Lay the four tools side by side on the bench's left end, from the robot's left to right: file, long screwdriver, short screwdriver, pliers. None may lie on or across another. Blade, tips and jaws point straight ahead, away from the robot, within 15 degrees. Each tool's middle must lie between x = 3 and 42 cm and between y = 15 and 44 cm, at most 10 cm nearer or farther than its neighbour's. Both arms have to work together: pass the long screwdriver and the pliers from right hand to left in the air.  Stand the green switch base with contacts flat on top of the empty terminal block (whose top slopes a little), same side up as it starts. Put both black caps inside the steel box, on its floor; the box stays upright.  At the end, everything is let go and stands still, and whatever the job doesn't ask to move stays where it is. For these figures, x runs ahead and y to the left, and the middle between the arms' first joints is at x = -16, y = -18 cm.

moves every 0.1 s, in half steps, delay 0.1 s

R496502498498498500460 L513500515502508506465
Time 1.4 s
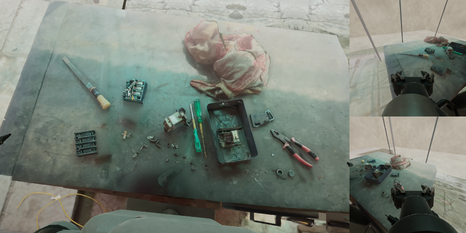C571 R643674278470557577592497538090e606653154 L362678306548559565582496443090e367647181

R492504494498498498460 L527502529503516512466
R488508491496496496460e497462480 L542502544505524520475
R485510489496496496477e495448474 L548502548505528524492e470460545
R483518483492496496489 L552502551505530524500e468454550
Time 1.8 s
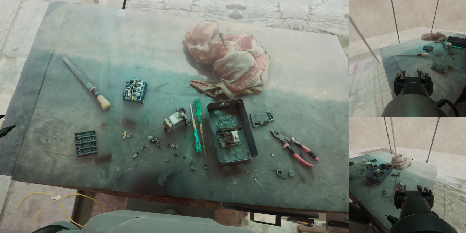C571 R641675277470558576591496540043e606650152 L368679314550563560573508432056e363644188

R481516481494494496500 L548508546503530524500
R479514483494494496500e493462482 L546508544503530524500
R477514483492494496500e493452480 L546506544503530524500
R475520479490492496500 L546508542503530526500
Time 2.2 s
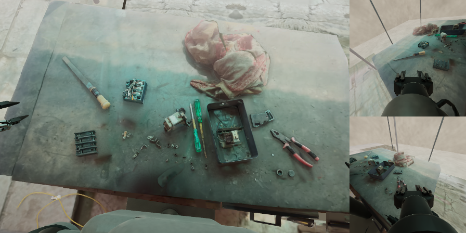C571 R638677275469561573590495543039e605644149 L376679322550569553557520420055e358638198

R477520481492492496500 L546508542501528526500
R477518481492494496500 L544508540501528524500
R475518481492494496500e491458486 L544508538501530524500
R475518483492494496500e493450486 L540510536501530526500
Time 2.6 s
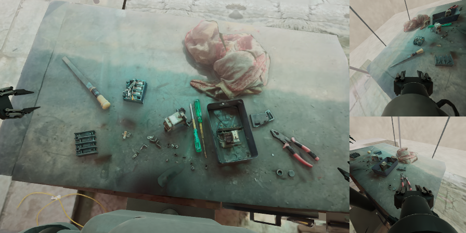C571 R633680271467566568587494549039e604638146 L386681332546578542532530410055e354633212

R475524479490494496500 L540510536501528526500
R475522481492492496500 L538510532499528524500
R477520483492492496500 L539512530499530526500
R477520483492494496500e496460494 L536512532499528526500
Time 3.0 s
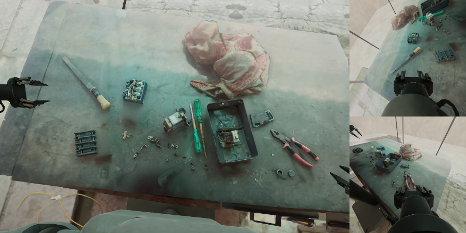C571 R628684268466571562584494553039e602632144 L394683339538586534506534406055e354629226

R475520485492494496500e496454494 L535512530499528526500
R475524481488494497500 L533514528499528526500
R475522483490492498500 L533514526497526526500
R477520485490492498500 L531516522497526526500
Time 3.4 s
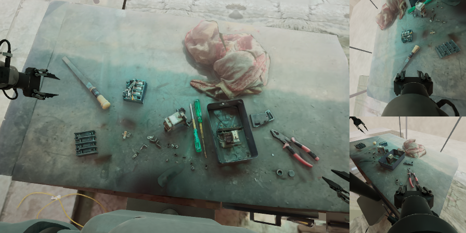C571 R624688265465575557582495557039e602626144 L400685345527592527482533407055e355625240

R475520485490494498500e500468500 L531516522497526526500
R475522487492494498500e500464502 L529518519497526528500
R475524485490492498500 L531518520497528528500
R479522485490494498500 L529518517497526528500
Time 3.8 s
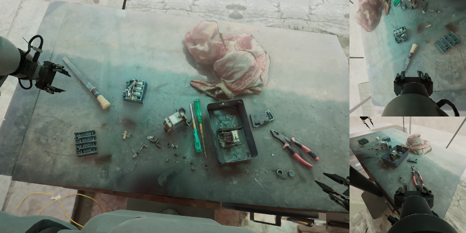C571 R619692263464578551579496561039e602622144 L407687350513597522458526413055e359622253

R479520489492494498500 L527518519495526528500
R478518491492494500500 L529518519495526528500
R482518491494496500500e504474506 L525516517497524526500
R488512493e502474506 L516512509497514516500e520472533
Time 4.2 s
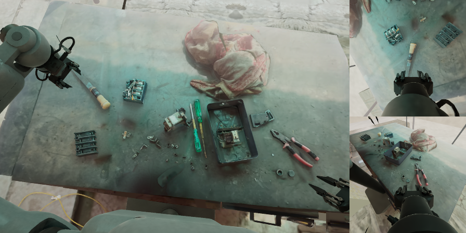C571 R616695261464581547577498563039e602620144 L412690353500598519441515420055e364619264

R490510494496498500500 L512512507497512512500e519466527
R494506496 L509506512499512514500
R494506496496498500500 L511504513499512514500
R496506498 L510504508499510512500
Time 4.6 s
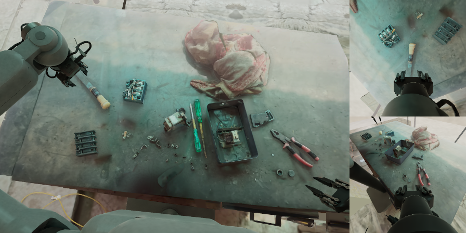C571 R614697260463582545577499564039e603617145 L415692355492598518433508426055e368614270

R496504498 L504502506500506508500e515470515
R494504498 L506504504500506508500e517464515
R494506498e502482504 L504500508500508510500
R494506496498498498500e502480506 L506502508500508508500
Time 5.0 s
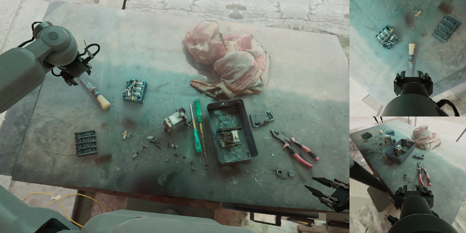C571 R614697260463582544576499565039e603616145 L417693356486597518428502431055e372609274

R496506494 L504502508500506506500
L502502504e512478509
Le510478504
L496496502
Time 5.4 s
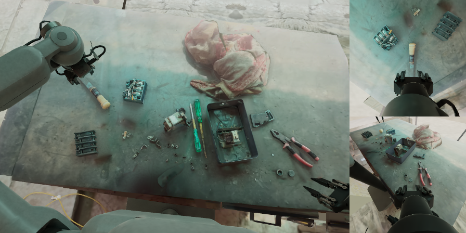C571 R613698260463583543576500565039e603614146 L418694357484597518426500433055e374607276

L498496502
hold
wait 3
R489516511498498500500 L500522498504502504500
R479530525500494500500 L500544496510504508500
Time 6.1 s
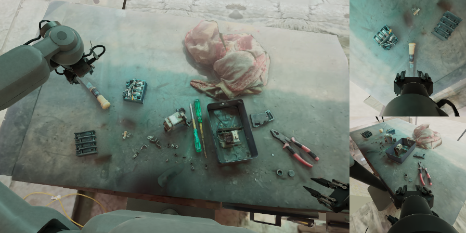C571 R613699260464583543576499565039e604614147 L417694358483596520426501432055e374606276

R468536531500494502500 L503558488504504506500
R468534531 L503560486e506500508
R471530529 L498550494e508494508
R473526525 L494540496
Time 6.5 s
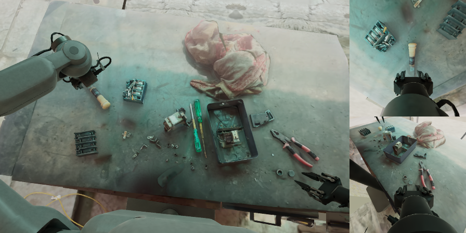C571 R608706266463583542574500567039e608615150 L418705357481596522425500434055e375607277

R481520517 L496526502
R487516511 L496522502
R494508506500498502461 L496514500500502500460
R496502502500498502461 L498508498500500500460
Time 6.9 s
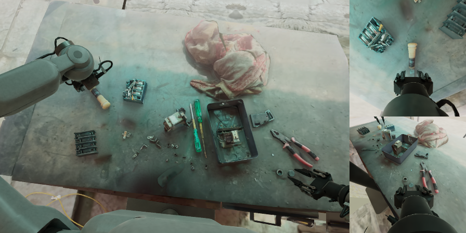C571 R606709268463583541574500567034e610616152 L417708357481595523425500434050e376607278

R500500502500500500472 L500506496500500500460
R500500502500500500480 L500504496500500502475
R500500502500500500480 L502504496500502500480
R500500502500500500480 L502506496498502500480
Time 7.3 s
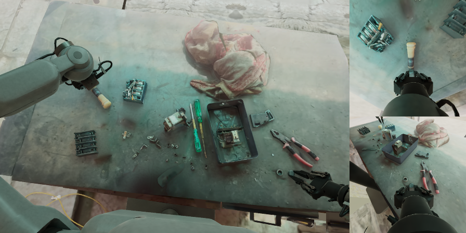C571 R606709268462583541574500568021e611616153 L417708358480595523425501434021e375607278

L500504496498500500480
R500476500 L500482496
R500456500 L500460496
R502436502 L502434502
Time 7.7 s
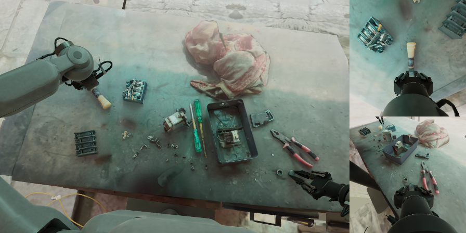C571 R605705268462583541574501568021e610616152 L417706356480596521425499434021e375606277

R502432500 L504420508e501458484
R502456502 L504446508e502466490
R502486500 L500476508
L498494502
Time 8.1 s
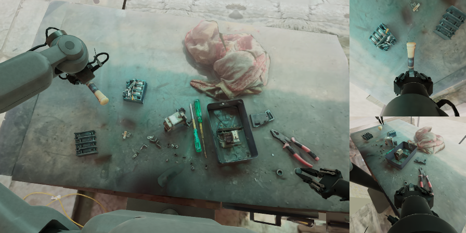C571 R606696269462583541574500568021e609616150 L417697356481596522425500434021e375602276

L500494504
L500492504
L500492504
L500494504
L500496504
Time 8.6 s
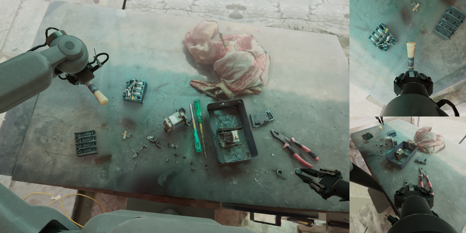C571 R606696269462583541574500568021e609616150 L417697356480596522425500434021e375602276

L500496502
hold
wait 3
R483492523502492502490 L480504503502508500490
R464484544504482504490 L460508508502516500490
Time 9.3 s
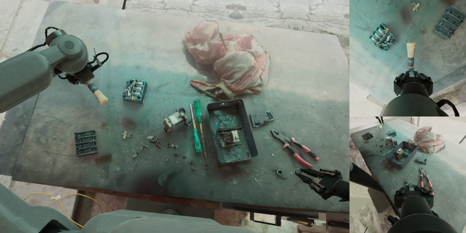C571 R605696269462583541573500568021e609616151 L417696357481595523424500435021e375602275

R470488541504484502490 L466508502500510500490
R470488543504486502490 L466508504500510500490
R463482552504482504490 L457508510502516500490
R453478562506478506490 L442512507502516500490
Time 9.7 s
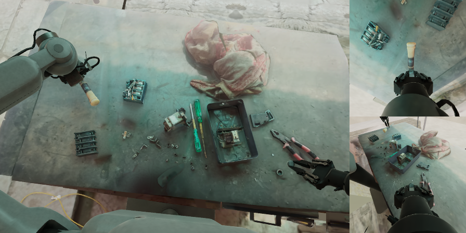C571 R598694276456581538566501575021e615617158 L410697358483595526417501444021e371604270

R470486545504484504490 L462508504502510498490
R468486542504484502490 L464506506502510498490
R461484552504482502490 L455508510502518500490e483508471
R451480562504478504490 L439512509502518500490
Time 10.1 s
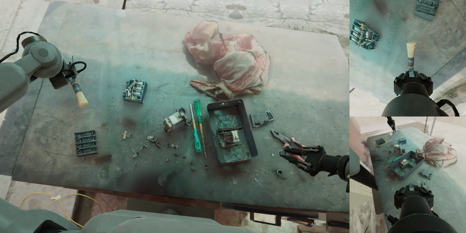C571 R590691286448579533555501584021e623620169 L400699360487595530411502455021e366607263

R466486544504484502490 L460508504500510500490
R464490544504484502490 L462508504500510498490
R458492550504482502490 L456508508502516498490
R447490559504476502490 L438510507502516500490
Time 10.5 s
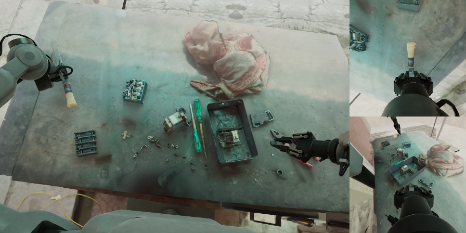C571 R583689295443577528545501589021e628623181 L391701361490594532406502465021e362609258

R462492542502484500490 L462508504500510500490
R460496542502484498490 L464504498500510498490
R454498548502482498490 L456504494500516498490
R439498555502478500490 L440504489500516500490e488500465
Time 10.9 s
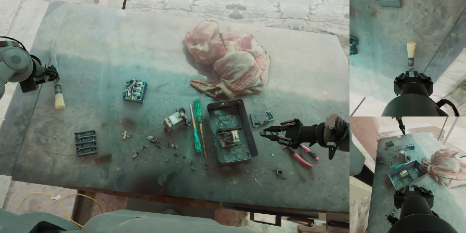C571 R574689303440577521534500594021e632625195 L383702361494594532403502476021e360611253

R458498538502484500490 L464502494500510500490e497484482
R458502536500484498490 L465496484500510500490
R452506544500482496490 L459496474498516500490
R435506553500478496490 L440494465498518504490e515420477
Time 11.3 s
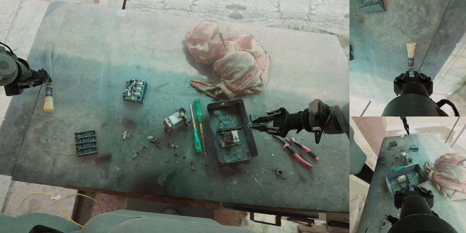C571 R566690310439578514523500597021e634628209 L376702358499594533401503487021e360606249

R454504536500486498490 L455498474498510504490
R456512532502488498490 L460496468498510502490
R456526536500486496490 L460492458498518500490e507460470
R448530536500484498490 L454492456496516502490e509454472
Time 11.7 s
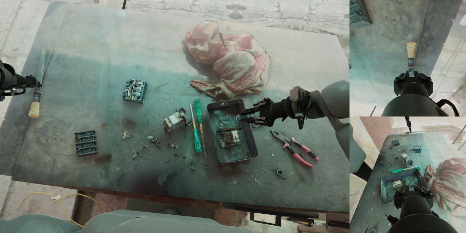C571 R557693317440580508513500599021e633630223 L368701351501595532400501499021e361597244

R457538524500488498490 L462504466498510502490
R469542515500494498490 L473516477500508500490
R478540509498496500490 L481522481498506500490e517466513
R484530507 L485516487498504500490e529452525
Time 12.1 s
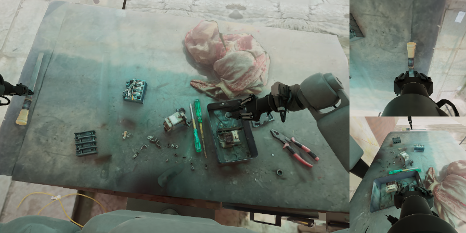C571 R551699320440580505508500600021e631632231 L363703346502595531400501505021e362592241

R490526506 L486514491
R492522502 L492522492
R494520502 L498520496e523474529
R494516502 L498514500e530464538
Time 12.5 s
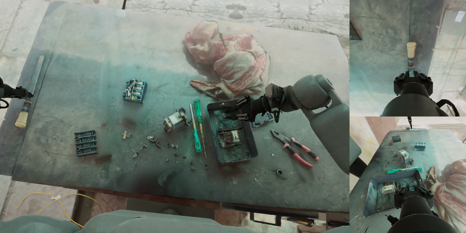C571 R549704321440580504507500600021e631633234 L362706345503595531400501507021e366587245

R496514502e498492508 L492512496
R496514502e500492508 L494516494
R498510504 L498514498e519484525
R496508506 L498512500e525480529
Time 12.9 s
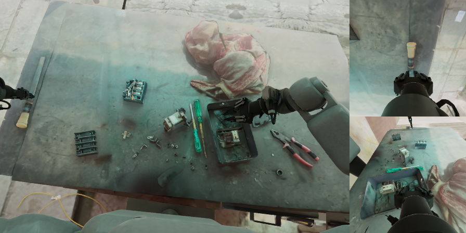C571 R548707320440580504507501600021e631633234 L361707345502595530400500507021e369583249

R498506504 L494508498
L494508496
L496504498
L498504498
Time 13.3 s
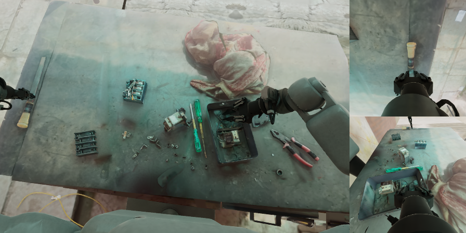C571 R548708321440580504507500600021e631633235 L361708346502595530400500507021e371581252

L498504498
L498504498
L498504498
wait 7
R500500500500498500514 L500502498500500500517
R500500500500498500512 L500502498500500500517
R500500500500500500510 L500502498500500500515
L500500498500500500505
hold
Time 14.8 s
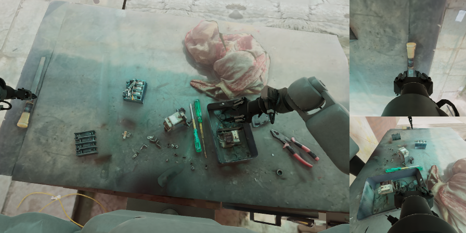C571 R548708321440580504506500600032e630633235 L361708345502595530400500507036e371581252

hold
hold
R508478498 L502470500
R516458499 L502440498
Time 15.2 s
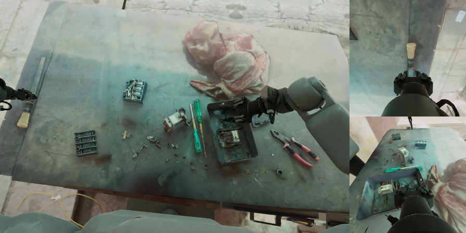C571 R548708321440580503506500600032e631633235 L361708345502595530400500507037e372580252

R532432498 L534428504498500500540e546438502
R540418494502504500500 L568436507496502502540e563432519
R545432484504510502506 L582466506492504502540
R541450476506512502506 L578494502492502500523
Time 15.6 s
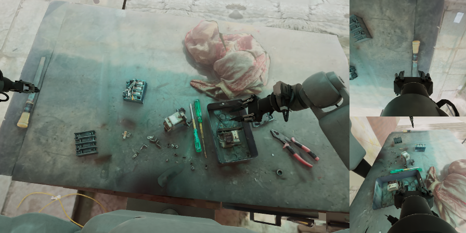C571 R554694318440580505508500600033e632630228 L371694347502596528400500507078e381569254

R544464466502514502505 L574502504492502502511e554472541
R529476481502508502500 L548500502e552472537
R529482477502510502500 L546500504496502502500
R534482466502512502500 L558504501494500500500
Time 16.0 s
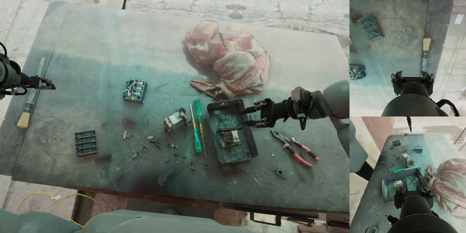C571 R560690313439579509515500599038e634628216 L382694348501597525400499507088e390564260

R544480458504516502500 L578498506492502500500e560476537
R529486475504510502500 L548500502e554478533
R529488473502510500500 L544500502496502502500
R534486466502512502500 L556502501494502502500
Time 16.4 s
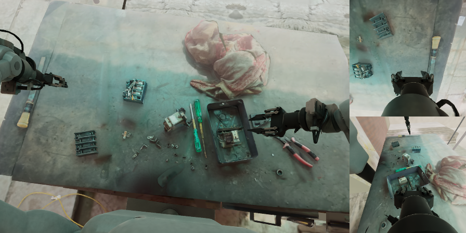C571 R566688306439578515523499597038e634627204 L393694349501598522400500507088e399561265

R544484458502516502500 L578498506494504502500
R531490473502512500500 L548502502e549488522
R529492473502510500500 L546502500e551488523
R534494464500510500500 L556502501496502500500
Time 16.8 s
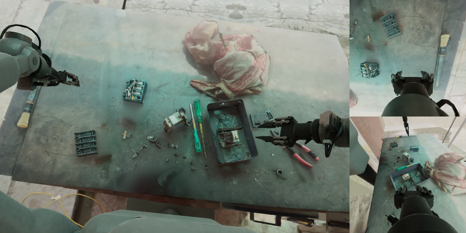C571 R572686299440577520530499595038e632626192 L404693350501598519400499508088e407559269

R546496456500514498500 L574502504494504500500
R529496471500510498500 L546502502
R527500471500510498500 L546502502
R534504464500510498500 L558500503498502502500e541496514
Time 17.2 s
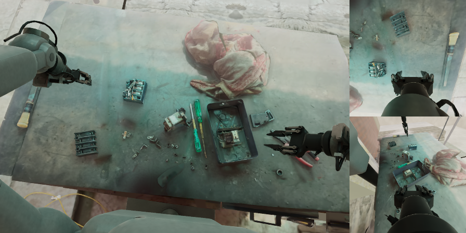C571 R579686292442578524537499593038e629625182 L415693351501598517400500509088e415557272

R544506454498512496500 L578500504496506502500e545496516
R528506469498508498500 L546502500
R526508469498508496500 L546504500
R532516462496508494500 L558502503498502500500
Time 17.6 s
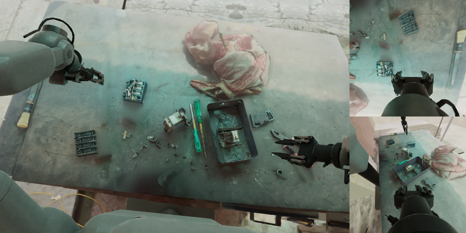C571 R585687286445579527543499590038e625624173 L426693351501599516401499510088e421557274

R540520454496510494500 L578502502498506500500e513506513
R524512469498506498500 L546502500e490508508
R524514469496506496500e481472471 L550502502500504498500
R530518461494508494500e477464469 L562502501498504498500
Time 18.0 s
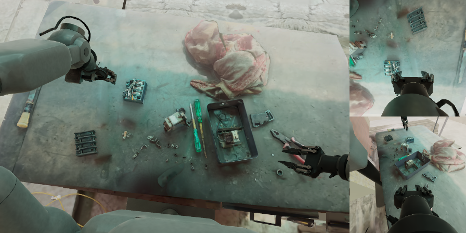C571 R590690279449582528547499588038e621621166 L438693352501599515401499513088e423557275

R540524452494510492500 L578502502498506500500
R526514469496506496500 L546500504e487512511
R523514471496506496500 L542502504500504500500e473516513
R526516469496506496500 L552502503
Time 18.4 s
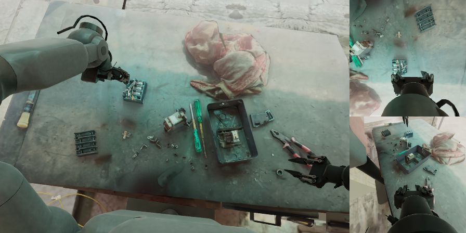C571 R596693273454584527551500586038e618617161 L448693352501599515401499515088e426558277

R526516467496508496500e479468479 L560500501500504498500
R521512475498506496500e483464485 L544500504e493514514
R517510477 L530502503500502500500e477518513
R513508483498504498500 L530502501
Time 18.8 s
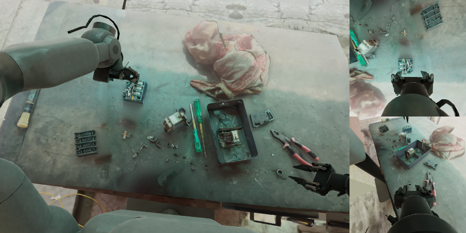C571 R600696267457586528554500584038e615613158 L458693352502599515402499517088e425560279

R513506489 L526500501500502498500
R511506489 L520500503e488512509
R508504490498502498500e494478500 L516502503e481514511
R508504492e496474502 L516502501498502500500
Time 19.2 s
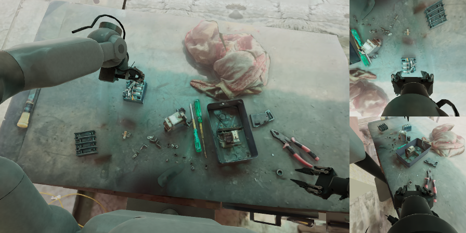C571 R602697266458586528555500583038e613612157 L461693352502599515402500518088e424562281

R506504492 L516500501
R506504492 L514500503
R508502492500502498500 L514502503e484512509
R506502494 L510502500e478516509
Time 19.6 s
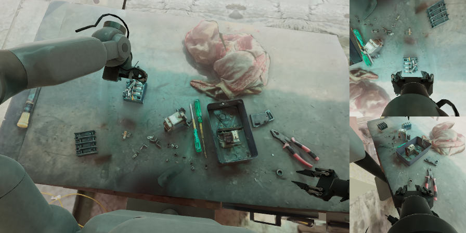C571 R603698264459587528556500583038e613608157 L464693353502599514402499519088e423563282

R504502498 L508502500
R500502500e500488504
Re500488504
hold
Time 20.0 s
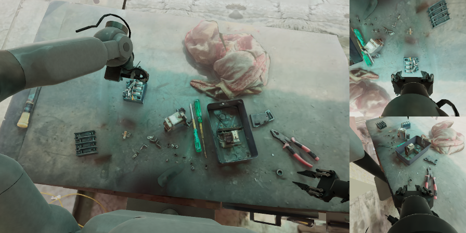C571 R603698264460587528556500583038e612608156 L465693353502599514402500519088e421565283

hold
hold
R490514508502500504500 L498520496498498500500
R479530515506500508500 L496538492498494500500
R469538517504500508500 L497550486
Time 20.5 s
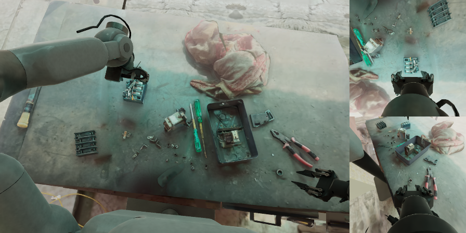C571 R602700265458586529556499583038e613607157 L465695353503599514402500518088e421566284

R469536519 L495552482e481532521
R469530519 L497550482e477534521
R471526515 L501544484
R482520509 L502530490
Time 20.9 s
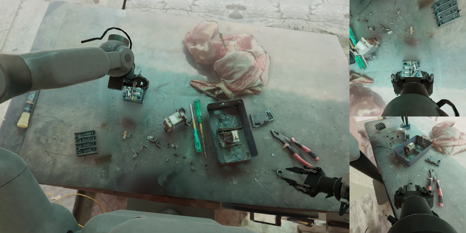C571 R597707268457585530557500582038e615609160 L464705350502599514401500516088e418571288

R488516505 L500522494
R494510504500500500462 L500512498500502500460
R496504502500500500462 L500506498498502500460
R498502500500500500473 L500502498500500500460
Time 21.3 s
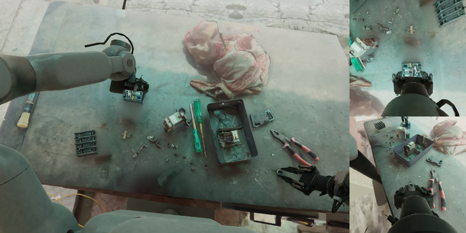C571 R595708269456585530557500582025e616609161 L464708350502599513401500517082e419573289

R500502500500500500480 L500502498500500500460
R500502500500500500480 L500500500500500500460
R500502500500500500480 L500500500
R500478500 L500478498
R500456500 L500456498
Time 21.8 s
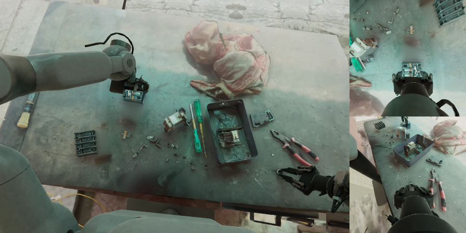C571 R595708269456585530557500582021e616609161 L464708349502599513401500517082e418573289

R502436502 L500434502e477474471
R504430502 L502426502e476472467
R504454504 L504452502
R504482504 L504478504
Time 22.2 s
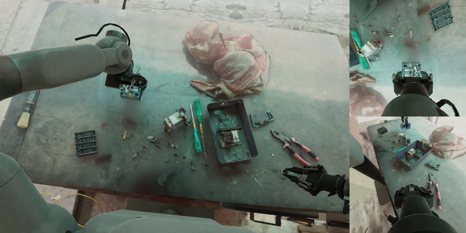C571 R595698269456585530557500583021e614609158 L464697349502599512401500517082e415569285

L500496502
L500496502
L500496502
L500496502
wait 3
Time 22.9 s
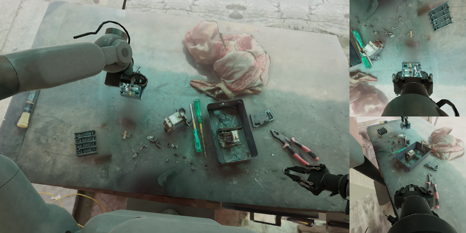C571 R595696269456585530557500582021e614609158 L464696349502599513401500517082e415568283

hold
R483488519500494504490 L489496485
R466476538502490506490 L475494469500496502490
R457470554506488508490 L466494458500494504490
R453468556506488510490 L466496454
R455470554506488508490 L466496456498496502490
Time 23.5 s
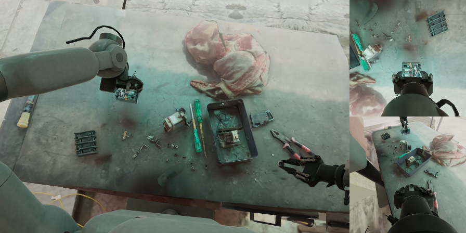C571 R589692276451582529552501585021e619612164 L459694343500599513401498515082e412565280

R455468556506488508490 L464496454
R453468556506488508490 L466494454500496504490
R455468556506486508490 L464494454500496504490
R453472554504486508490 L466494454498496502490
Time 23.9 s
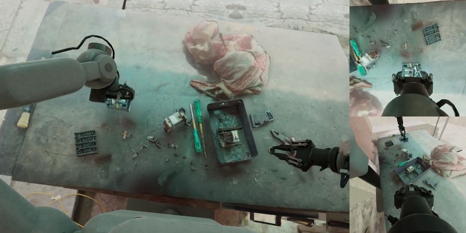C571 R580685286444578527545501589021e625616174 L452693335498599512401496512082e406562273

R451474556504486508490 L464496454500494502490
R449476556506486508490 L466496454500494504490
R447486555504486504490 L466498450498494504490
R443494553502484500490 L464498454500492504490e464500464
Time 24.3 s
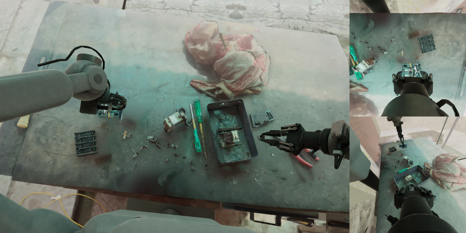C571 R571680296438575524537501593021e630621187 L445692326495599512400494508082e402560266

R439496553502482500490 L464498454500492502490e462502464
R439506551502482498490 L468498452500492502490
R440516549500482494490 L466498454500492504490
R438520545498480494490 L466500452500492504490
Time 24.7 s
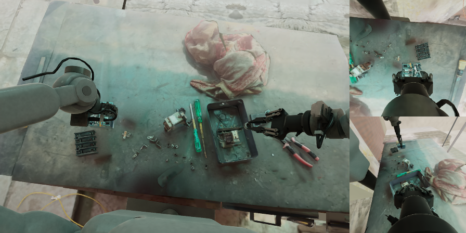C571 R560682307438576517526500597021e633627206 L437691316492599512400492502082e395559258

R438524545498480494490 L464502452500490502490
R440532543498482492490 L464502452500488502490e470504460
R440534539498482490490 L464502454500488504490
R444546531498484492490 L464502450500490504490
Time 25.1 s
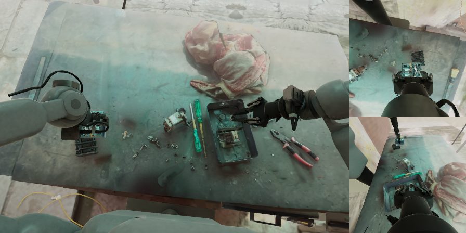C571 R550688315441580508514500599021e633633224 L430691307489599511401489494082e391559250

R449552528500486494490 L461502446500488504490
R465546518498490496490 L470502456500490502490
R476546509498494498490e492498532 L481516473e479514487
R484546507e495494520 L487526485500498502490e480518507
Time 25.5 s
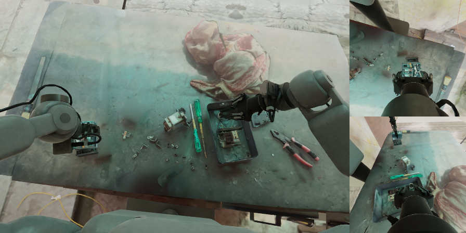C571 R542696319443582505507499600021e630636235 L424692300486598511402488488082e387559244

R490540504 L489528485
R492530504498498498490 L491522486498498500490
R494526502 L494520492
R494526500 L498518496
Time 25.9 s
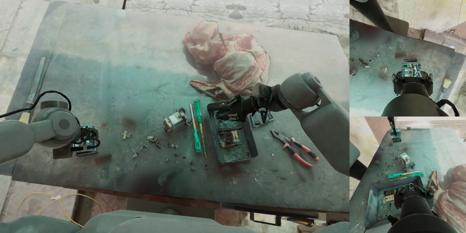C571 R541702320444583504506500600021e630636237 L422696298486598511402487486082e385562245

R498524500 L498516496
R498522498 L498512496
R498520498 L500512496
R498518498e500492502 L500512498
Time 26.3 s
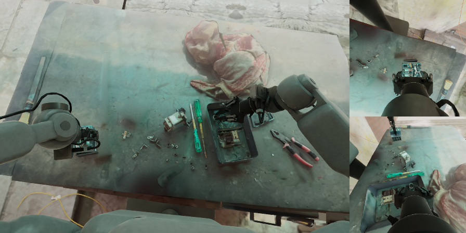C571 R540705320444583504507500600021e629636238 L421698298486598511402487486082e384563246

R498518500e500490504 L500512496
R500514502 L500510498
R500506502 L500508498
R498504500 L500506498
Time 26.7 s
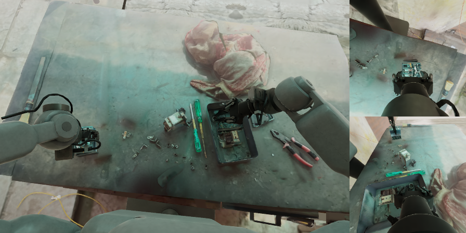C571 R540707319444583503506500600021e629635238 L421699298486598511402487486082e384563247

L500504498
hold
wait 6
R500500500500500500514 L500500500500500500514
R500500502500500500512 L500500500500500500508
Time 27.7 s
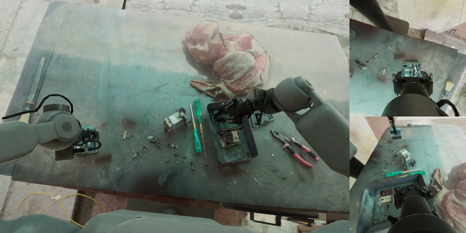C571 R540708320444583503506500600022e629635238 L421700298486598510402487486082e384563248

R500500500500500500510 L500500500500500500507
hold
hold
hold
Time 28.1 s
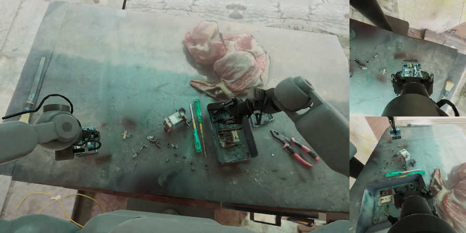C571 R540708320444583503506500600032e629635238 L421700298486598510402487486088e385562246

hold
R504474500 L504472498
R508446500 L508444498
R520414501502504502500 L524416503
R530400499504506502500 L538408502500504498500
R546416494504512502540 L556440505498508494460e509486476
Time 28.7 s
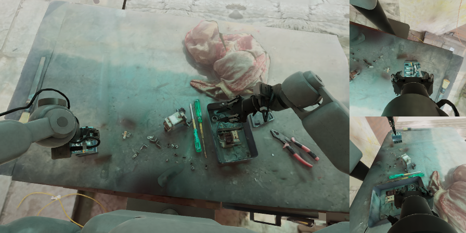C571 R542697318443582503507502600032e630633236 L425689296487599508402488486088e387559241

R553436491504516504540 L566474509498508492460e505500516
R557452483504516504533e515476431 L572494500496510492460
R563466481504518504514e514480421 L572496500496510492475
R569476479504520506505 L574498498494510492486
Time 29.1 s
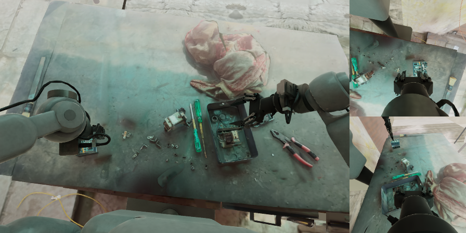C571 R551685316441580510516500599072e633629224 L438683296493600506401493493044e390557242

R571484475502522506500 L572500500494508492494
R573490474502524506500 L572500500496508490500e514506545
R573492474502524506500 L572500502496508490500e512510547
R573496474502522506500 L572502500496508492500
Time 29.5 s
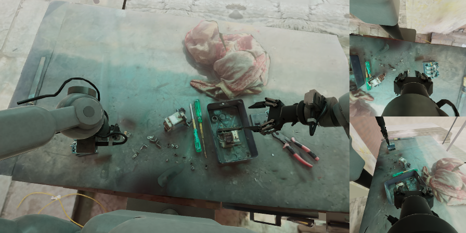C571 R566681311440577521532499595074e634627206 L455684294501600502400501499035e396556251

R571502471502520506500 L574504504498504492500
R572506469500520506500 L576504502498502490500
R572508467500522504500 L572504504500502490500e528506543
R572512469500520504500 L572508506502502492500e528508545
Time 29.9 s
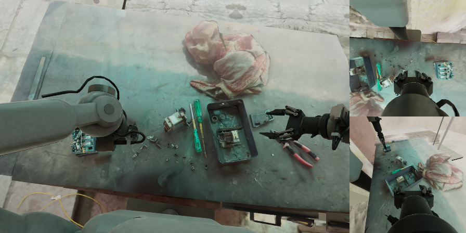C571 R579682306440574530544500590074e632626192 L469685295507600501400507501035e402556259

R570516467500518504500 L574510504502500492500
R568520467500518504500 L574510504502500492500
R568524467502516504500 L574512508504498490500
R568528465502514502500 L574514510504494490500
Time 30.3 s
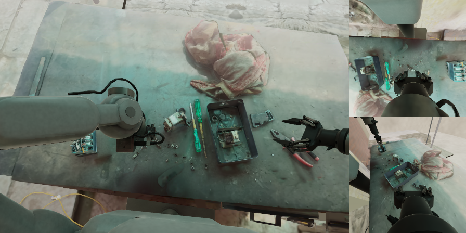C571 R591685300441572537553500585074e628625180 L484687296513599504401513500035e410557268

R568530465500514502500 L572514508504494492500
R564532467500514502500 L572514510506494492500e540520546
R562536467500514502500 L574516510508492490500e536526550
R560536465500512502500 L572518508506490490500
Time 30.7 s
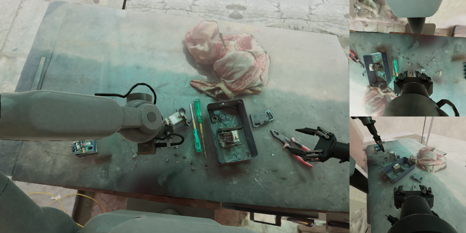C571 R601690295443571542559499581074e625624173 L497690298518598509402519496035e418559275

R558534467500510502500 L570516507506492492500
R551532470498510502500 L562514509506492494500e534532544
R543528476498508502500 L552512507506494494500e518538545
R535522480500506500500 L542510504504496494500
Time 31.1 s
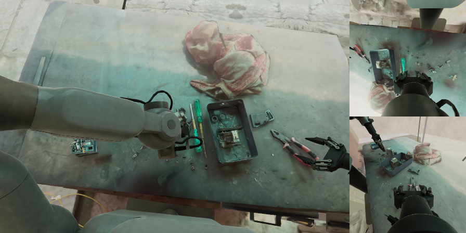C571 R611696289445570546564500577074e623623169 L509693299522596515403524491035e426563283

R527516485 L532506504504498496500
R521512487500504500500 L526504503502498496500
R519512489e498486498 L522504503502496496500e499532528
R517512489498504502500e498486498 L518504503e493538530
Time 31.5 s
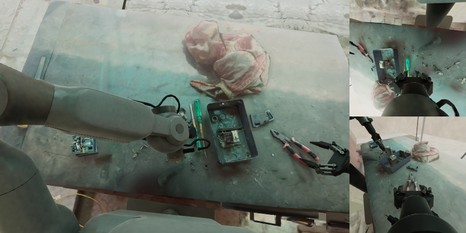C571 R616698287446569548566499575074e623623168 L515695300525595518404527489035e429567287

R514510491 L518504499
R512506495 L516500503502498498500
R510506492500502500500 L514500505
R508508492 L512502501e495528520
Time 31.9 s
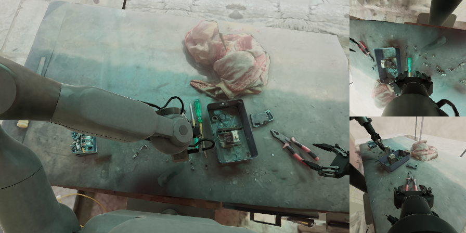C571 R618700286446569548567500574074e623622168 L518695301525595520405528488035e429572291

R508508492 L514502503500498498500e493532524
R508504496 L510502500
R506502498 L504500500
hold
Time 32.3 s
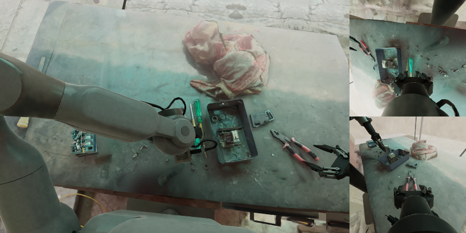C571 R620701285447569549567500574074e622622168 L520696301526594520405529487035e428576294

hold
hold
R488512509 L506514508496502504493
R475522521 L511530519492502508493
R465526528 L511540517494500508495
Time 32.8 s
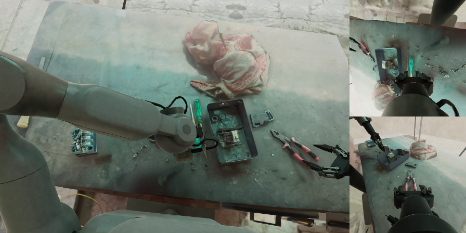C571 R618703287447569549568500573074e623622169 L521699302524596517404526487029e430578296

R463524528 L512542507e514552533
R467522524 L508538496e502558532
R471520521 L510532492
R479516515 L508520498
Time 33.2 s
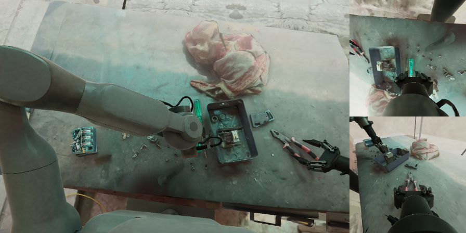C571 R613707292447569549568500574074e625622172 L523706302522596516404524487028e433586300

R484512509 L504516502
R492508504500500500460 L500510502500500500472e491526512
R496504502500500500460 L500504502498500500472e490522510
R498502500500500500460 L502500498498500500482
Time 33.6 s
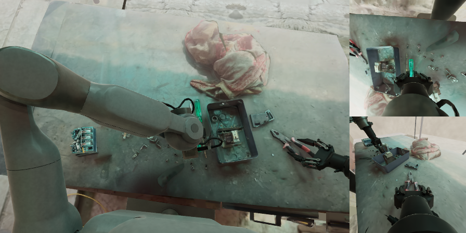C571 R611708293447569549568500573053e625622174 L523708303522596516404525487018e433589302

R498500500500500500460 L502500500500500500483
R498500500500500500460 L500500500500500500483
R498500498500500500460
R498488500 L496482498
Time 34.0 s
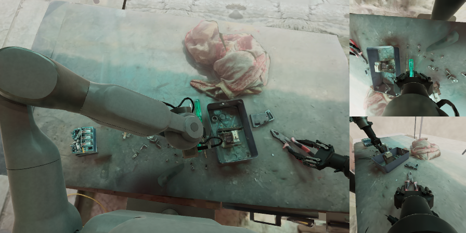C571 R611708293447569549568500573053e625622173 L523708303522596515404524487018e432589302

R498476500 L492466496
R500456500 L488442497
R504442504 L482432495e455484486
R506440506 L482430497e453488486
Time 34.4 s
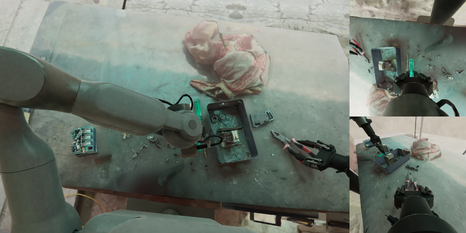C571 R610703292447570548568502574053e625622172 L521699302522596515404524486018e428586300

R504442508 L488438493
R504462506 L494464496
R504480506 L496486500
R504492504 L496498498
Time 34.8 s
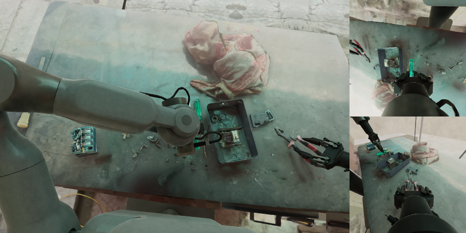C571 R611697292447570548568501574053e624622170 L520691301523596515404525487018e423584298

R502492504
R502492504
R502492504
R502494504
R502496504
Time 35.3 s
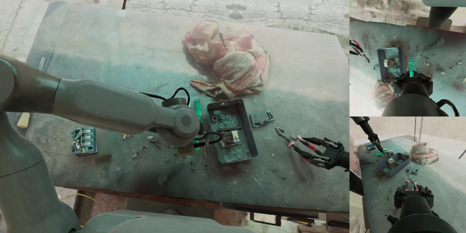C571 R611696292447570549568500574053e624622170 L519691301523596515404525487018e422584298

R502496502
hold
hold
hold
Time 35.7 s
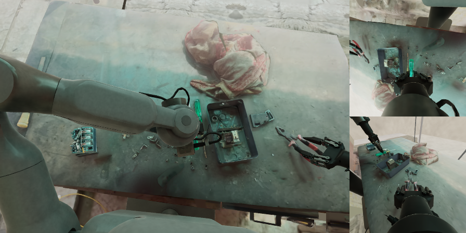C571 R611696293447569549568500574053e624622170 L519691301522596515404525487018e422583297

hold
R477492517504502502490 L477494513510500504490
R454484534508502502490 L457486524517498511490
R436482541510502502490 L445484529521498513490
R434482541510502502490 L445484529521498511490
R432482539510500504490 L443484529521498511490
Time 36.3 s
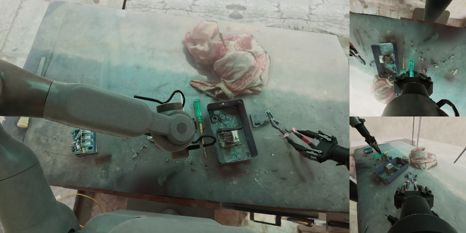C571 R603693300448566554570497571053e624623170 L511688306516595527403520488018e421578294

R432482539510500502490 L445484529521498513490
R434484539508502502490 L443484529521498513490e489480481
R430482539508502502490 L443484529521498513490e487482481
R430484537508500502490 L439486527519498511490
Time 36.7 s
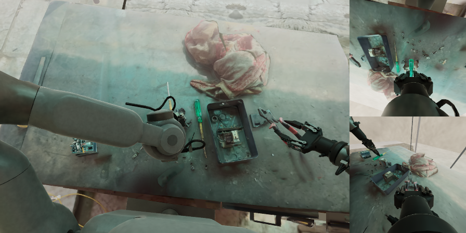C571 R590688309448561561572493569053e625625172 L498684313506590543401512489018e418572289

R428484537508500502490 L435486529517500511490
R428484537508502500490 L431488529517498513490
R426484534508500500490 L431492529515498513490
R424484532508500500490 L431494527511500511490
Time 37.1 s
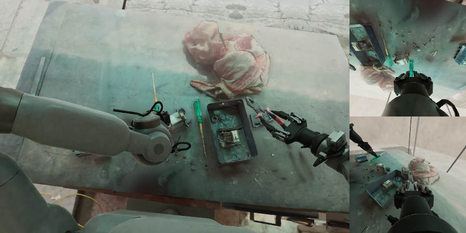C571 R579685316450557565574490566053e626626176 L487682318499585553401506489018e415569284

R426486532508500500490 L429496525510500510490
R422486530506500500490 L429498523508500508490
R422488530506500500490 L429502523504502508490
R420486530506500500490 L429502523502502508490e439510471
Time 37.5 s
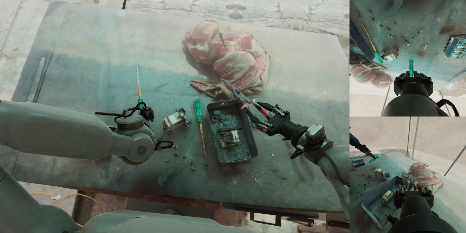C571 R565682324451553569576486564053e629627184 L470681324494581558400499490018e406567278

R421488528504500500490 L429504521500502506490e435514469
R421488528506500498490 L427508516498502506490
R419488526506498498490 L429508519496502506490
R417490524504498498490 L429510517494502504490
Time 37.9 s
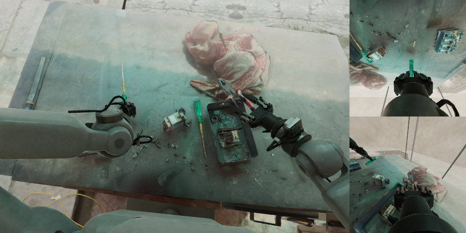C571 R554680329454551572578484561053e632627194 L458682328491581558400495493018e395569272

R417490524504500498490 L427512518492502504490
R417490524 L427512518492502504490
R415490520504498498490 L429514521490502502490e438534455
R417488522504500496490 L427516516486500501490e440538455
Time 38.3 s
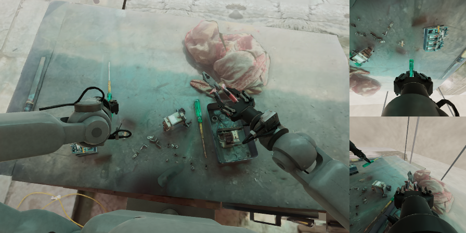C571 R539678336456550575579482558053e634627212 L442685330491585552400491497018e382574261

R413490520 L427516518486500501490
R411490520504498496490 L429514521486502501490
R415490520504500496490 L427518518484502501490
R411492516502498496490e468484617 L425518518484502501490
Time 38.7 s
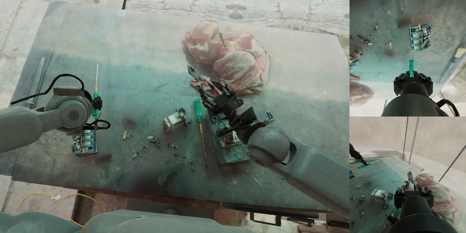C571 R527676340459550577580479556053e632627229 L430689332491590542401490500018e373580254

R409494514500498496490e460480618 L425518516484502501490
R413488520502498494490 L425516518484500501490
R413488520504498494490 L425516518484500501490
R413490518502500494490 L423516518484502501490
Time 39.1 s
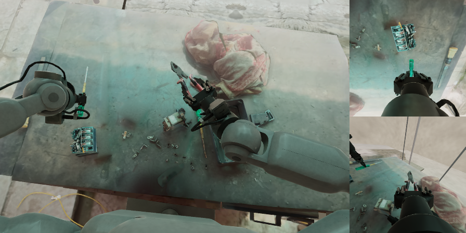C571 R510675344462551577581477554053e623625253 L415694334491595529401489505018e369583250

R413494514 L423518516484502501490
R411494514500498496490e423474596 L423518518484502501490e515484515
R417496512500500494490e420468590 L435526515486500501490e525474525
R425492512502500492490 L445528511490500504490
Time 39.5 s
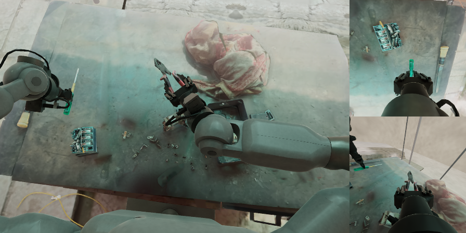C571 R496675347466553577581475553053e611622270 L401697337491598519401490509018e370583251

R435492509 L462528504490500502490
R448494507500500498490 L470524505492500502490e529474527
R462494508e458480532 L472516505
R468494506e463476526 L482518503
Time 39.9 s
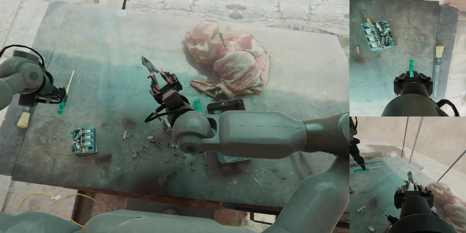C571 R486675349467555577581474553053e600619280 L396701338491599514401489511018e374579256

R476494507502500496490 L492522502e529476523
R480496505 L496520502e541466530
R482496505 L490514500
R484494503 L492516500
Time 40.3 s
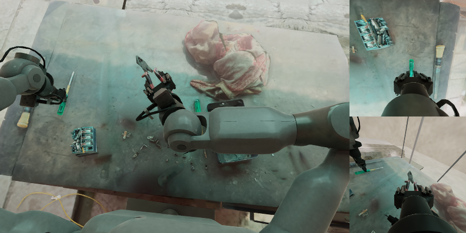C571 R483675349468555577581473553053e595617283 L395704338491599514401489510018e379576259

R488494505 L496514500e535476526
R486494503502500498490e479484511 L496514502e547468530
R486496505e477482511 L492512500
R490494506 L492512498
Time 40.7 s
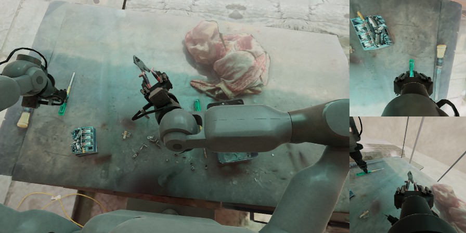C571 R480675350469555577581473553053e592615285 L395707338490599514401489511018e384572263

R496496504 L496506500e523488515
L496504500e523488513
L496502500
R500498502 L498504500
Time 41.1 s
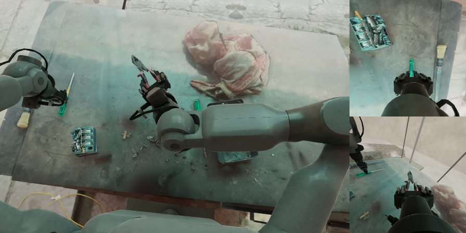C571 R479675350469555577580472553053e591614286 L395707338490599514401489510018e387570265

R500498502
R500498502
hold
hold
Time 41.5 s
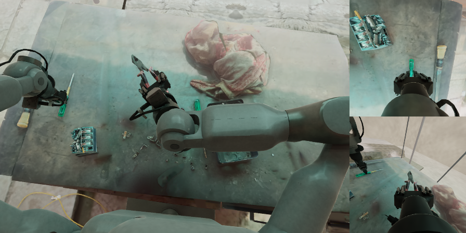C571 R479675350469555577580472552053e591614286 L394708338490599514401489510018e387571265

L498500500500500500517
L498500500500500500517
L500500500500500500515
L500500500500500500505
hold
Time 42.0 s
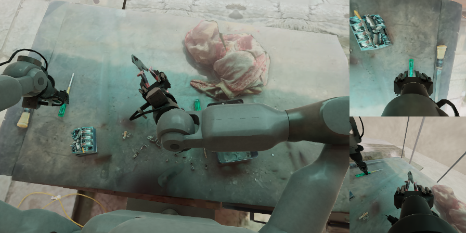C571 R479675350469555578580472552053e591614286 L394708338490599514401489510033e387570265

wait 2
L504472498
L506444496
L528418507502496496521e549440472
L545412512504490494521e567432477
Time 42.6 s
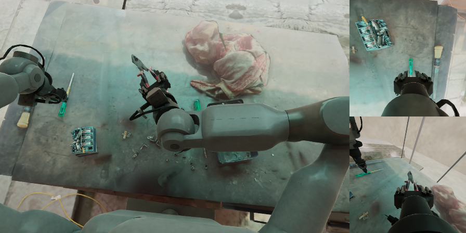C571 R479675350469555578580472552053e591614286 L397699338492599513401491508039e391565262

L563420521510486494515
L579436524512482493500
L589444526510482492500e566460493
L589442528510482492500e568462493
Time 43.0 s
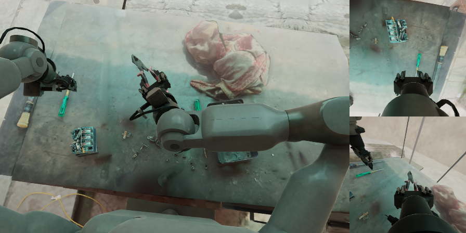C571 R479675350469555578580472552053e591614286 L409686342495598519400495496054e401556259

L575448526510484492500
L565456519508488494500
L559464515506488494500
L563466515506488492500
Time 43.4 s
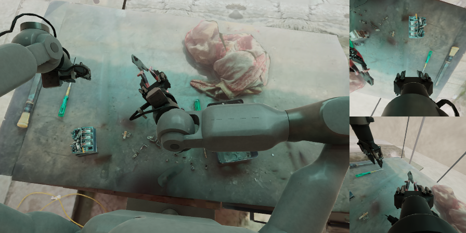C571 R479675350469555578580472552053e591614286 L424677347497597524401501484054e412550258

L561466515506486492500e506494492
L561464517506486492500e496498494
L567466515506486490500
L569468515506486490500
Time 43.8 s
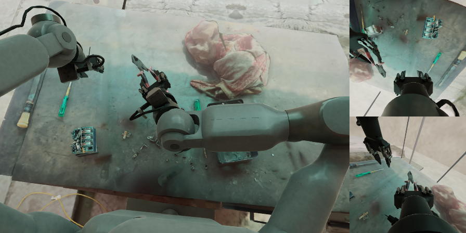C571 R479675350469555578580472552053e591614286 L437671350501596527404508474054e415549258

L567470513504486492500e498502504
L566472511504486492500e486508507
L574478510503486488500
L572480506503486488500
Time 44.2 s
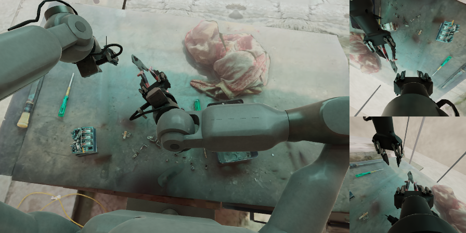C571 R479674350469555578580472552053e591614286 L452665352504595531409516462054e417549259

L566482507502486490500e499506514
L558486503502488490500e487512517
L554490503500490490500
L540492500500492494500
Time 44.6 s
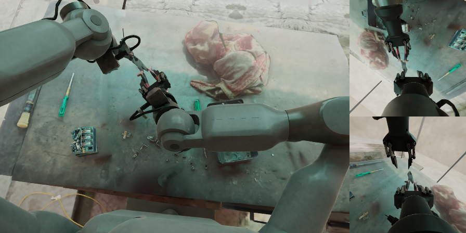C571 R479674350469555578580472552053e591614286 L463662354508594533414523455054e417550261

L530494501500494496500e489510513
L524496499500496496500e481514513
L522496501500496494500
L518496501
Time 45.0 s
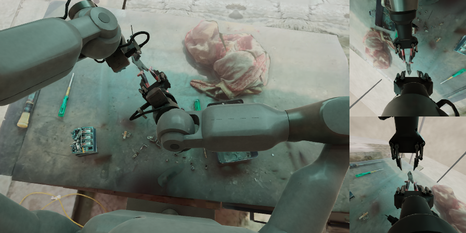C571 R479674350469555578580472552053e591614286 L469661354509594533417526451054e417551263

L514498501500498498500
L512498499500498498500e490510510
L512498499500496498500e485512511
L514498499
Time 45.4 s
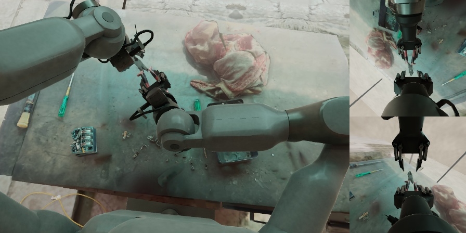C571 R479674350469555578580472552053e591614286 L472661354510593534419528449054e416552264

L514498499500498498500
L506498500
hold
hold
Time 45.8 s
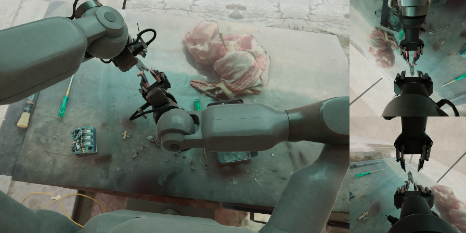C571 R479674350469555578580472552053e591614286 L473660354511593534419528448054e416553265

hold
L504522506
L503540512
L502546510
L500530508e491520526
L500522508e487520523
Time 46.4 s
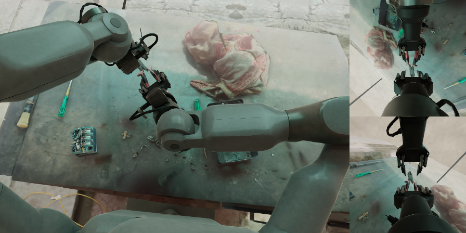C571 R479674350469555578580472552053e591614286 L474667356511593534419528448054e417555269

L504520508
L504520506
L502516506
L500512506
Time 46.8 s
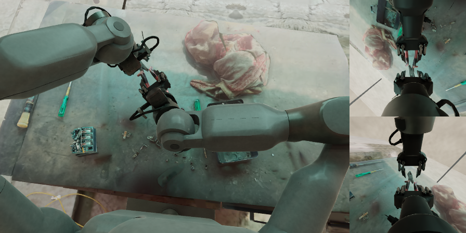C571 R479674350469555578580472552053e591614286 L474671357511593534419528448054e415558273

L500510506e491512512
L500510506e489514513
L502512502
L502510502
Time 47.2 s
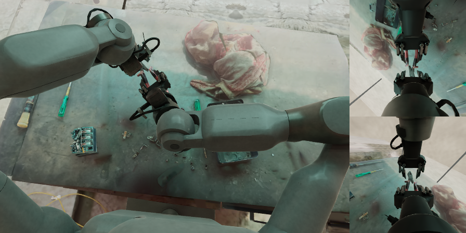C571 R479674350469555578580472552053e591614286 L474673358511593534419528448054e415560275

L500504502500500500460
L500500502500500500460
L500500502500500500460
L500500502500500500475
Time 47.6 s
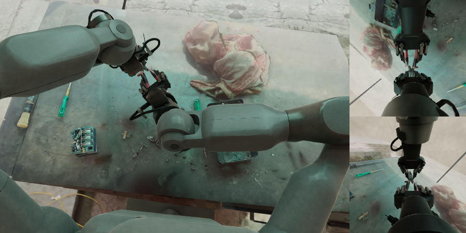C571 R479674350469555578580472552053e591614286 L474674358511593534419528448024e415560276

L500500502500500500477
L500500500500500500477
L500500500500500500477
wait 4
R500500500500500500522
R500500500500500500522
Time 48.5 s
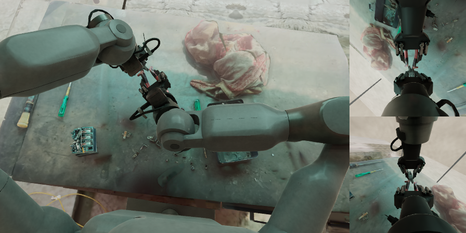C571 R479674350469555578581472552054e591614286 L474674358511593534419528448024e415560276

R500500500500500500519
R502502500498500500507
R502502500
hold
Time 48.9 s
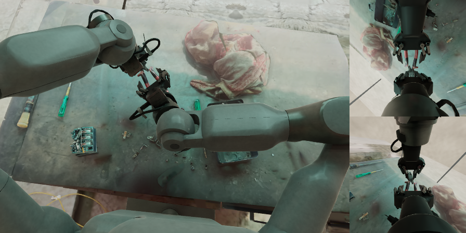C571 R479674350468555578580472552073e591614286 L474675358511594534419528448024e415560276

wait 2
R503486488
R503468474
R514454459498502500500
R524452451496504500500
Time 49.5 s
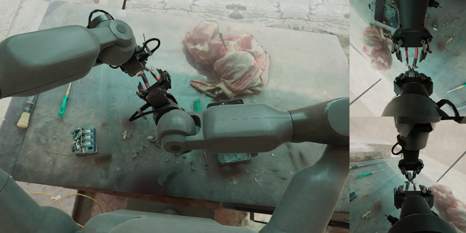C571 R481670346470556577581473552073e592611284 L474675358511594534419528448024e415560276

R518464465498504502500
R532488469492508502460e519470479 L480506503502508502490
R550510464484512503460e529470471 L458514504502516506490
R545504474488510501460 L458516500500512506490
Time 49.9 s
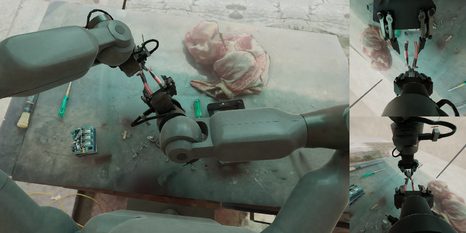C571 R487667338473562574584478549046e596607281 L470676359511593534416527453024e413561275

R545508476488510501477 L454520500502514506490e464514496
R548516470486512501489 L442522503502520508490e454518494
R548516470488512501500 L434528501500520508490
R544518470488512501500e519480475 L438530499500520508490
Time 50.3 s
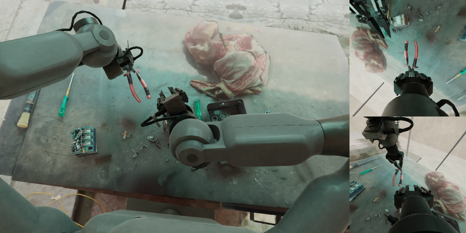C571 R496670333478568570588483544023e601604276 L459679360510593534409522465024e406564274

R544524468486514501500e517474475 L436532497498522508490
R544524470486512499500 L434530497498520508490
R542528470486512499500 L434528497496518508490
R540532470486514499500 L434528497494520508490
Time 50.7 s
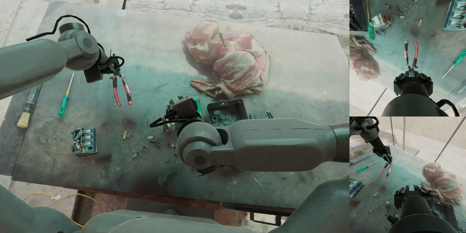C571 R503675327483574565591487538023e604602273 L448685359509595531404517478024e399566273

R538536468486514499500e507482486 L434526499494520508490e458528496
R536540466484512497500e505478486 L432530495492518510490e462530500
R540538466486512497500 L434534491488516507490
R536534470488512497500 L440532491488516507490
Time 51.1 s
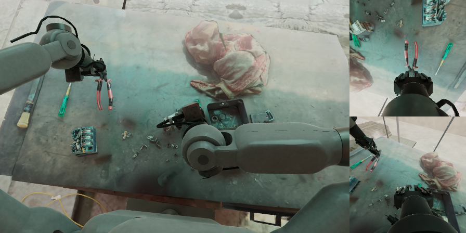C571 R511682321490581558595490531023e606600270 L435690358507597525401510492024e393571272

R538538466484514497500 L436532491488516509490
R538544464482514499500e506494490 L436532489484516509490
R536540468486514499500e507490488 L440530489486514507490
R535534472488512497500 L450534496490510506490e511506517
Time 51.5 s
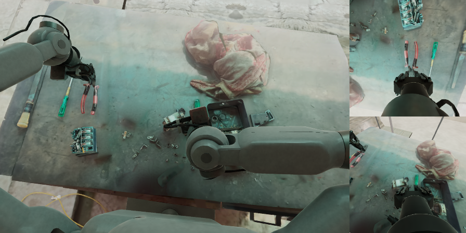C571 R518690314495587550597492523023e608600269 L423696356504599514400503505024e390575273

R529530471488510497500 L464536494492508504490e527496521
R525528475490510500500 L468534492492508506490
R521526479490508500500 L474528493494506506490
R515518485494504500500e500492496 L486518497e531488516
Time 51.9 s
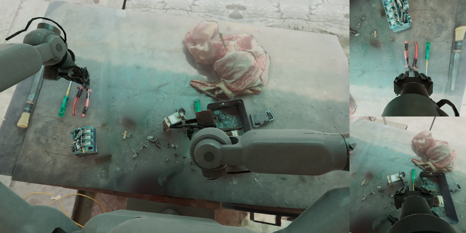C571 R524695309500590543599493516023e609600267 L415703355501600508401500511024e394575277

R510512490496502500500e498488496 L496516498e541482518
R508508492496502498500 L494516500
R508508490 L494518498
R506506494498502500500 L498520498e531494518
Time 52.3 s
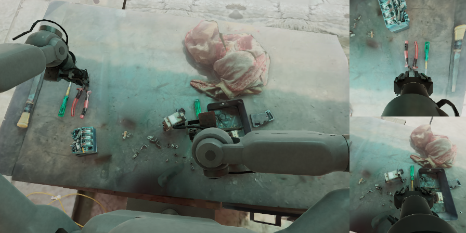C571 R525697308501591541599493514023e609600266 L415705355500600508401500512024e399573279

R506506494498504500500 L500516500e543488518
R506508492 L494514498
R506508492496502498500 L494516498
R506510490 L498516498e529496515
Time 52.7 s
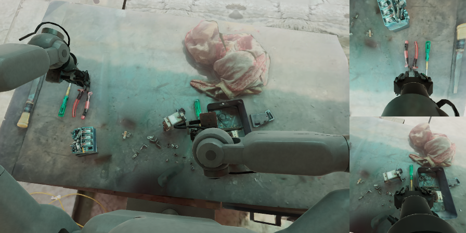C571 R526698307502592540599493512023e610600266 L415707355500600508401500512024e403572282

R502506496 L500510498e529494513
R502504496 L496504500
R500504496 L496504498
R500504498
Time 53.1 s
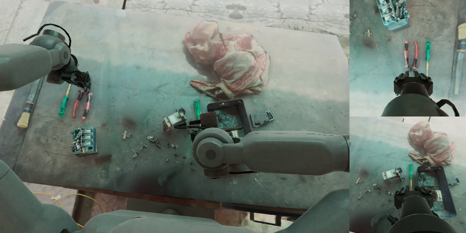C571 R527698307502592539599492512023e610600266 L415708355500600508401499512024e407572283

R500504498
R500504496
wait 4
R502518510506502496500 L500500500500500500517
R501536520510502492500 L500500500500500500517
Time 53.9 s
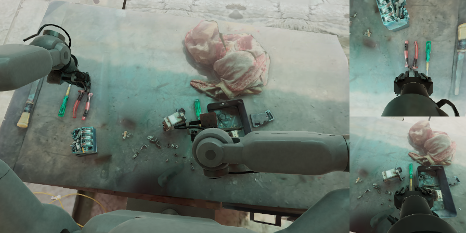C571 R527699307503591540599492511023e609600267 L415709355500600508401499512024e407572283

R499546520504500492500 L500500500500500500514
R499544526 Le536490510
R499532524 L500474500e544472498
R501526512 L494446498
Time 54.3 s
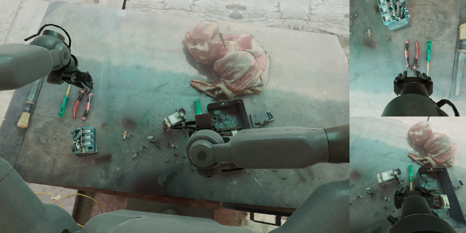C571 R527707313507590544599488510023e604603273 L415708354500600507401499512039e410569282

R500514504500500502477e496492502 L498426500
R500506502500500502477e496488498 L502424498
R502496504500500500486 L502430498e537458472
R500496502500500500493 L500432498e543460474
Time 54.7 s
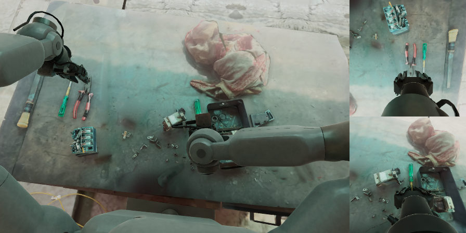C571 R527710313506590543599488511009e604603273 L415693354501600508401500512039e413563277

R500496504502500500493 L496434496
R500496504502500500493 L496456498
L500482502
Le522496503
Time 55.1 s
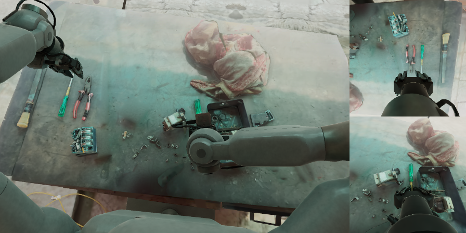C571 R527709313506590543599488510009e604602273 L414685354500600508401499512039e417558273

R496480498 Le528494505
R496464496
R494462500
R496468500
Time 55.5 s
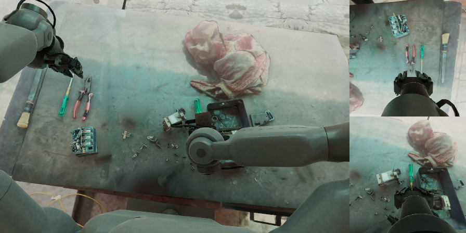C571 R527705312506590543599488511009e604600272 L414685354500600508401499512039e420557274

R498472498 Le530496507
R498474500 Le532496508
R500480500
R500484500
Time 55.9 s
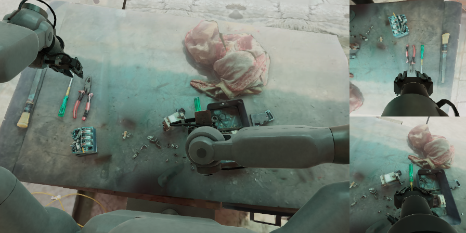C571 R526700312506590543599488511009e604598271 L414685354500600508401499512039e423557274

R500486500
R500486500
R500486500
R500486500 Le518500505
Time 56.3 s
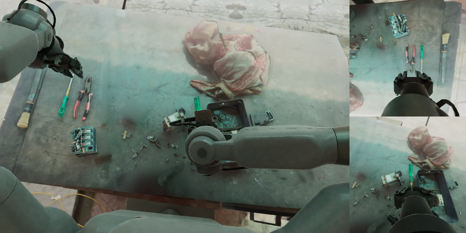C571 R526698311506590543599488511009e604597270 L414685354500600508401499512039e423557275

R500492500 Le516500505
R500496500
hold
hold
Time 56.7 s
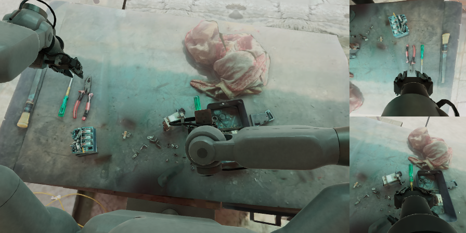C571 R526697311506590543599488511009e604596270 L414685354500600508401499512039e425555273

hold
R487484513506494500492 L521490485506494494505
R473470527512488501492 L543482472513488487505
R458462534516484503492 L556474459513486485500
R454462534516482503492 L556474455511484485500
R458466530514484503492 L554476459511486487500e467472436
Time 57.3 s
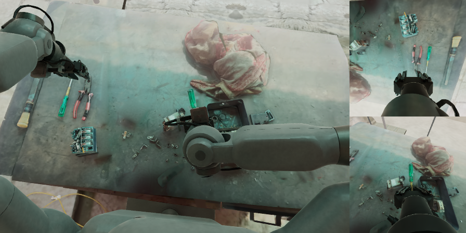C571 R520691316501586551598488518009e603594270 L423681350508598517400508503043e425551267

R455468528514484501492 L554474463509484486500e453478438
R450468530514484501492 L568470465507484480500
R450468530514484501493 L563470471507486482500
R449470530514482501493 L557472473505484484500e476488453
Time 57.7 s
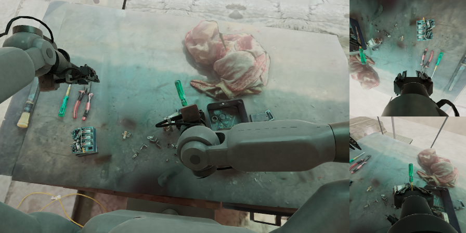C571 R510684323493580560595487528009e599592272 L436675343518595525403521490043e420546255

R443474527514480501492 L561470475503482484500e464492454
R447476523512482501493 L565468479503484484500
R443480521512482499493e467484516 L565466483501484484500
R435480523512480499492e461484520 L563466485497482484500e479498473
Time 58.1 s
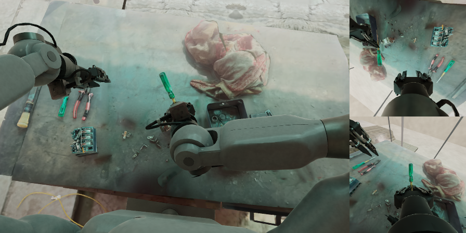C571 R499679327485574565590484539009e595590275 L448669339525592529408532477043e417545248

R441484521510482498492 L555468489497484486500e461506480
R449490518508484498492 L554470495497486486500
R451492514508484498492 L548474498495488488500
R457496510506486498492 L536476502494490490500e476508499
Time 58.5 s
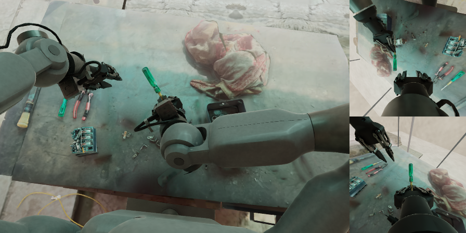C571 R490676331478570568586480548009e589588278 L457664338530591529414539467043e415545245

R466500506504490498492 L528478503496490492500e462514500
R474500507504494498492 L526482503498492492500
R476500505502494498492 L522488501498496496500
R480502503502494498492 L514490503498496496500
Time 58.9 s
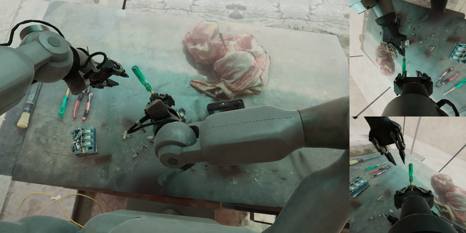C571 R483675332475568569582477553009e586588280 L463661338534590528419543460043e411546245

R482500503 L514490503e480510505
R486502501500496500492 L510494500498498498500e476512507
R486502501500496500492 L514494501496496496500
R488502503502496500492 L512494503
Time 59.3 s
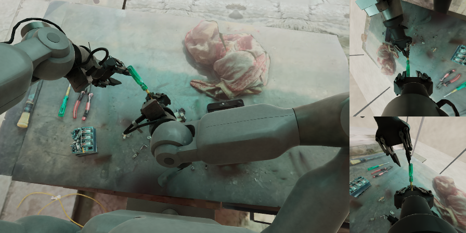C571 R480675333473567569580476555009e583588281 L465659338535590528421544457043e409547246

R486502503 L510494504498498498500
R492504502 L508496502e488506503
R496504500 Le486506501
hold
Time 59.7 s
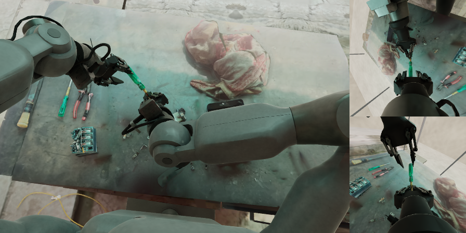C571 R478675333472567569579475556009e582588282 L467658339536589527423545455043e409547247

hold
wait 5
L508520508
L513534515
L515540513
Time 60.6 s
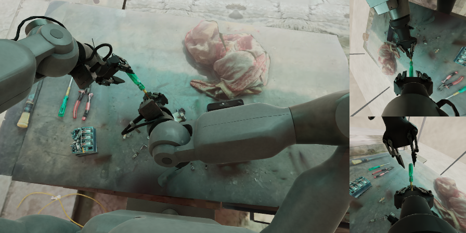C571 R478675333472567569579476556009e582588282 L468662340536589527422544455043e409548249

L511526511
L510520506e495510522
L508518506e495510518
L508518504
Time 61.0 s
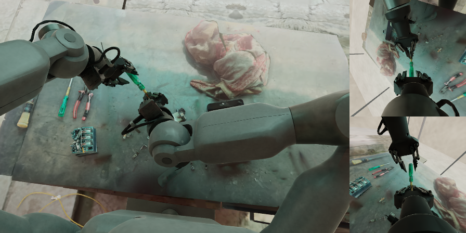C571 R478675333472567569579476556009e582588282 L470666342536590527422544455043e410550255

L506514504
L506510504
L506510504
L506510504
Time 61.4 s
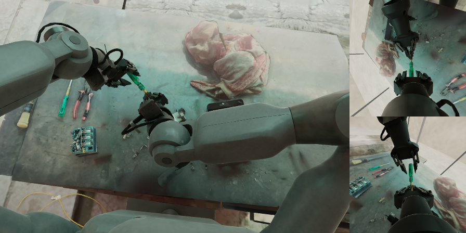C571 R478675333472567569579476556009e582588282 L471669343536590527422544455043e410551257

L506510502
L504508502
L504504500500500498460
L502502500500500498460
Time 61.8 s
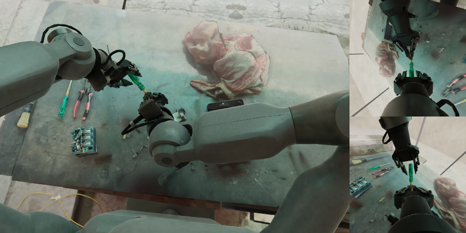C571 R478675333472567569579476556009e582588282 L472670343536589527422545455033e411551259

L500500500500500500468
L500500500500500500481
L500500500500500500481
L500500500500500500481
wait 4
R500500500500498500523
R500500500500498500523
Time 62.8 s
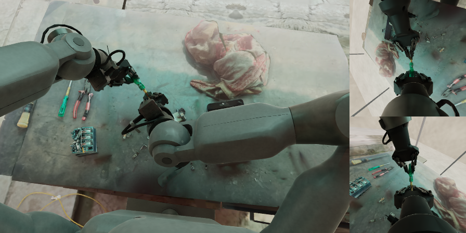C571 R478675333472567569579476556010e582588282 L471671343536589527422545455020e411551259

R502500500500500500519
R502500500500500498506
hold
hold
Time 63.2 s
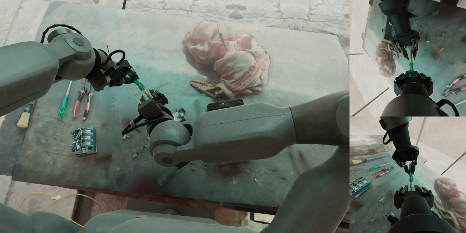C571 R478675333472567569579476556030e582588281 L471671343536589527422545455020e411551259

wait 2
R502480490
R505462478
R505440470502500502530
R508432466502500502530
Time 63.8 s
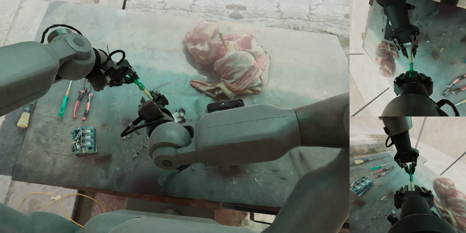C571 R479671330472568568579476557033e583585280 L471671343536589527422545455020e411551259

R505444474502500502522
R503450478502500500507 L488502499498490498490
R505454474 L474504499496480496490
R501464486 L456508498492470494490
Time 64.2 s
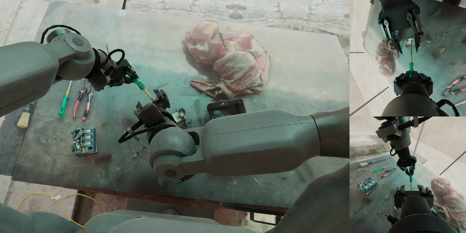C571 R480660323472568568579476556059e586580275 L470671344536589528426545450020e410551258

R500484498 L448508497492466492490
L446508497492464492490
L446508495490464492490
Re508512504 L446508497490464494490e461512484
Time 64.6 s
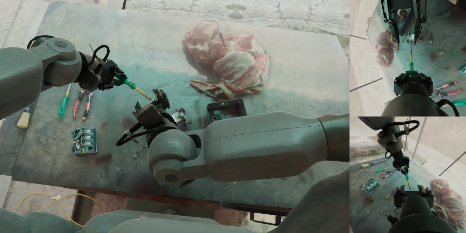C571 R480658323472567569579475556060e587579273 L461673344534589531442546433020e406552256

Re508514504 L446508497492464494490e459514484
L452506496492464492490
L450508496490464492490
L446508497490464492490
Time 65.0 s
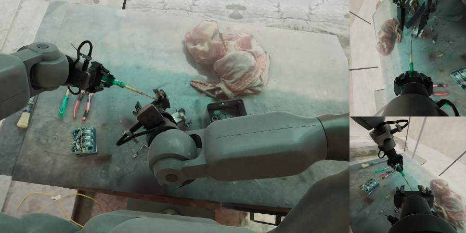C571 R480658323472567569579475556060e587580274 L449675344530589534468543416020e399554253

L446508497492464492490
L446508499494464492490
L448510497492464492490e465516482
L448510495492464492490e463518484
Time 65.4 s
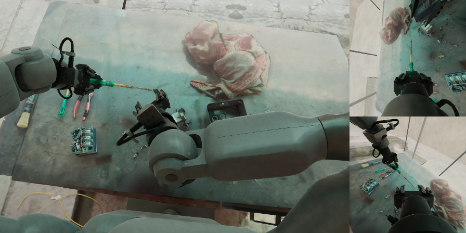C571 R480658323472567569579475556060e587580274 L439677344526589537490540409020e395556250

Re506512504 L448510495492464490490
Re506514506 L446510497494462490490
L444512497494462492490
L446512495492464492490
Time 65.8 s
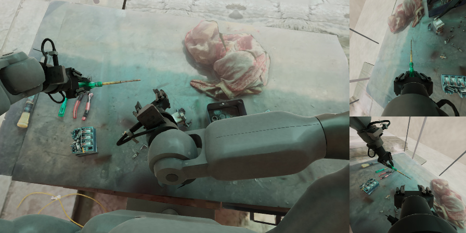C571 R480658323472567569579475556060e588581275 L429680343522590538517535408020e389559248

L446514495492464490490
L442514499494464492490e467522484
L442514497494464492490e467524482
L446514497496462490490
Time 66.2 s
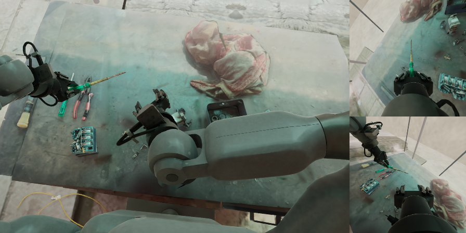C571 R480658323472567569579475556060e588582275 L417683341517591538543528414020e384562246

L444516495496462490490
L444518491494464490490
L442518493494464492490e496504496
L442520495494464492490e502498500
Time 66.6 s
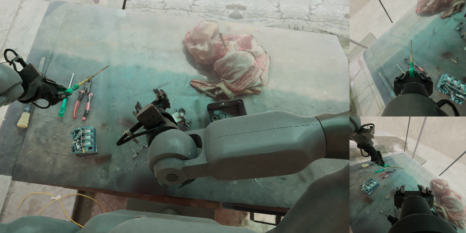C571 R480658323472567569579475556060e588582275 L407687340514591539566521428020e380566243

Re506510504 L440522493494464492490
Re506510504 L438526489494462492490
L440524489494462492490e502500504
L442520491496464492490e510492510
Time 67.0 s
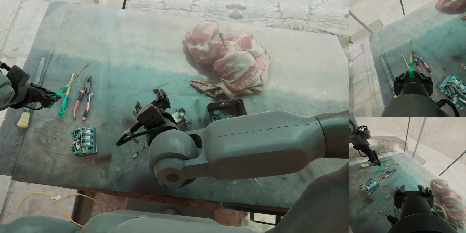C571 R480658323472567569579475556060e588583275 L394692338509592538586512450020e379567243

L438522491494464494490
L439528487494462492490
L440526491494464492490
L464516492496478494490e517490521
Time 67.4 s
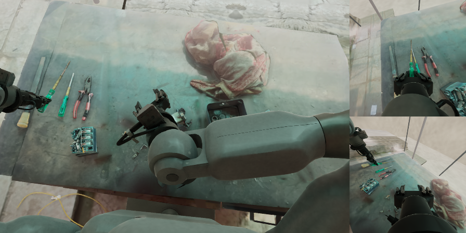C571 R480658323472567569579475556060e588583275 L382697336504593536596506474020e379567245

L474518499498484496490e525486531
L474526495496486498490
L470532493496484498490
L482518497498490498490
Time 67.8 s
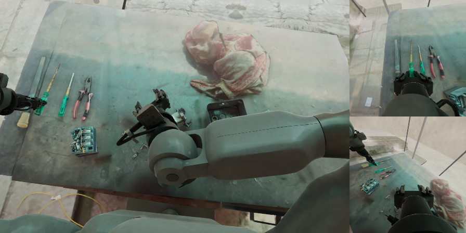C571 R480658323472567569579475556060e588583275 L377701335503594535599503484020e381567249

L492518498e509500520
L498518500e513498525
L498520498
L500516500
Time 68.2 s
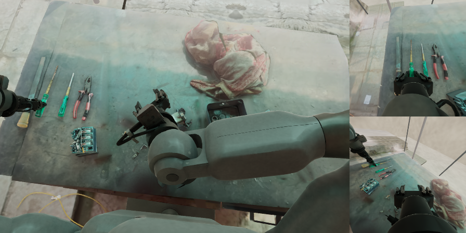C571 R480658323472567569579475556060e588583275 L376705335502594534599503486020e381568252

L500514502
L500512502
L500512502
L500512502e505502512
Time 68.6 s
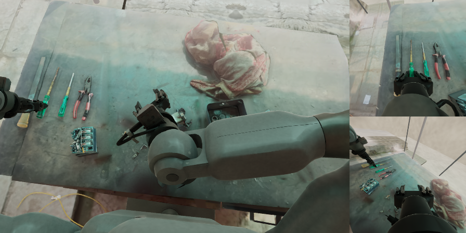C571 R480658323472567569579475556060e588583275 L376707335502594534599503486020e381569253

L500508500e508498510
hold
hold
hold
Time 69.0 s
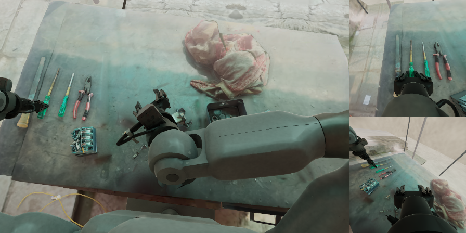C571 R480658323472567569579475556060e588583275 L376708335502594535599503486020e381570255

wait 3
L500500500500500498518
L500500500500500500518
L498498502500498500515
L502500500500500500505
hold
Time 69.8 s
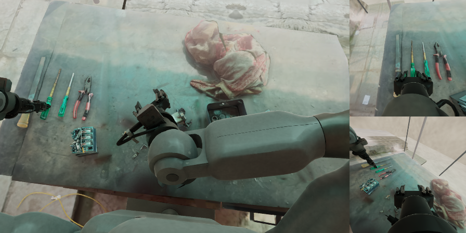C571 R480658323472567569579475556060e588583275 L376708335503594535599502486036e381569255

hold
hold
L500474496
L500446492
L500414490502500500523
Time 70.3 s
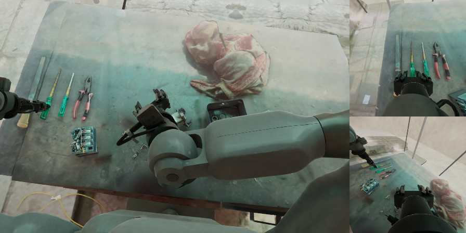C571 R480658323472567569579475556060e588583275 L376705335503594534599502486036e382567253

L501402486502498500523
L499410488502498500517
L500424490500500500505e549454474
L500460494e536470494
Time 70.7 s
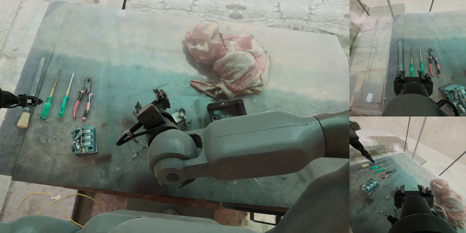C571 R480658323472567569579475556060e588583275 L376688332503594535599502486059e388558244

L496486498
hold
hold
hold
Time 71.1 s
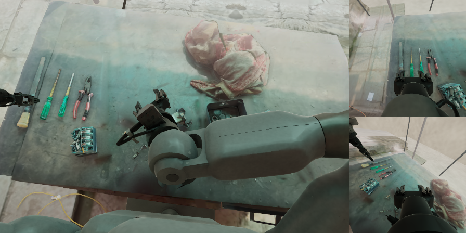C571 R480658323472567569579475556060e588583275 L376685332502594534599503486059e392555244

hold
hold
hold
hold
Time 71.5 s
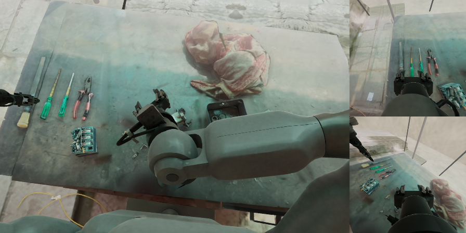C571 R480658323472567569579475556060e588583275 L376685332503594534599502486059e392555244

hold
hold
hold
hold
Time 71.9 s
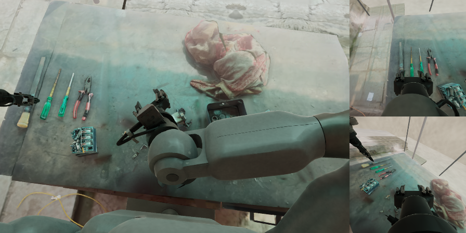C571 R480658323472567569579475556060e588583275 L376685332503594535599502486059e392555244

hold
hold
hold
hold
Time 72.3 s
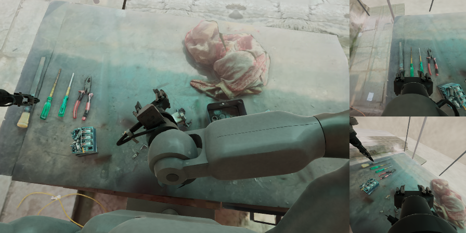C571 R480658323472567569579475556060e588583275 L376685332503594535599502486059e392555244

done
